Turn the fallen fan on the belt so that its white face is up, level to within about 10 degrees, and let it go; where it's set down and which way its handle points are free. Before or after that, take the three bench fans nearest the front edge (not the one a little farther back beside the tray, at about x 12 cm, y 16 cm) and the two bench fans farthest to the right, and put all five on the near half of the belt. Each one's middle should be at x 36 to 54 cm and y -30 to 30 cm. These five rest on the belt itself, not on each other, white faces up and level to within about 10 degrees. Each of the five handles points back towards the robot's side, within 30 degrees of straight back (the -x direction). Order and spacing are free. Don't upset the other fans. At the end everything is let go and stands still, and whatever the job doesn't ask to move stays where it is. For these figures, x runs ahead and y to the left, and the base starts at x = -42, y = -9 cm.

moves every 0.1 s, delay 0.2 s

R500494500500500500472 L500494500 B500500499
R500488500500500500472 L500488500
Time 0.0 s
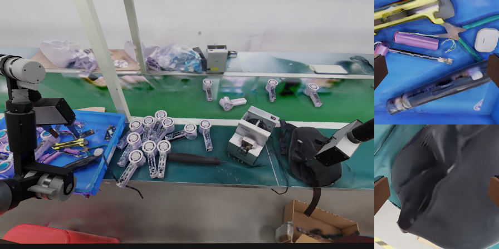C548 R614637336497597523577488563074e650632287 L383632357503600501600497500075e380625310 E500548

R500485501500500500488 L501485501
R500485501 L501485500
R499490501e507490507 L500491500
R499491501e509489507 L500491501
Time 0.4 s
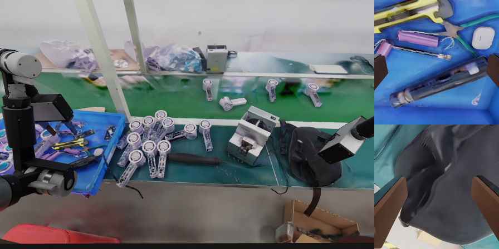C548 R614631336497597523577488563047e650630291 L383626357503600500600497500075e380623313 E500548

R502488500 L500487500
R501485500 L501485500
R500485501 L501486501
R499491501 L500491501
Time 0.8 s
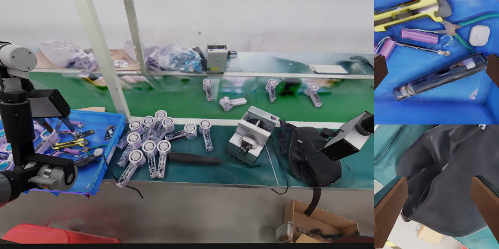C548 R614627336497597523577488563047e651626294 L383622357503600501600497500075e381620315 E500548

R499497500e508493501 L500496500
R500499500e509495499
R502499500
hold
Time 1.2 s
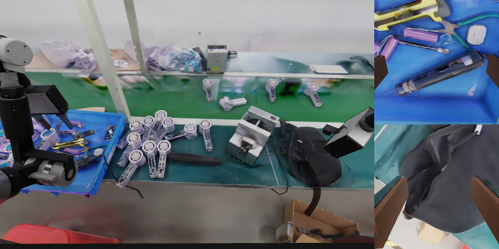C548 R614624336497597523577488563047e652624297 L382619357503600501600497500075e382618317 E500548

hold
R503500499e504500496
R513500496500500503500e513502487
R527500492501501505500e525503474
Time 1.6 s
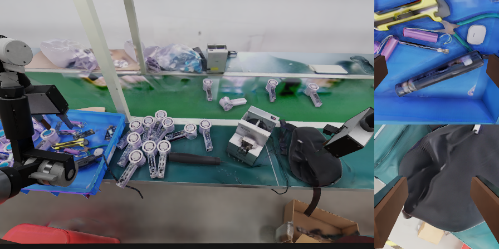C548 R614624336497597523577488563047e655624294 L382619357503600501600497500075e381618317 E500548

R541499487501502506500e536502462
R551494481503501506500e544498452
R558486477505501506500e549491444
R562476474507501504500e551482439
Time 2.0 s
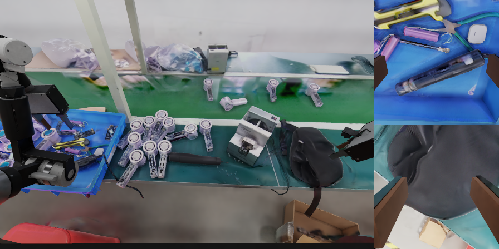C548 R630623331488596526578493562047e667622281 L383619357503600501600497500075e382618317 E500548

R562465471509500501500e551473437
R558454469511499498500e548463437
R550445470512497496500e543455440
R538440473512495493500e537449447
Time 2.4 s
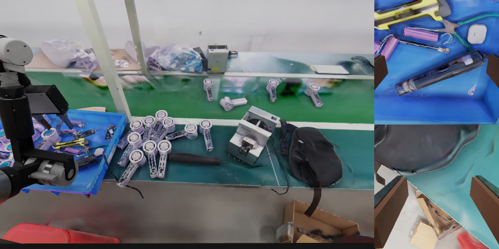C548 R656608319485591539578486561047e687612256 L383619357503600501600497500075e382618317 E500548

R526438477511493491500e530446456
R515441481510492491500e523448466
R506449485508492492500e516455475
R501462490506494494500e510465484
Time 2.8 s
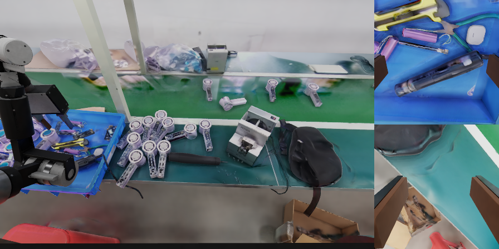C548 R668582309490584554568467565047e701593237 L383619358503600501600497500075e382618317 E500548

R499477495503496496500e505479491
R499492498e502491497
R500498499
hold
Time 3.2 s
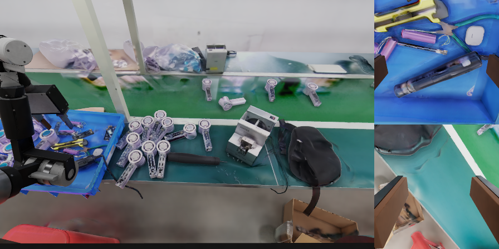C548 R668572306492582557562459567047e704582232 L383619357503600501600497500075e382618317 E500548

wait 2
B501502506
B503503512
B504504516
B505505520
B505506521
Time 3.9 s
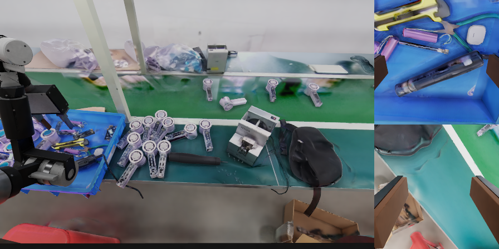C548 R667572308491582557561459568047e704581233 L381619357503600501600497501075e381618316 E500548

B505506522
B505506522
B506506523
B506506523
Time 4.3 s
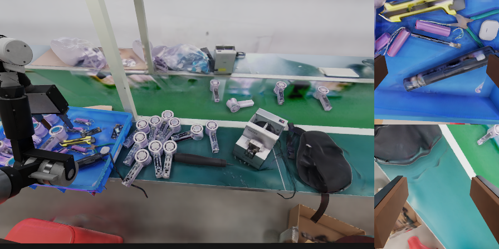C547 R670577307490582557560459568047e708587233 L384625353503600501600497502075e384623312 E500548

B506506523
B506506523
B505506522
B505506522
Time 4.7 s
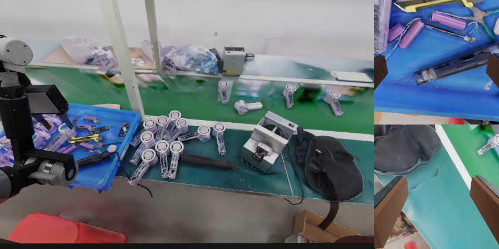C548 R670577309490582557560459569047e708587235 L384625354503600501600497502075e384623313 E500548

B505506522
B506506522
B506506522
B506506523
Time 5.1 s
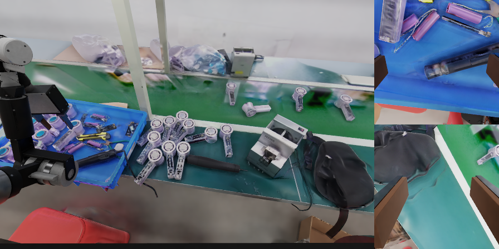C548 R666575307491582557560459568047e704585233 L381623353503600501600497502075e380621313 E500548

B506506523
B506506523
B506506523
B506506522
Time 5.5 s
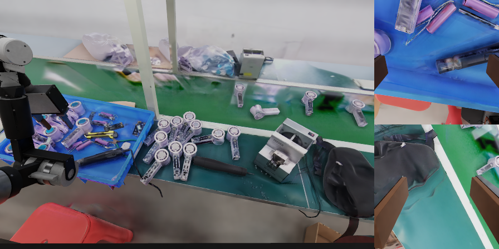C548 R669576309491582557561459568047e707586235 L384624356503600501600497502075e383622316 E500548

B506506522
B505506522
B505506522
B505506522
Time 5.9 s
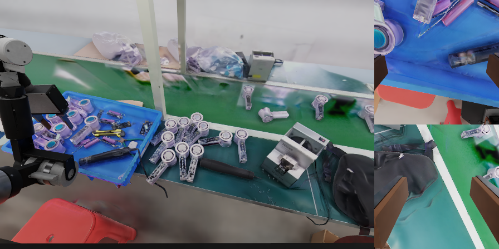C549 R669577308490582557560459569047e707586234 L383625354503600501600497502075e383623313 E500548

B506506523
B506506523
B506506522
B506505522
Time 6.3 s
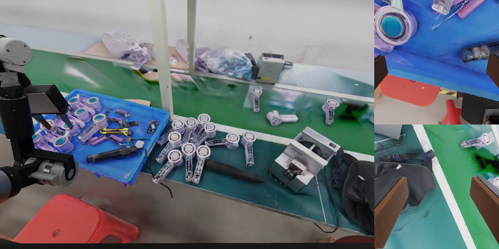C549 R666581305491582557561459568047e703591230 L380629353503600501600497501075e380627312 E500548

B506505522
B506505522
B506506523
B506506523
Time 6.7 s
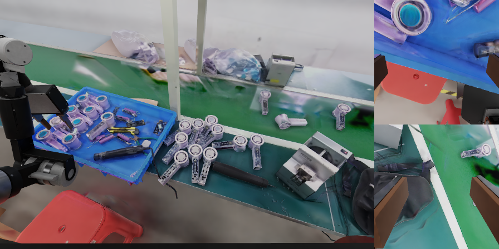C549 R671574313490582557560459569047e709583239 L384621356503600501600497503075e385620316 E500548

B506506523
B506506522
B506506522
B506506522
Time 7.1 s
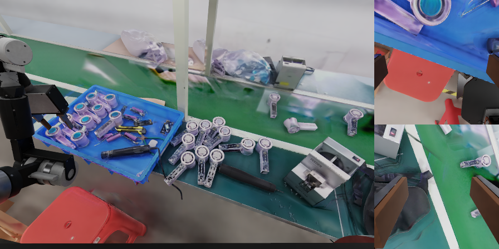C548 R669578308490582557560459568047e707588234 L383626355503600501600497502075e383624314 E500548

B506506522
B506506523
B506506523
B506505523
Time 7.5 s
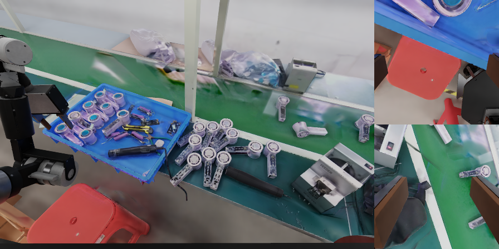C549 R668576308490582557560459569047e707586234 L382624354503600501600497502075e382623313 E500548

B506505523
B506505522
B506506522
B506506522
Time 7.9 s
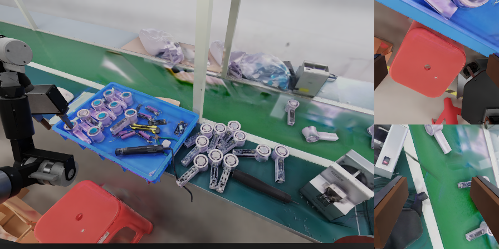C549 R668579308491582557561459568047e706589233 L383627357503600501600497501075e382625316 E500548

B506506522
B506506523
B506506523
B506505523
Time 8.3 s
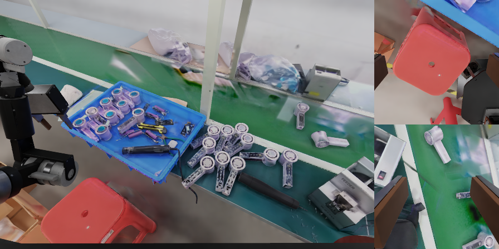C548 R669577310490582557560459569047e708587236 L383625354503600501600497503075e383623314 E500548

B506505523
B506505522
B506506522
B506506522
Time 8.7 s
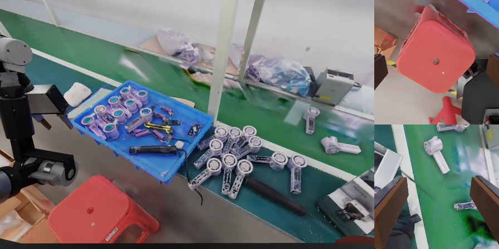C548 R669576305491582557561459568047e706585230 L384624355503600501600497501075e383622314 E500548

B506506522
B504504517
B503503511
B502501506
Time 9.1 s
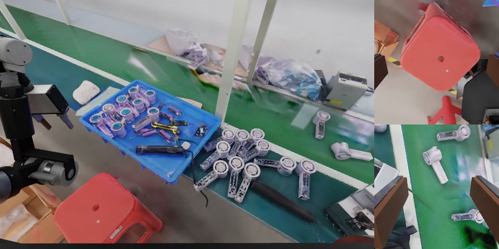C548 R672577308491582557561459568047e709587233 L386625356503600501600497501075e386623316 E500548

hold
hold
hold
hold
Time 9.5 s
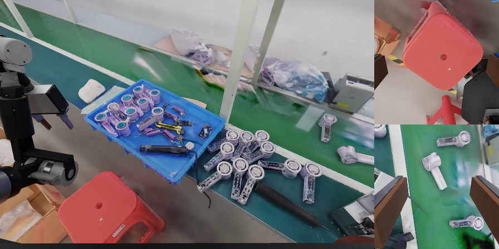C548 R671575305491582557561459568047e708584230 L386622355503600501600497501075e385621315 E498548

hold
E326500
E326500
E369500
E439500
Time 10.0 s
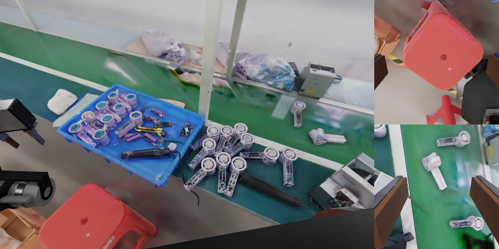C548 R660577331483582555551459576047e708587262 L371625339503600501599497515075e376623298 E485548

E486500
hold
hold
R500500501e500500500
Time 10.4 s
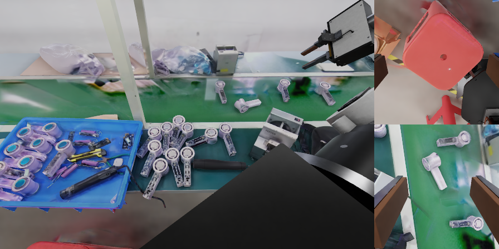C549 R600577392460582542511459591047e674585352 L338624267502600502581497558075e361623234 E465548

R501501503e502496498
R502502505498500498500e506491495
R502504507496499496500e508483494
R502504510496498495500e509479493
R503506512496498494500e509476493
R502509515496498494500e508472493
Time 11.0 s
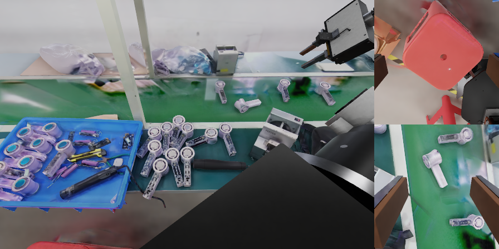C549 R600578395463585538508462592047e676580350 L338624267502600502581497558075e361623234 E465549

R501511518495497493500e507468496
R500515520494497491500e503464500
R497517523494496491500e499462505
R495521525494495491500e495462509
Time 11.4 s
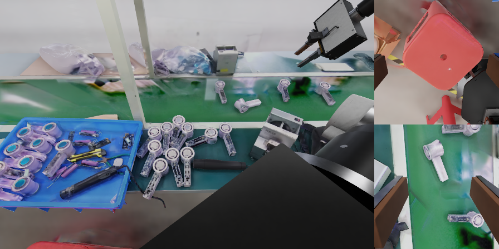C549 R600582403470590531500468595046e678567349 L338625267502600502581497558075e361623234 E465549

R494526526494495491500e491464513
R492530526494494491500e486467518
R490535526494493491500e482471522
R488540524494492491500e478475525
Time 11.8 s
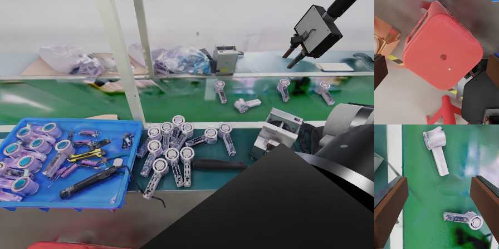C549 R597592414480596521488476596046e675553354 L338625267502600502581497558075e361623234 E465549

R487545522494492491500e475481528
R487548519494492492500e474488528
R487551515494492493500e473493528
R488552512495493494500e474498526
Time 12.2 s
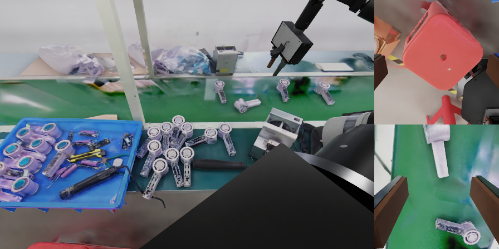C549 R591611425490599512474486596046e665544365 L338625267502600502581497559075e361623234 E465549

R490550508495493494500e475503524
R492546504495493495500e477506522
R493541502496494496500e481508518
R495534501496496497500e484508514
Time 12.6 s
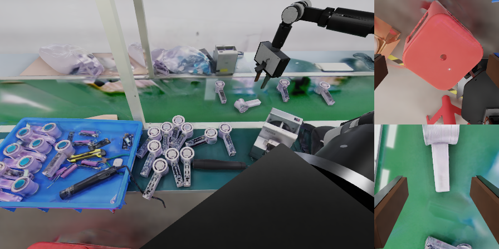C549 R586632429497600504463495593046e655544375 L338625267502600502581497559075e361623234 E465549

R496526500497497498500e489506510
R498515499e494504505
R500505499e499501501
hold
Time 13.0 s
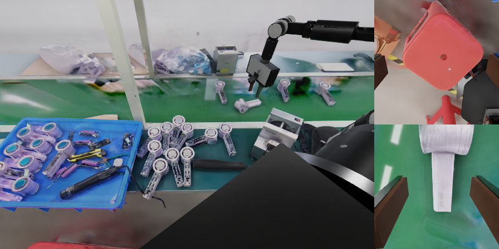C549 R584643429500600500459500591046e649547379 L338624267502600502581497559075e361623234 E465549

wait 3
R501520504e496505504
R505559509e489516510
R510567507e488519511
R508534500e494510505
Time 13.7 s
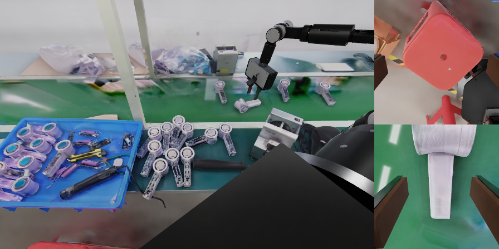C549 R585654431499600501459499591046e648549381 L338624267502600502581497558075e361623234 E465548

R502507499
hold
hold
hold
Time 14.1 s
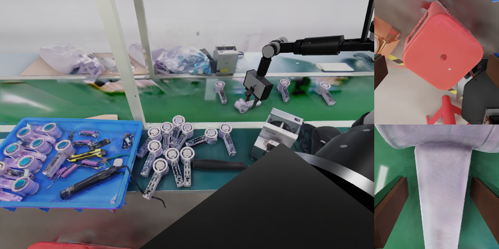C549 R587663432500600500459500591046e645553383 L338624267502600502581497559075e361623234 E465548

R500500500500500500460
R500500500500500500460
R500499500500500500473
R500499500500500500473
R500500500500500500473
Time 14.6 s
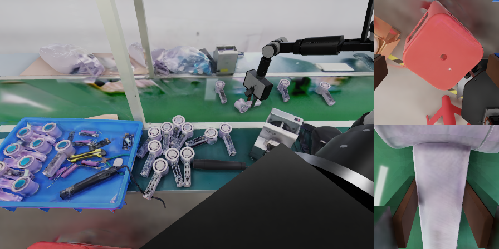C549 R587663432500600500459500591029e646553382 L338624267502600502581497559075e361623234 E465548

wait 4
R500487500e504498497
R500463500e510496493
R500458501e511496492
R499479502e506498496
R499495501
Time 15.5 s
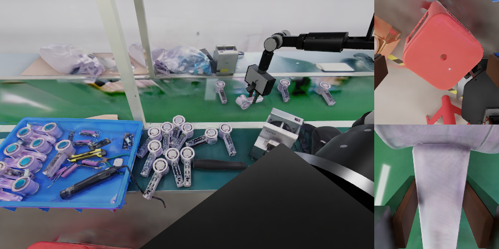C549 R587652431500600500459500591029e648552381 L338624267502600502581497559075e361623234 E465549

hold
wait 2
R502502506502502500490e501499500
R506506523508506500490e501499499
R512510542515511501490e502498498
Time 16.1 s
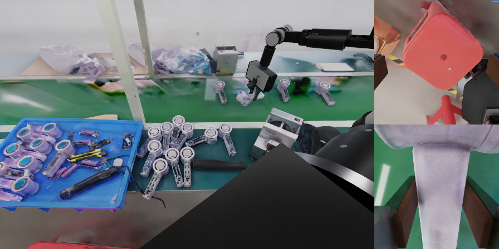C549 R587651433500600501460499592029e649552380 L338624267502600502581497559075e361623234 E465548

R518510556520514502490e503496498
R523507563522514503490e503496498
R524501564523512505490e503496497
R522496559522510506490e503495497
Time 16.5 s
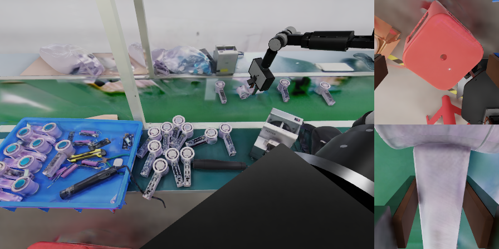C549 R593655456499595530479470593029e650551380 L338624267502600502581497559075e361623234 E465548

R519492549519507505490e502496498
R514492535515504504490e502497498
R507494519509502503490e502498499
R503497507e501499499
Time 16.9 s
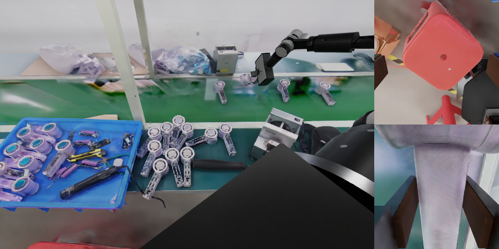C549 R600652478496582557493443582029e651549379 L338624267502600502581497559075e361623234 E465548

hold
hold
hold
hold
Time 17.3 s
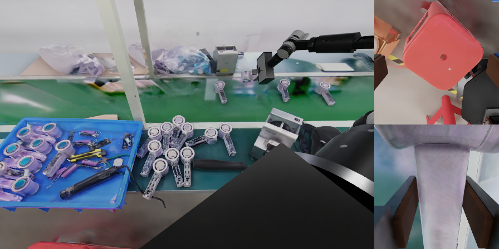C549 R601652480495581559494441580029e651549378 L338624267502600502581497559075e361623234 E465548

R500502500506499500490
R500504500512499501490
R500505499514500501490
R500505500514500500490
R500505500514499500490
R500505499513499501490
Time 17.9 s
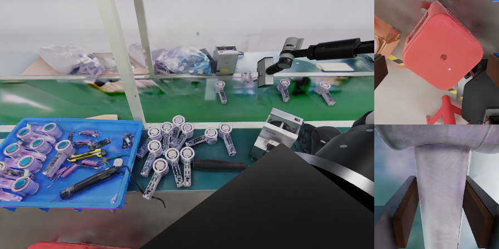C549 R601653480494567574494426567029e653552377 L338624267502600502581497559075e361623234 E465548

R500504498508500501490
R500504499507500500490
R500503500509500501490
R499504499509499501490
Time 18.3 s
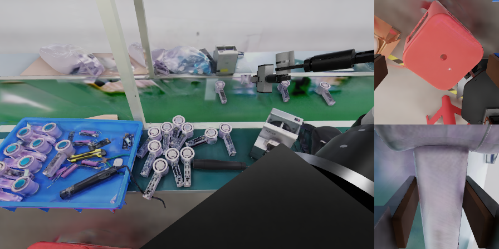C549 R601654481493554584495416554029e654557377 L338624267502600502581497559075e361623234 E465548

R500503499505499500490
R500503499
R500502500
R500502500
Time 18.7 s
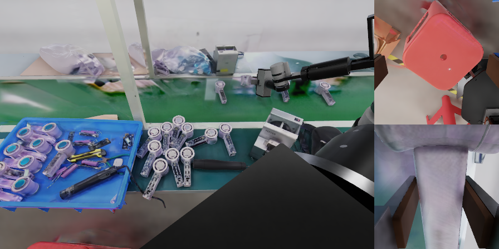C549 R601656480492547588495412547029e654560377 L338624267502600502581497559075e361623234 E465548

R500502500
R500502500
R499502500
R499502500
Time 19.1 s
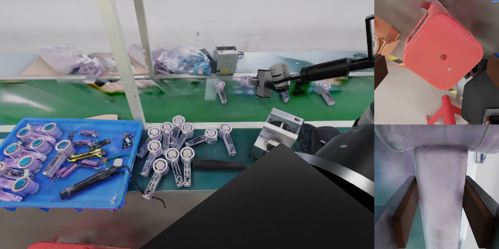C549 R601657480492547588495412547029e654561378 L338624267502600502581497559075e361623234 E465548

R500502500
R500502500
R500502500
R500502500
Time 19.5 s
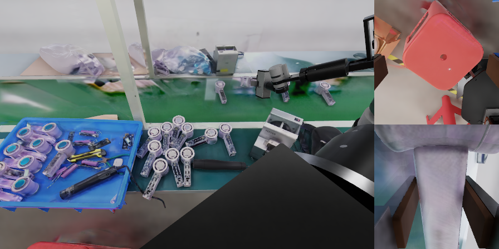C549 R601658480492547588495412547029e653561378 L338624267502600502581497559075e361623234 E465548

hold
hold
hold
hold
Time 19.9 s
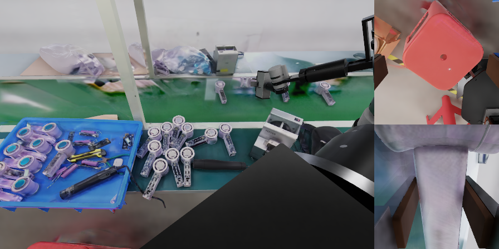C549 R601658480492547588495412547029e653561378 L338624267502600502581497559075e361623234 E465548

hold
R500500500500501500519
R500500500500501500519
R499500500500500500512
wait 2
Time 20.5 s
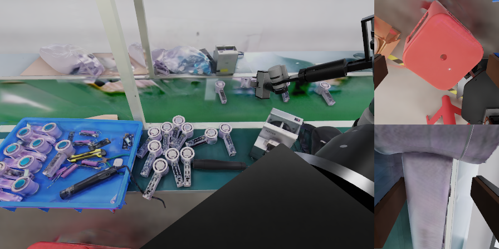C549 R601659480493547588496412547047e653562378 L338624267502600502581497559075e361623234 E465548

hold
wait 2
R501499494
R501499488
R501498486
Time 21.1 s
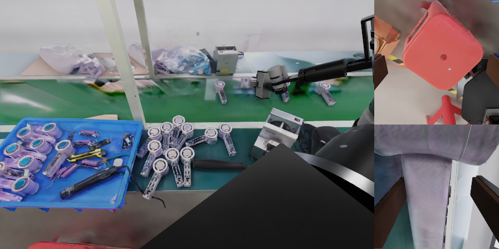C549 R601658479493547588496412547047e653561378 L338624267502600502581497559075e361623234 E465548

R501499490
R501497492
R501494489
R501493488
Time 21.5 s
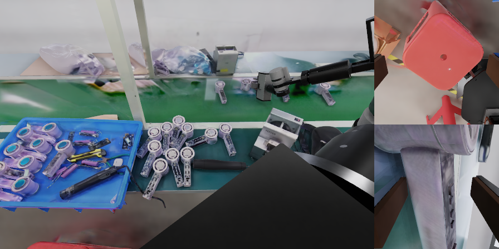C549 R601658475493547588496412547047e655560376 L338624267502600502581497559075e361623234 E465548

R501490491495501500500
R501488494490501499500
R500484497490500500500
R500487499493500500500
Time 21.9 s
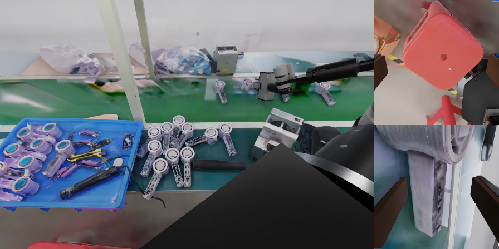C549 R602655470494554584495416554047e659557373 L338624267502600502581497559075e361623234 E465548

R501489500490500499500
R501490498484500499500
R500486500483501500500
R499486500484501500500
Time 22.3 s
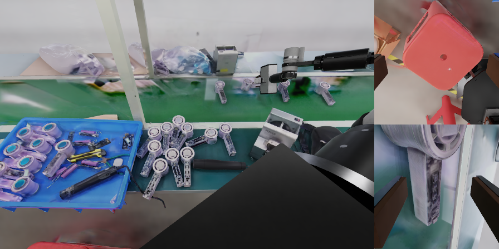C549 R602651469495569572494427569047e661553371 L338624267502600502581497559075e361623234 E465548

R499488499484500500500
R499488499483500499500
R499488499483500499500
R498488499483500500500
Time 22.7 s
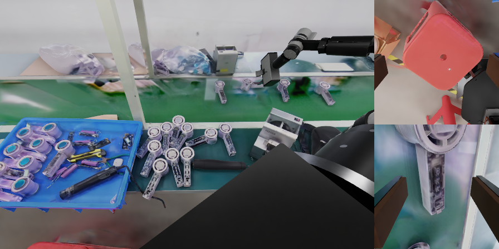C549 R603646468497585552493448585047e659550372 L338624267502600502581497558075e361623234 E465548

R498488499483500499500
R498488499483500499500
R498489499483500499500
R498489499483500499500
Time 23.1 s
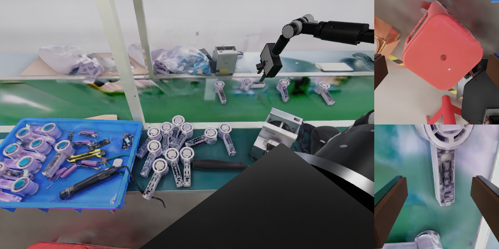C549 R603641467498596527493473596048e649548379 L338624267502600502581497559075e361623234 E465548

R498489499483499499500
R499489499484499499500
R499494500491500500500
R498499501
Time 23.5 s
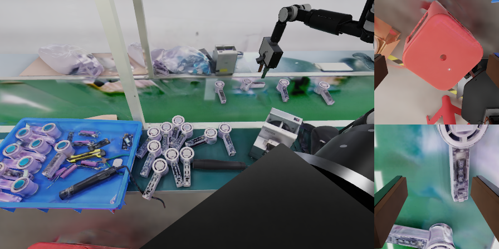C549 R603636466500600501492499600048e637548387 L338624267502600502581497559075e361623234 E465548

hold
hold
hold
R497500499500498500500e499499500
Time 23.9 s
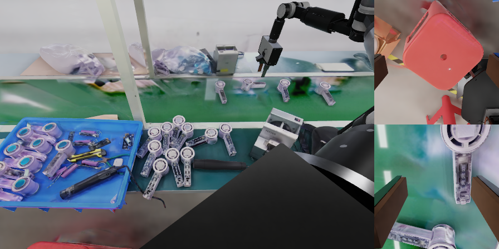C549 R602636466500600500492500600048e632548389 L338624267502600502581497559075e361623234 E465548

R487501495500494500500e498498501
R473503489500489499500e497498501
R461506481499483499500e496498502
R452507473499478500500e495497502
R447508465499474500500e495496501
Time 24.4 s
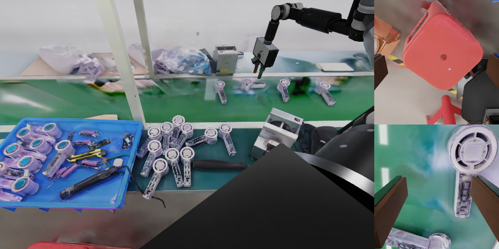C549 R591638461501600499475501597048e631547389 L338624267502600502581497559075e361623234 E465548

R444509455499470501500e494495502
R443510445498468501500e494495502
R446509436497467500500e492495503
R451509430497466501500e492495502
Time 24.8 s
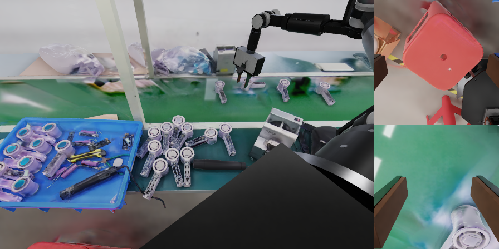C549 R568642441501600498436502577048e629546390 L338624267502600502581497559075e361623234 E465549

R458508423497466502500e493494502
R467506420497467502500e494494501
R476504421497468502500e493495502
R485503424496471502500e493495502
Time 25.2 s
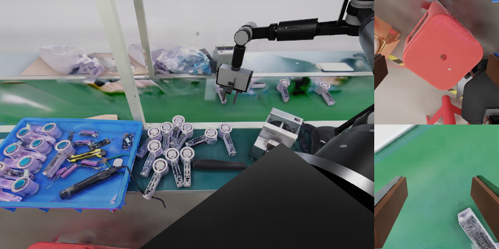C549 R550646408501600493406503535048e625544391 L338624267502600502581497559075e361623234 E465549

R493502429496474502500e494495501
R499500438497477501500e494496501
R502499449497481501500e495497501
R502499463497486501500e497498501
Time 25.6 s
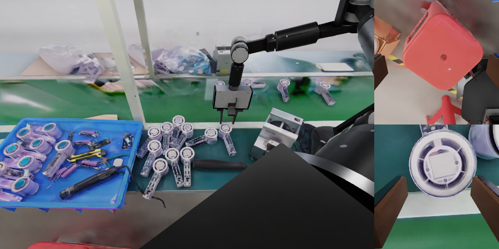C549 R546647377502599488400501496048e623542392 L338624267502600502581497559075e361623234 E465549

R502499479499492501500e498498500
R501500493e500499500
hold
hold
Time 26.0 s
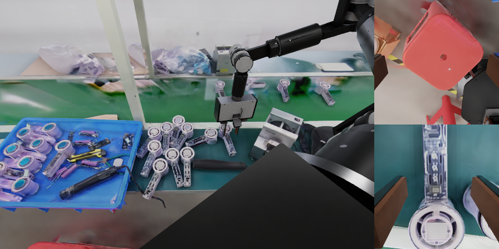C549 R547647367502599487402500482048e622542392 L338624267502600502581497559075e361623234 E465549

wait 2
R500515500e495506503
R502544500e488520508
R504549498499499499500e487523508
R503524497e493512504
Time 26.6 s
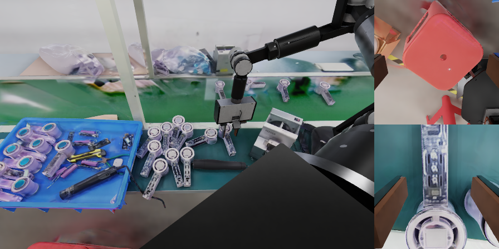C549 R547655368501599487402499482048e621544393 L338624267502600502581497559075e361623234 E465548

R501504498
hold
hold
hold
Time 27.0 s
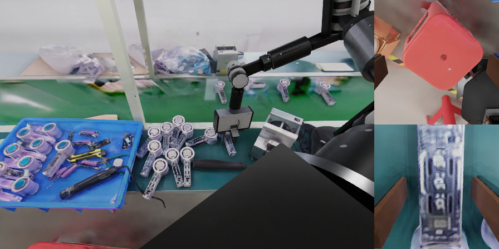C549 R548661367503599486402500481047e618548394 L338624267502600502581497559075e361623234 E465548

hold
R500500500500500500460
R500500500500500500460
R500500500500500500475
R500500500500500500476
R500499500500500500476
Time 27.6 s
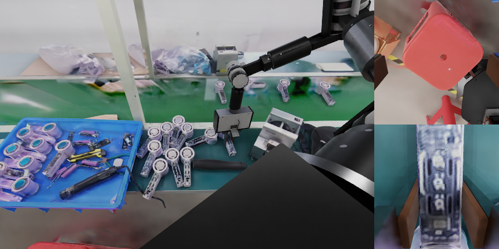C549 R548661367503599486402500481025e618548394 L338624267502600502581497559075e361623234 E465548

R500499500500500500476
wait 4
R499487500e505497498
R499463500e514494494
R500458500e517493493
R499479501e509496496
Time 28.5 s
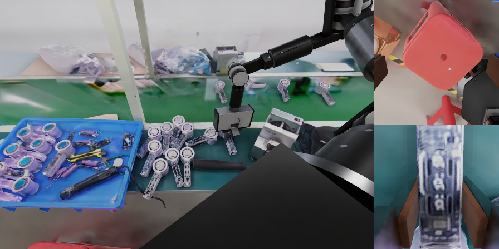C549 R548654367503599486402501481025e620547393 L338624267502600502581497559075e361623234 E465548

R499496501
hold
hold
hold
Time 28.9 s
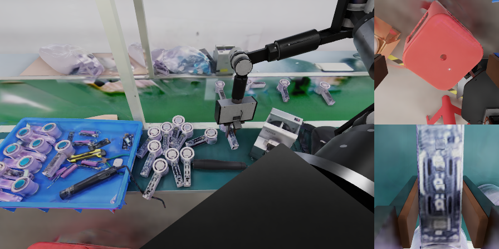C549 R548649367503599486402500481025e623546392 L338624267502600502581497559075e361623234 E465548

R501501505e500499500
R504505520499502499490e502497499
R509509539497504498490e504496498
R514511555497505498490e505494497
R521511568499507499490e506493497
R529510575500507500490e508493496
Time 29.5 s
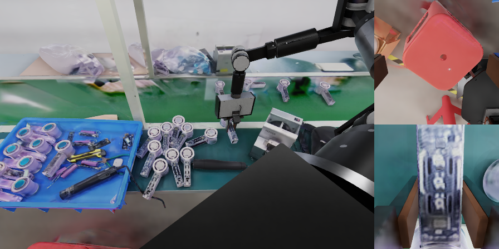C549 R551653382504598483401501485025e625545392 L338624267502600502581497559075e361623234 E465548

R534507575501506501490e507493496
R535502569503506501490e506493497
R531499556504505501490e505494497
R520499534502503501490e503497498
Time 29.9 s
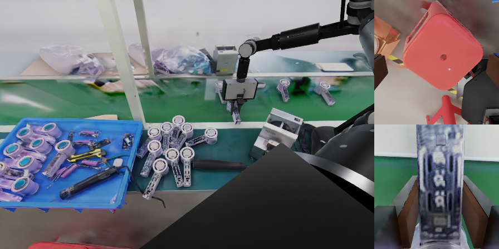C549 R564656414501599484400500494025e627542390 L338624267502600502581497559075e361623234 E465548

R508499512e501499500
R501499502
hold
hold
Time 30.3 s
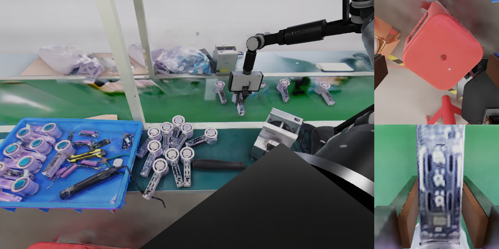C549 R569656423500599486400500497025e628542390 L338624267502600502581497559075e361623234 E465548

hold
R500508500e498502502
R500522500e494509504
R501524499e494511505
R501512498e497506502
R500503499
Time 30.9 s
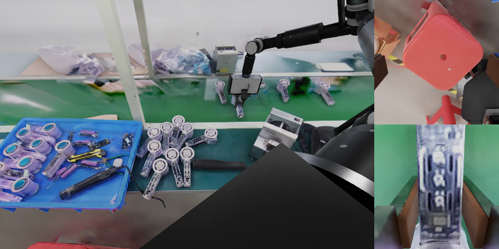C549 R569662423500599486400499497025e627543391 L338624267502600502581497559075e361623234 E465548

hold
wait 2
R500499500500500500514
R500499500500500500513
R500500500500500500507
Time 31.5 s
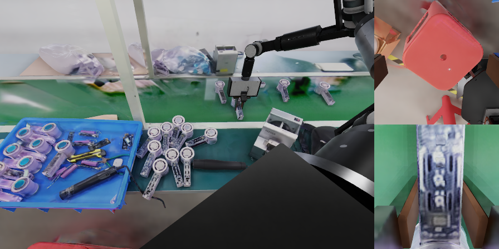C549 R569663422500599486400500497030e627545391 L338624267502600502581497559075e361623234 E465548

hold
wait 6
R500484501e502492497
R500456501e509479492
R499451501e511478490
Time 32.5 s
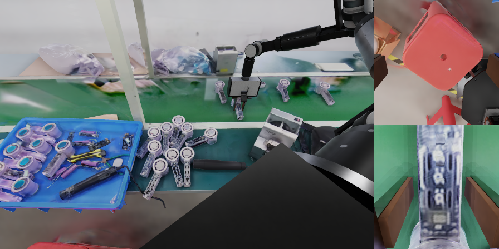C549 R569660422500599485400500496038e627543390 L338624267502600502581497559075e361623234 E465548

R499475501e506489495
R499494501
hold
hold
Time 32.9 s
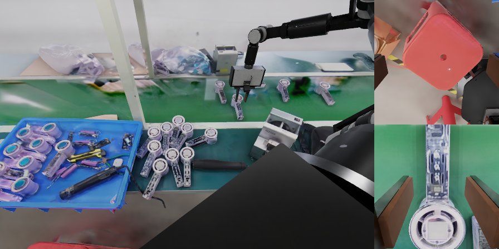C549 R569648423500599486400500496038e630538388 L338624267502600502581497559075e361623234 E465548

hold
R500500499e499499500
R497500498501501499500e498499501
R494499497501503499500e496499501
R491499495500505499500e495499502
R489499494500506498500e493499503
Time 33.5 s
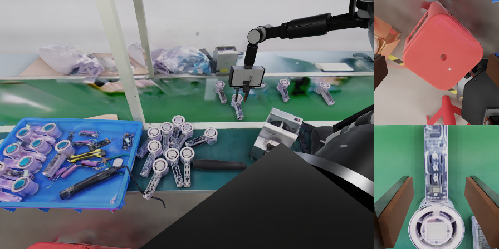C549 R568648422501599487400500499038e629538389 L338624267502600502581497559075e361623234 E465548

R486500492501506498500e491499503
R484500491501507498500e491498503
R482500489501509498500e489499504
R481500488501510498500e488499504
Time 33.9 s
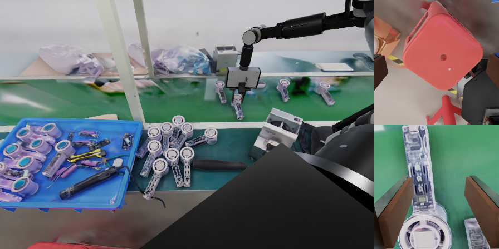C549 R562648419502599487401503510038e625537390 L338624267502600502581497559075e361623234 E465548

R479499486501510498500e487498504
R478499485502511498500e486498504
R477499484502512498500e485499504
R477499482502512497500e484499504
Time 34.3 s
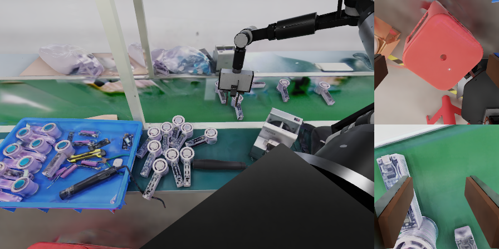C549 R553648413503599489404506527038e620537391 L338624267502600502581497559075e361623234 E465548

R477500481502513498500e483499504
R476500480502513498500e483499504
R477499479502513498500e482499504
R477499478503513499500e483498503
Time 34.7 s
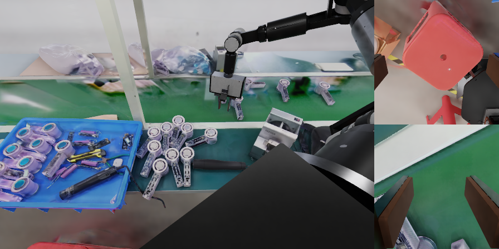C549 R543648405505600491412508546038e613536393 L338624267502600502581497559075e361623234 E465549

R477499478503514499500e483499503
R478499477502514499500e482500503
R479499477502513500500e483499502
R480499477502513500500e483499502
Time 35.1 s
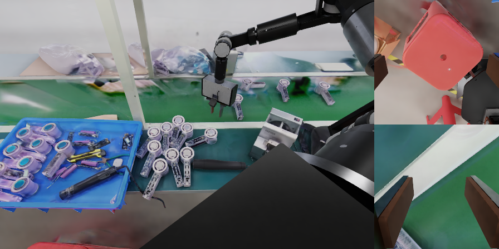C549 R534647395505600494424507565038e606536394 L338624267502600502581497559075e361623234 E465549

R482499476502513500500e483500502
R483500477502512500500e483500501
R483499478502511501500e484500501
R485499478502511501500e485500501
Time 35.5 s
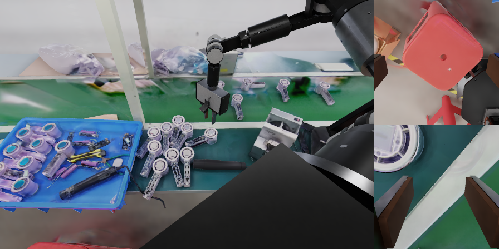C549 R526647385504600497439505579038e599536395 L338624267502600502581497559075e361623234 E465549

R487499479501511501500e485500501
R488499480501510501500e486500500
R489499482501509501500e487500500
R491499484501507501500e488500500
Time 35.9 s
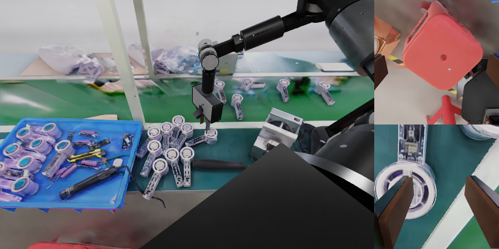C549 R520647376502600499454502589038e593536395 L338624267502600502581497559075e361623234 E465549

R492499486501506500500e490500500
R493499488500506500500e491500500
R495500490500505501500e494500500
R497500493500503501500e497500500
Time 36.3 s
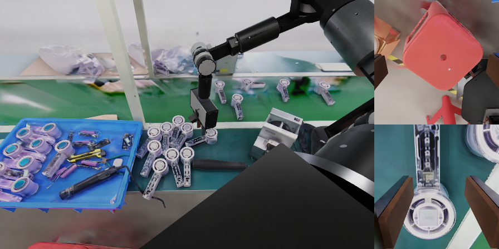C549 R516646370501600500464501593038e588536395 L338624267502600502581497559075e361623234 E465549

R499499495e498499500
R500500498e499499500
hold
hold
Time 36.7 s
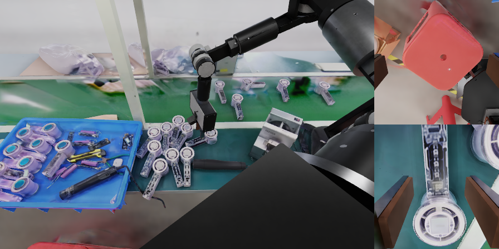C549 R515646368500600500466500594038e587538395 L338624267502600502581497559075e361623234 E465549

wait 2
R500515500500499500500e495508502
R500545499500496500500e487525505
R502550497500494500500e485529505
R502525497500497499500e492515502
R501505499
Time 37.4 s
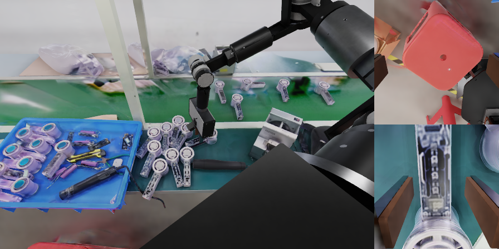C549 R515660368499600500461500592038e584542396 L338624267502600502581497559075e361623234 E465548

hold
hold
hold
R500500500500500500462
R500500500500500500462
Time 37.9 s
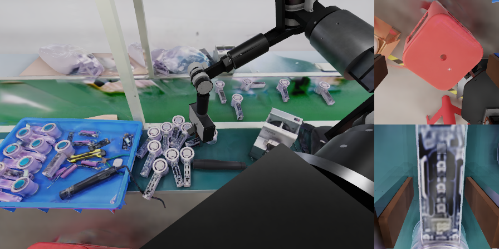C549 R515662368500600500461500592038e583545397 L338624267502600502581497559075e361623234 E465548

R500499500500500500477
R500499500500500500477
R500500500500500500476
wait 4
R499490500e503497500
R497467501e511491499
R495442501e518485498
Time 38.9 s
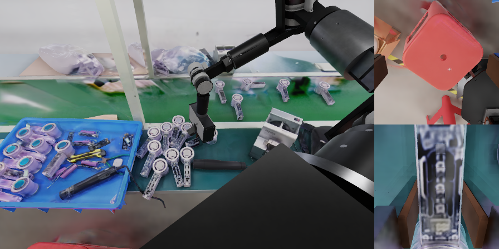C549 R515660368500600500461500592025e584544397 L338624267502600502581497559075e361623234 E465549

R498429500e522482497
R501433500e521483496
R502456500e514489497
R501482500e506495499
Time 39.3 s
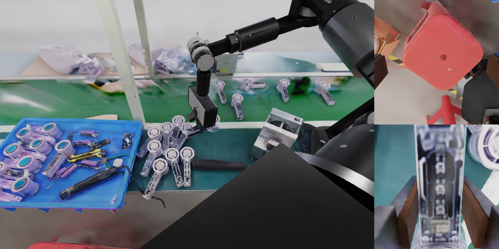C549 R515633368501600500461500592025e590539396 L338624267502600502581497559075e361623234 E465549

R500496500
hold
hold
hold
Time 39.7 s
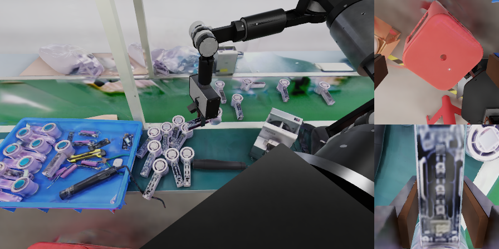C549 R516629368500600500461500592025e593537395 L338624267502600502581497559075e361623234 E465549

R500500501e500500500
R500501502500498500490e501500500
R501503504499496500490e501500500
R501504506499495500490e502500500
R502505508499493499490e502500500
R502507510498492499490e503500500
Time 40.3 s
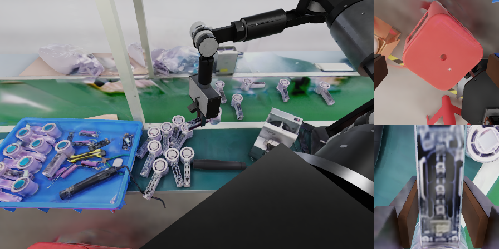C549 R516630369500600499456501590025e593537395 L338624267502600502581497559075e361623234 E465549

R503508512498491500490e505500500
R504509514499489500490e506500500
R504510516499488500490e505500500
R505511517498488500490e506500500
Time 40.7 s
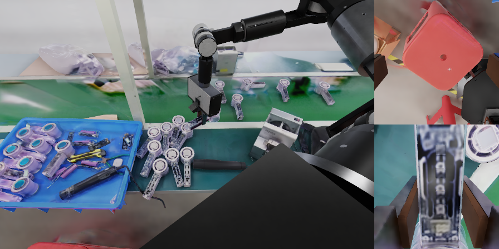C549 R517634374501600497443503582025e595537395 L338624267502600502581497559075e361623234 E465549

R506512518498488501490e506500500
R507512520499487501490e507499500
R508512522499486501490e506500500
R509512523499485501490e506500500
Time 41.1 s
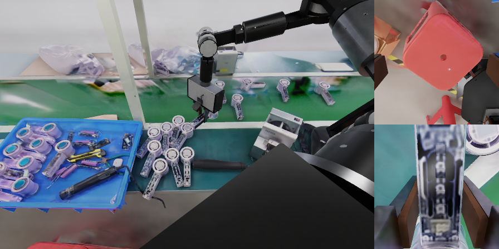C549 R519639382501600495428504569025e597538395 L338624267502600502581497559075e361623234 E465549

R510513524499485501490e506500500
R511513525500485501490e505500500
R512512526501486501490e506500500
R513512526501486501490e506500500
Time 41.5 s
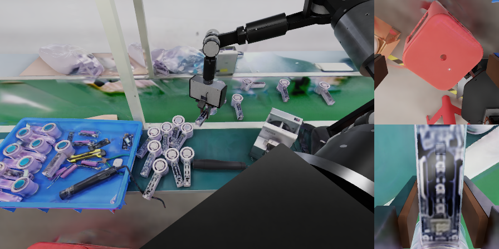C549 R523645392500600494413503549025e600538395 L338624267502600502581497559075e361623234 E465548

R514511526500486501490e505500500
R514511526501486501490e505500500
R514510525502487500490e505500500
R515509524501487500490e504500500
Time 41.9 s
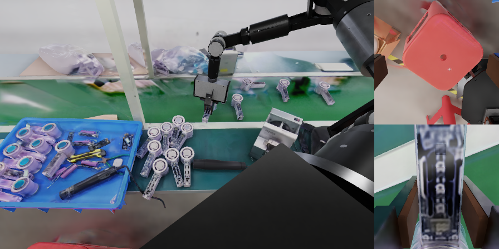C549 R528650404499600495404501529025e603538395 L338624267502600502581497559075e361623234 E465548

R515508523501488501490e505499499
R514507522502490500490e505499499
R513506520502490500490e504500500
R512506517501491500490e504500500
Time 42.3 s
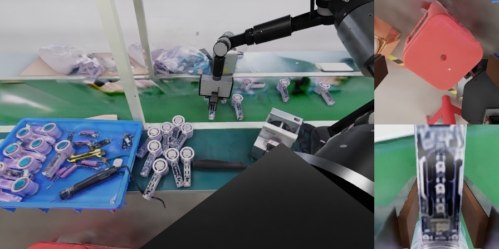C549 R534653414500600498401500510025e605538395 L338624267502600502581497559075e361623234 E465548

R511504514501493500490e503499500
R508503512501494500490e503499500
R506502509501496500490e502500500
R504501504e501499500
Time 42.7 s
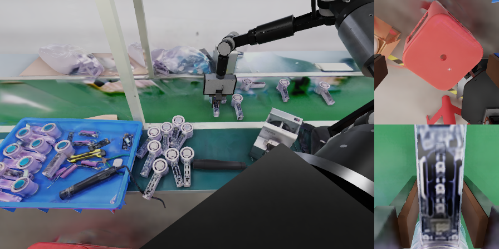C549 R538655420500600499400500498025e606538395 L338624267502600502581497559075e361623234 E465548

R502500502e500499500
hold
hold
hold
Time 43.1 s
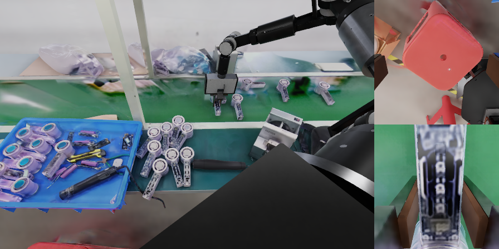C549 R539656422500600500400500497025e606538395 L338624267502600502581497559075e361623234 E465548

hold
R500508500e497503501
R500522500e494511504
R500524499e494513504
R501512499e497507502
R500503499
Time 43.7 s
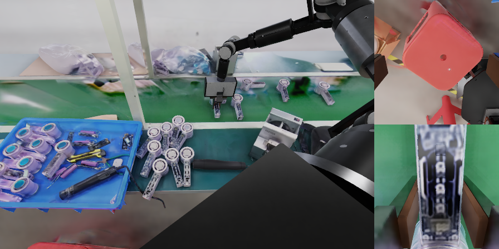C549 R539662422500600500400500497025e605540396 L338624267502600502581497559075e361623234 E465548

hold
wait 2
R500499500500500500516
R500499500500500500516
R500500500500500500509
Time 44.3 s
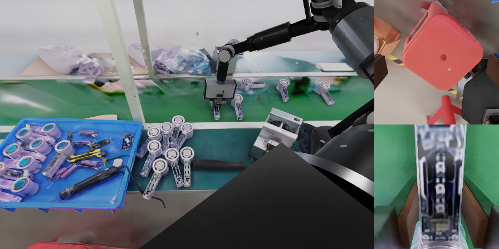C549 R539663421500600500400500497031e604541396 L338624267502600502581497559075e361623234 E465548

hold
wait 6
R500484501e503491498
R500455501e510476493
R500450501e511474491
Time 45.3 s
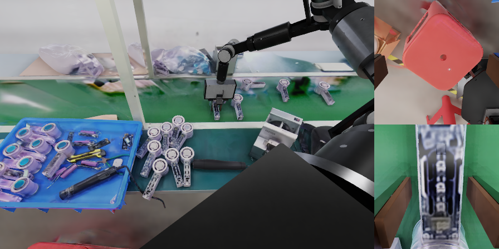C549 R539661421500600499400500497041e605539395 L338624267502600502581497559075e361623234 E465548

R499475501e506487495
R499494501
hold
hold
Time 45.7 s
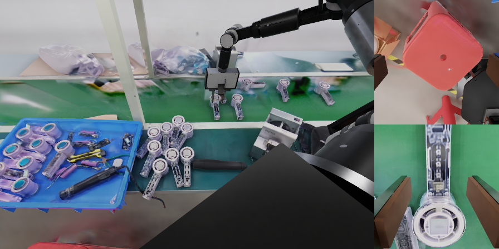C549 R539648421500600500400500497041e607533393 L338624267502600502581497559075e361623234 E465548

hold
R497499498e498499500
R490499495e492498501
R479498489501502500500e484498502
R469497483501503500500e476497502
R461496477501504500500e469497502
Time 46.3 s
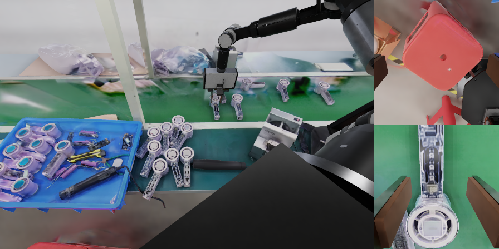C549 R535648419500600500400500498041e603533394 L338624267502600502581497559075e361623234 E465548

R454496470501504499500e463497501
R450496463500504499500e457498500
R447496456500505500500e454497498
R446497450501506500500e452497495
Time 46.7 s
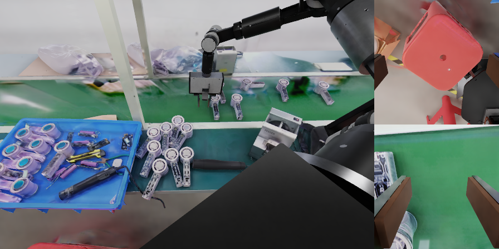C549 R516646406501600501400501505041e588532394 L338624267502600502581497559075e361623234 E465549

R448498444501505500500e449498492
R451499438500505501500e449499489
R454500434500506501500e449500486
R459500431500505500500e448501483
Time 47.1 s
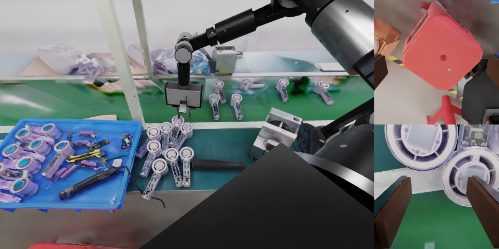C549 R494645382500600502401500515041e567531390 L338624267502600502581497559075e361623234 E465549

R464500430500505500500e450502481
R470501431499505500500e454502479
R476501433499505500500e457502478
R482501437499504500500e462503478
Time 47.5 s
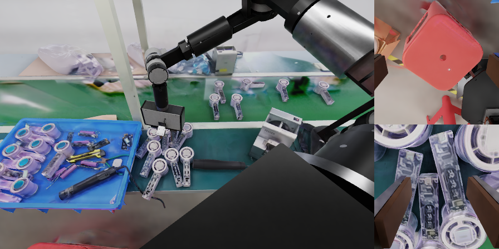C549 R479646353500600502403499524041e547532382 L338624267502600502581497559075e361623234 E465549

R487501443499503500500e467503479
R491501451499503500500e472503481
R494501460500503500500e478503484
R497501471e484502488
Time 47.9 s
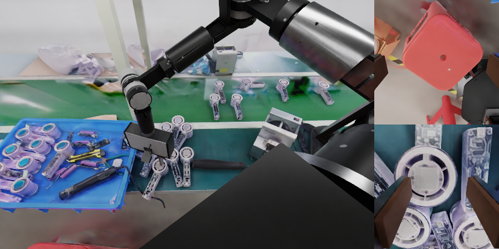C549 R473646328500600500405500530041e534533374 L338624267502600502581497559075e361623234 E465549

R499500483499501500500e491501493
R500500494e497500498
hold
hold
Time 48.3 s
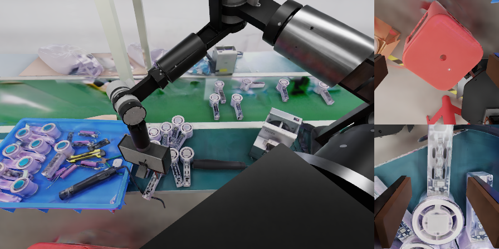C549 R472646320500600500405500532041e528535370 L338624267502600502581497559075e361623234 E465549

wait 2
R499515500500501500500e494509499
R498544499500503500500e486528498
R500550498e485532497
R502525498e492517498
R501505499
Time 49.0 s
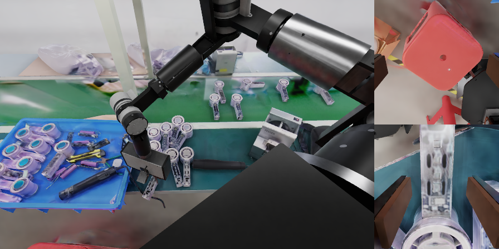C549 R471660320500600500406500535041e526540370 L338624267502600502581497559075e361623234 E465549

hold
hold
hold
R500499500500500500460
R500499500500500500460
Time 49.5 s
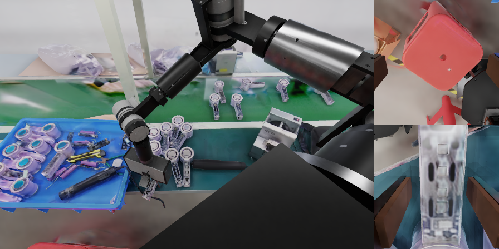C549 R472662320500600500406500535041e524543369 L338624267502600502581497559075e361623234 E465549

R500500500500500500477
R500500500500500500477
R500499500500500500476
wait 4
R499486500e503495502
R498453500e513484507
R499429500e520476510
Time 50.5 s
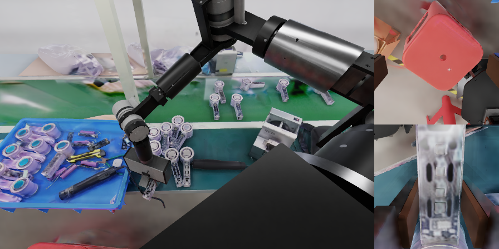C549 R472659320500600500406500535025e526541370 L338624267502600502581497559075e361623234 E465549

R500441501e517480508
R499474501e507491503
R499495500
hold
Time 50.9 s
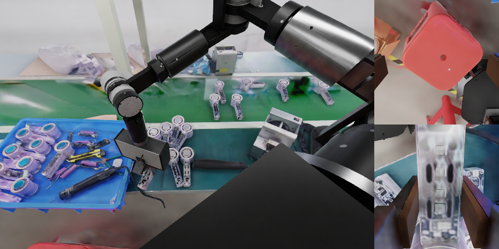C549 R472638320500600500406500535025e531536373 L338624267502600502581497559075e361623234 E465549

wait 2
R500500503e501500501
R500500510e505499504
R501500520500498500490e510499507
R502501531500496500490e515499511
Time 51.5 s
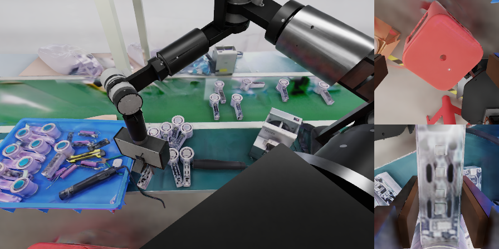C549 R472638322500600500406500535025e533535374 L338624267502600502581497559075e361623234 E465549

R503501540500496500490e520499514
R506501547500496500490e524499516
R509502554500496500490e528499517
R513503559500495500490e531499518
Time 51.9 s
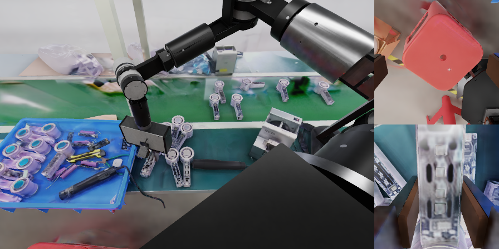C549 R473639338500600500404500528025e541535380 L338624267502600502581497559075e361623234 E465549

R518503563500495500490e535500518
R523503566500495500490e537500517
R527503567500494500490e539500516
R532503566500494500490e540501514
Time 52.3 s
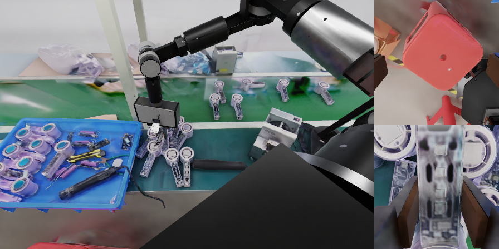C549 R480640365500600499402500519025e555535387 L338624267502600502581497559075e361623234 E465549

R536504564500494500490e540501512
R539504561500494500490e540501510
R541504557500495500490e539501508
R543504552500495500490e538502506
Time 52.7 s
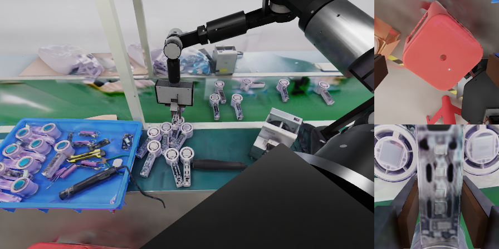C549 R494642392500600499400500508025e572535393 L338624267502600502581497559075e361623234 E465548

R542504546501495500490e535502504
R539504539501496500490e531502503
R535504532500497500490e526501502
R529503525500497500490e521501501
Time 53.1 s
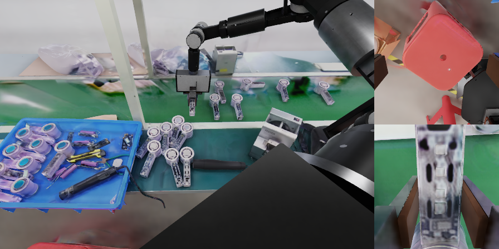C549 R512644413500600500400500500025e586536395 L338624267502600502581497559075e361623234 E465548

R522502518e516501500
R513501510e509500500
R505500504e503500500
hold
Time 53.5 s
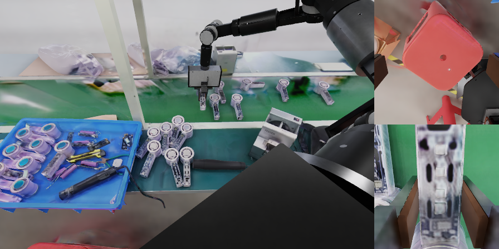C549 R521645421500600500400500497025e593537395 L338624267502600502581497559075e361623234 E465548

hold
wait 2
R499518501e496510503
R499551501e490528507
R501557498e489531507
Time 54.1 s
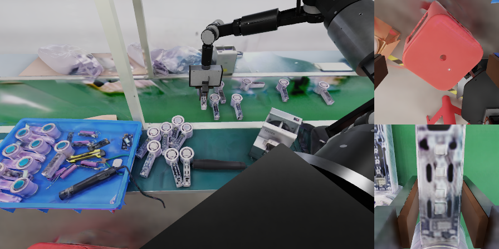C549 R521648421500600501400500497025e593539396 L338624267502600502581497559075e361623234 E465548

R502529497e495516503
R501506499
hold
hold
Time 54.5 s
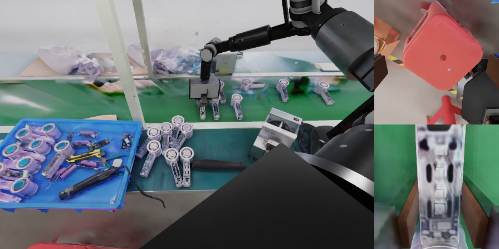C549 R521662421500600500400500497025e591546397 L338624267502600502581497559075e361623234 E465548

hold
R500500500500499500514
R500500500500499500508
hold
hold
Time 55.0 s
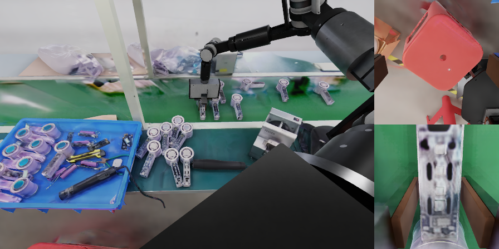C549 R521662421500600500400500496036e591546397 L338624267502600502581497559075e361623234 E465548

hold
hold
hold
hold
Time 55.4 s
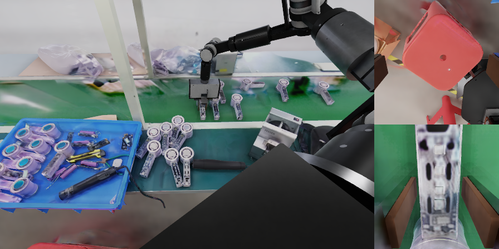C549 R521662421500600500400500496034e591545397 L338624267502600502581497559075e361623234 E465548

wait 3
R500482500e503491498
R500451500e509473495
R499445501e510470494
R499472501e505485497
R499494500
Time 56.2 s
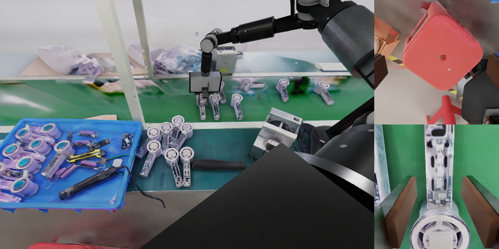C549 R521647421500600500400500496033e593540396 L338624267502600502581497559075e361623234 E465548

hold
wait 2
R497499496e498500500
R487500485500499499500e490499500
R475500469501497499500e479497499
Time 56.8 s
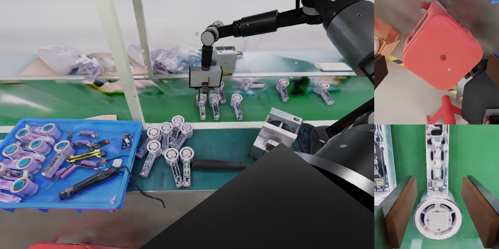C549 R521646420500600500400500496033e592537395 L338624267502600502581497559075e361623234 E465548

R465500453502496498500e471496498
R460500441502494498500e462496497
R460501431503493499500e458496494
R463500424504493499500e454496492
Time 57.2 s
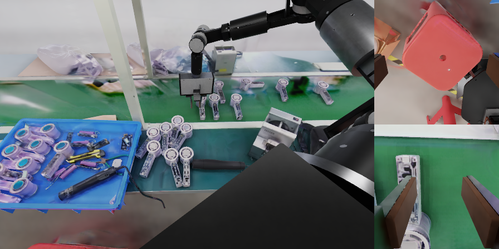C549 R507646401502600503400503491033e581536394 L338624267502600502581497559075e361623234 E465549

R467500420504492500500e452496489
R473500419504491501500e452496486
R481500422504491501500e454497484
R488500427503492502500e458498483
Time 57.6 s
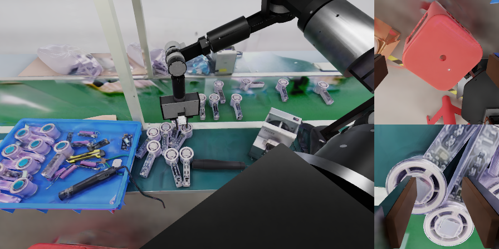C549 R494646367502600509402504480033e563535390 L338624267502600502581497559075e361623234 E465549

R494499436502493503500e464498484
R498499447502494503500e470498485
R500499461501495502500e477499488
R500499477e487499493
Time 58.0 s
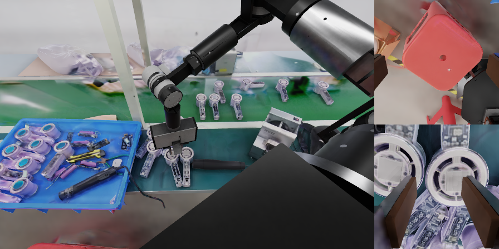C549 R491646340497599513404501471033e548534384 L338624267502600502581497559075e361623234 E465549

R500500492e495500497
hold
hold
hold
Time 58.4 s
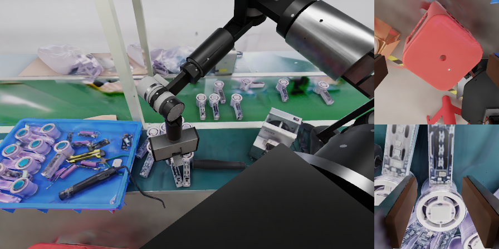C549 R491646334496599513405500468033e543534381 L338624267502600502581497559075e361623234 E465549

hold
R499505499
R498510498
R499508498
R500507499
R500509500
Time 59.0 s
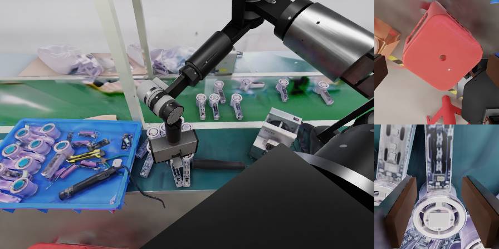C549 R491649334496599513405500469033e542536381 L338624267502600502581497559075e361623234 E465549

R500510500
R500508500
R500507500
R500507500
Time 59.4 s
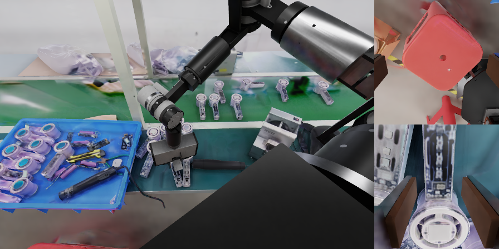C549 R491653334496599513405500468033e541538381 L338624267502600502581497559075e361623234 E465549

R500505500
R500504500
R500505500
R500505500
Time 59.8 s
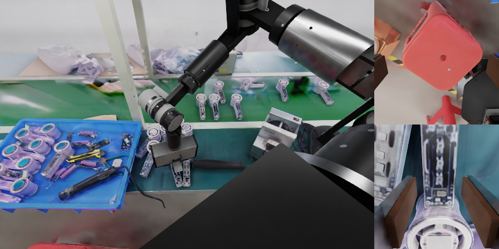C549 R491655334496599513405500469033e540540381 L338624267502600502581497559075e361623234 E465549

R500504500
R500503500
R500503500
R500503499
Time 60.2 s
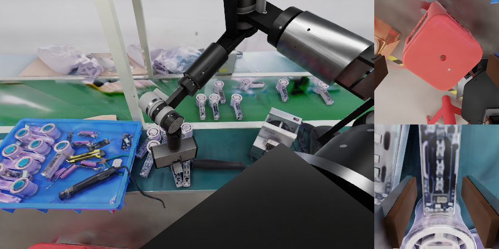C549 R491657334496599513405500468033e540541381 L338624267502600502581497559075e361623234 E465549

R500503499
R500502500
R500502500
R500502500
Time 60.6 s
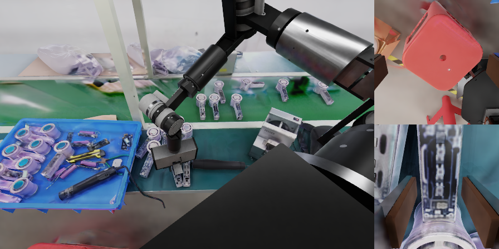C549 R491659333496599513405500469033e539542381 L338624267502600502581497559075e361623234 E465549

R500502500
R500502500
R500502500
R500502500
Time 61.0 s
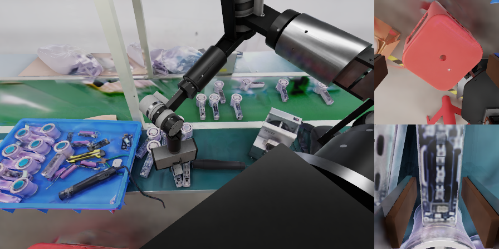C549 R491660333496599513405500469033e539543381 L338624267502600502581497559075e361623234 E465549

R500502500
R500502500
R500502500
hold
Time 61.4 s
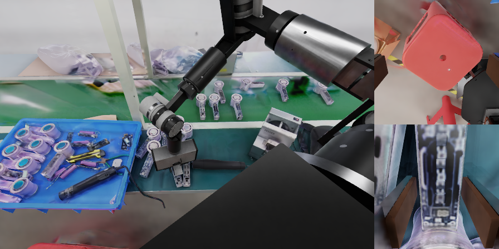C549 R491661333496599513405500469033e539544381 L338624267502600502581497559075e361623234 E465549

hold
hold
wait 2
R500500500500500501467
R500500500500500501467
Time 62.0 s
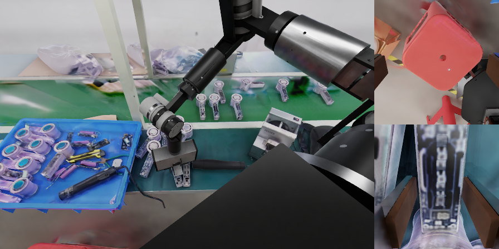C549 R491661333496599513405500469033e539544381 L338624267502600502581497559075e361623234 E465549

R500500500500500500477
R500500500500500500476
R500499500501500500476
hold
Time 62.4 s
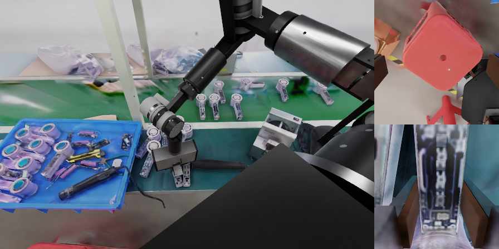C549 R491661333495599513405500469025e539544381 L338624267502600502581497559075e361623234 E465549

hold
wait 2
R499485500e506495502
R498453500e517485506
R498430500e524477508
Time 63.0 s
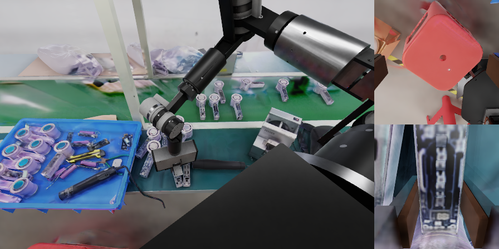C549 R491659333496599514405500469025e540542381 L338624267502600502581497559075e361623234 E465549

R500441500e520480506
R500474500e509490502
R499495500
hold
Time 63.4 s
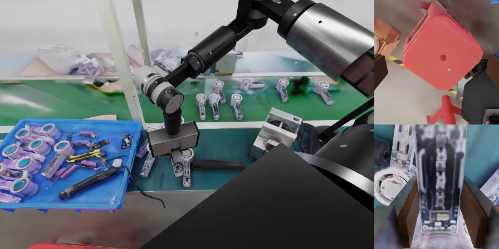C549 R491637333495599514405500469025e546537383 L338624267502600502581497559075e361623234 E465549

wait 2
R499500505e503500502
R496503521499502499490e510499505
R494506542498505497490e518498509
R495507563498508497490e525498511
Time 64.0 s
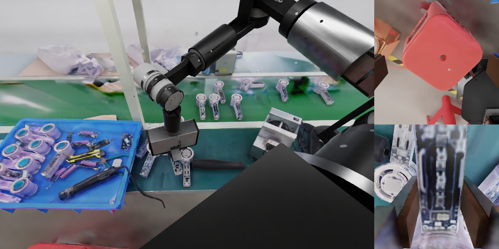C549 R490638337496599513405500470025e549536385 L338624267502600502581497559075e361623234 E465549

R498508580498509498490e532498513
R504508593499510499490e535498513
R512507602500511500490e537498512
R521505605501510501490e537498510
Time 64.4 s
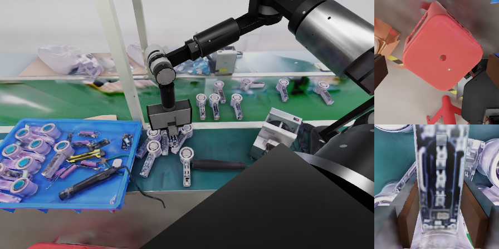C549 R488642370501599511402503481025e561536389 L338624267502600502581497559075e361623234 E465549

R529502599502509502490e535498508
R532499586502508502490e531499506
R528498566502506501490e523500504
R519499540502503501490e513499502
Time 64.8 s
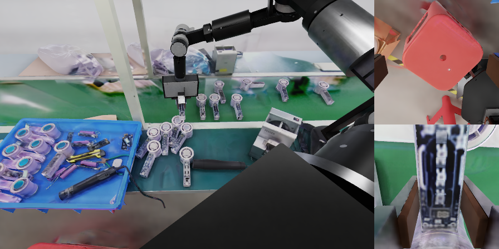C549 R498643412500599512400501494025e574535393 L338624267502600502581497559075e361623234 E465549

R508500514e506499501
R501499503
hold
hold
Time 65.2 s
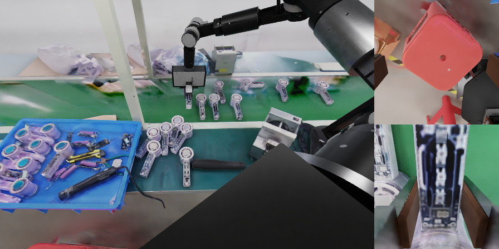C549 R503642422499599514400500496025e578535394 L338624267502600502581497559075e361623234 E465549

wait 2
R500520500e496511503
R500559500e488533506
R501566499e487538506
R502534497e493519503
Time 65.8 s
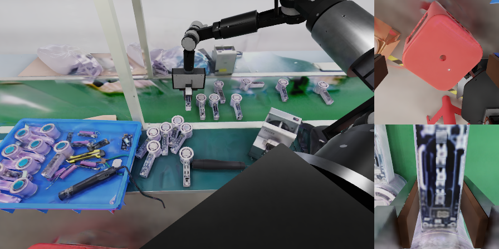C549 R502654423499599515400499496025e577539395 L338624267502600502581497559075e361623234 E465548

R501507499
hold
hold
hold
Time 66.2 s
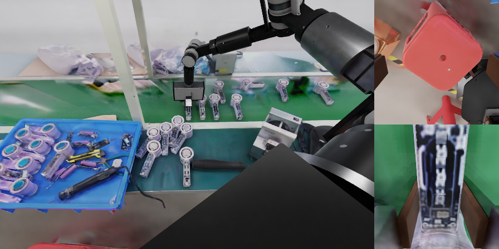C549 R503663422499599514400500496025e575546396 L338624267502600502581497559075e361623234 E465548

hold
R500500500500500500516
R500500500500500500516
R500499500500500500509
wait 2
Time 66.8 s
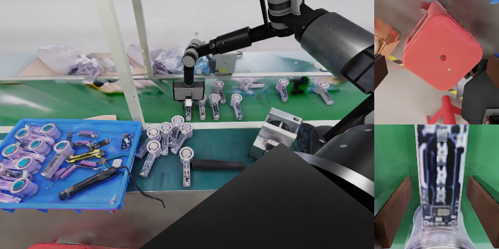C549 R503663422499599514400500496041e575545396 L338624267502600502581497559075e361623234 E465549

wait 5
R500477501e504487498
R500435501e512463494
R499428500e514460492
R499463500e507480496
R500492501
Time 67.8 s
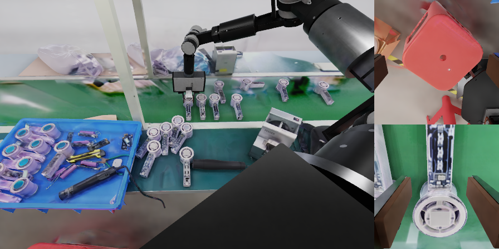C549 R503643422500599514400500496041e577538394 L338624267502600502581497559075e361623234 E465549

hold
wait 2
R499500497e498500500
R495501489e495500499
R490503478499501499500e489500498
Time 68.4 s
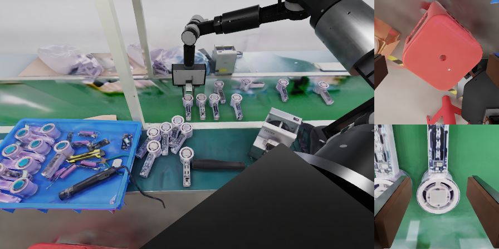C549 R503641422499599514400500496041e578534394 L338624267502600502581497559075e361623234 E465549

R487504467499501498500e484499497
R485505457500501498500e481499496
R484505449501500498500e478499495
R485505444501500497500e475499494
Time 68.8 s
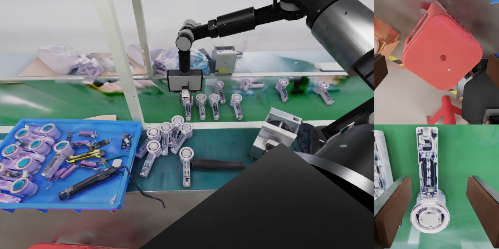C549 R498643408502599513400502498041e573534392 L338624267502600502581497559075e361623234 E465549

R487505440e472499493
R490505436502500498500e472499492
R494504436503500498500e470500490
R497503436503500499500e470499489
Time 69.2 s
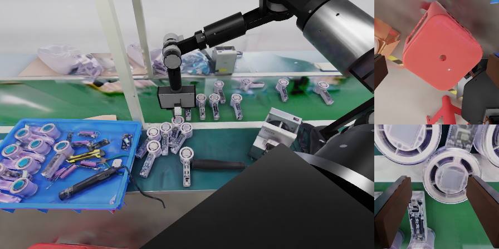C549 R493645382506599516400506499041e562533389 L338624267502600502581497559075e361623234 E465549

R501503438503500500500e471499488
R504502441503499501500e472500487
R508501446503499501500e473500487
R510500451503499502500e475500487
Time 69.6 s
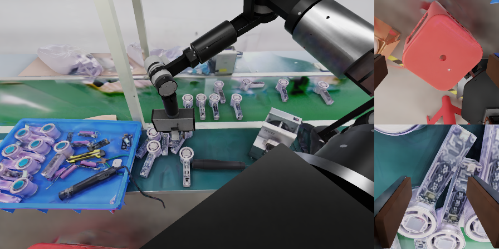C549 R494646356506598520400506500041e550533384 L338624267502600502581497559075e361623234 E465549

R510500456503499502500e476500487
R510500463502500502500e479501487
R510499469502500503500e483500489
R509499476502499503500e486500491
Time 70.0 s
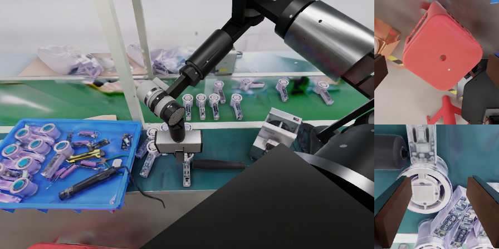C549 R499646337503597524400503500041e540534379 L338624267502600502581497559075e361623234 E465549

R506499483e490500493
R504499490e494500496
R501500496e498500499
hold
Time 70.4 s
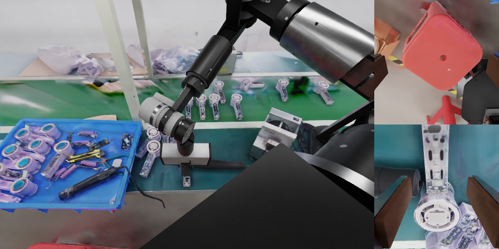C549 R502646329500597526400500499041e535534376 L338624267502600502581497559075e361623234 E465549

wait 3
R500516500e495511500
R500547500e485534500
R502553498500499500500e484539499
R503526497e492519499
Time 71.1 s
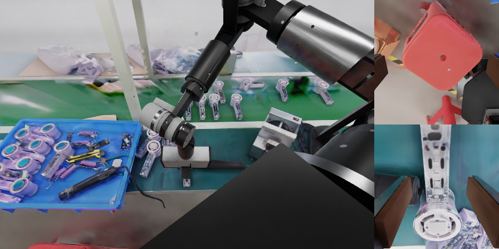C549 R501656329500597526400500500041e533538376 L338624267502600502581497559075e361623234 E465549

R502505499
hold
hold
hold
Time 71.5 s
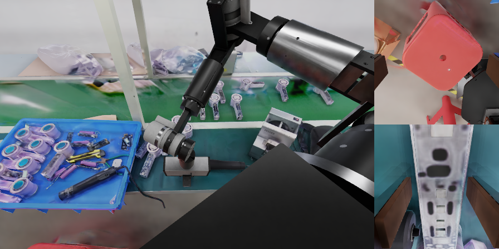C549 R502662329500597526400500499041e530546375 L338624267502600502581497559075e361623234 E465549

R500500500500500500460
R500500500500500500460
R500499500500500500477
R500499500500500500477
R500500500500500500477
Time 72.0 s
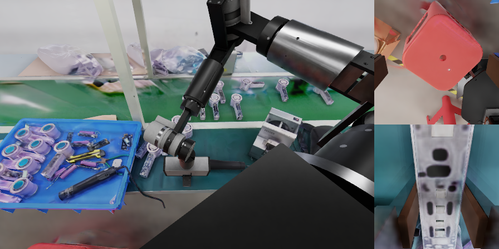C549 R502662329500597526400500499025e532544376 L338624267502600502581497559075e361623234 E465549

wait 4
R498483499e506494503
R497446499500501500490e519482510
R499419500e529473513
R501432501e525477510
R500471501e512490504
R500494501
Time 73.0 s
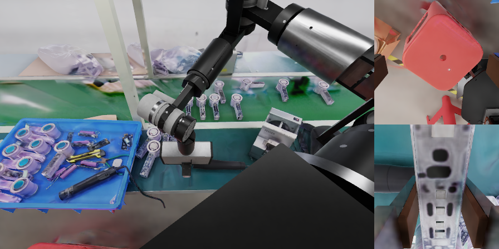C549 R502636329500597526400500500025e538539379 L338624267502600502581497559075e361623234 E465549

R500499500
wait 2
R498501502e501500501
R494503509499499499490e504499502
R489505518498499497490e508498504
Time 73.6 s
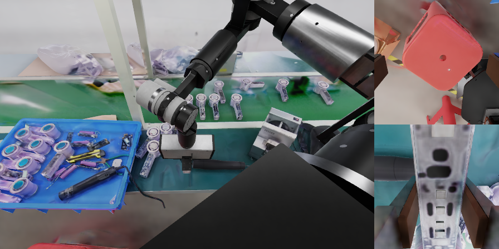C549 R502635329500597526400500500025e541537380 L338624267502600502581497559075e361623234 E465549

R484506528498500497490e511498506
R480508537498501498490e513498507
R478509548497501498490e516498508
R478508558497501499490e518498509
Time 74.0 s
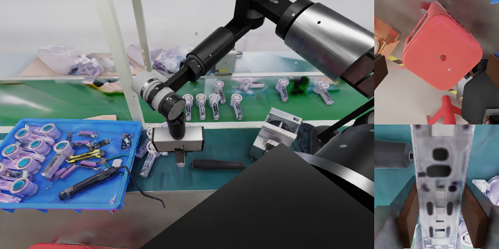C549 R495638340503597523400504498025e545536382 L338624267502600502581497559075e361623234 E465549

R480507568e519498509
R483506576e519497508
R488504581500500501490e519497508
R494501582501500502490e520497508
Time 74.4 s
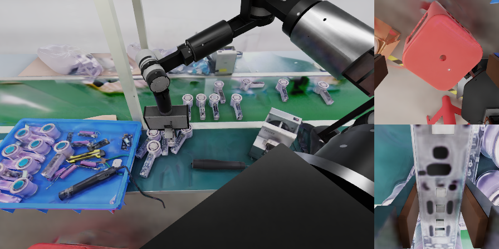C549 R485641369504598520400505498025e553535386 L338624267502600502581497559075e361623234 E465549

R500499581503500503490e519497507
R504497574504499502490e517498506
R507495562503500501490e513498504
R507495546502500501490e510498503
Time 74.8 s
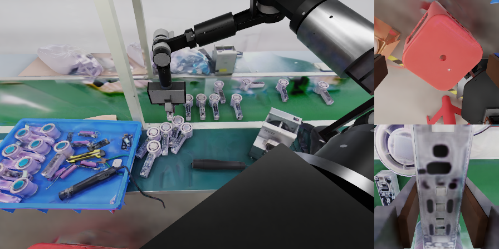C549 R484641403500597524400501496025e560534389 L338624267502600502581497559075e361623234 E465549

R505496528502500501490e507499502
R502499510e503499501
hold
hold
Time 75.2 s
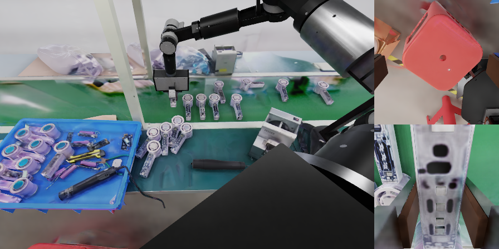C549 R486640416499597526400500497025e563535390 L338624267502600502581497559075e361623234 E465549

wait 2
R499524502e495513502
R499570502e485540506
R502579498e485546505
R503540496e493524502
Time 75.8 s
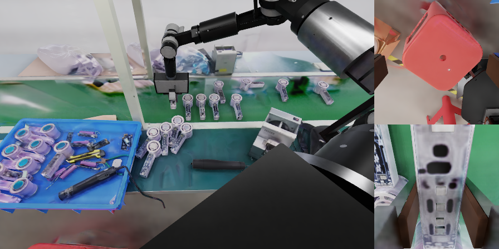C549 R485654417498596526400499496025e561539391 L338624267502600502581497559075e361623234 E465548

R501508498
hold
hold
hold
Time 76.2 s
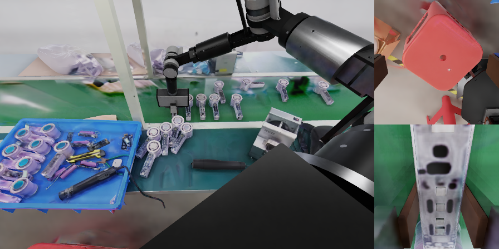C549 R485664416499597526400500496025e558548392 L338624267502600502581497559075e361623234 E465548

R500500500500500500521
R500500500500500500521
R500499500500500500512
hold
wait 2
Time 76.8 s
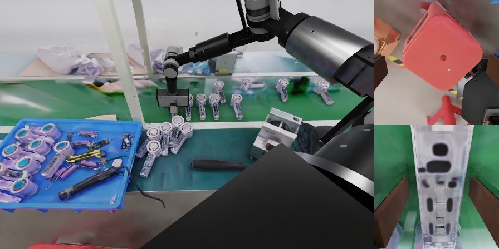C549 R485664416499597526400500497045e559545391 L338624267502600502581497559075e361623234 E465549

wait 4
R499476501e504485499
R499431501e513458496
R500423500e516453494
R500461501e508476496
R499491501
hold
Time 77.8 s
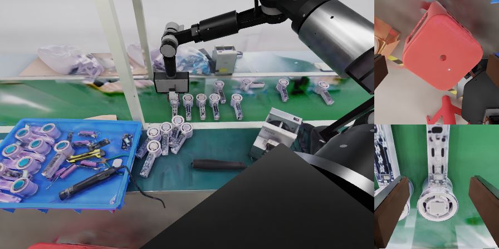C549 R486641416499597526400500497045e562535390 L338624267502600502581497559075e361623234 E465549

hold
hold
hold
hold
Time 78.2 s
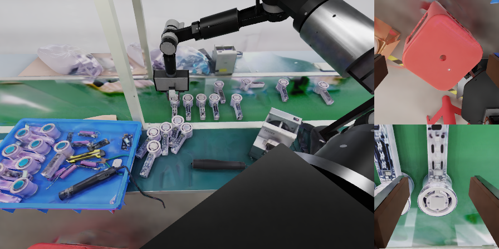C549 R485641416499597526400500497045e562534390 L338624267502600502581497559075e361623234 E465549

hold
hold
hold
hold
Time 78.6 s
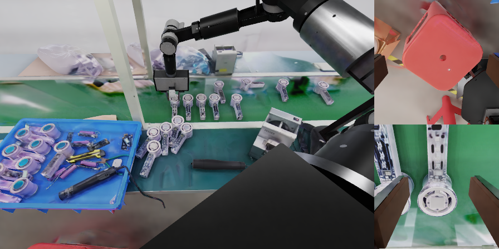C549 R485641416499597526400500497045e562534390 L338624267502600502581497559075e361623234 E465549

hold
hold
hold
hold
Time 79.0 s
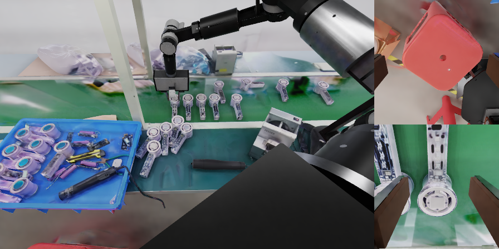C549 R485641416499597526400500497045e562534390 L338624267502600502581497559075e361623234 E465549

done
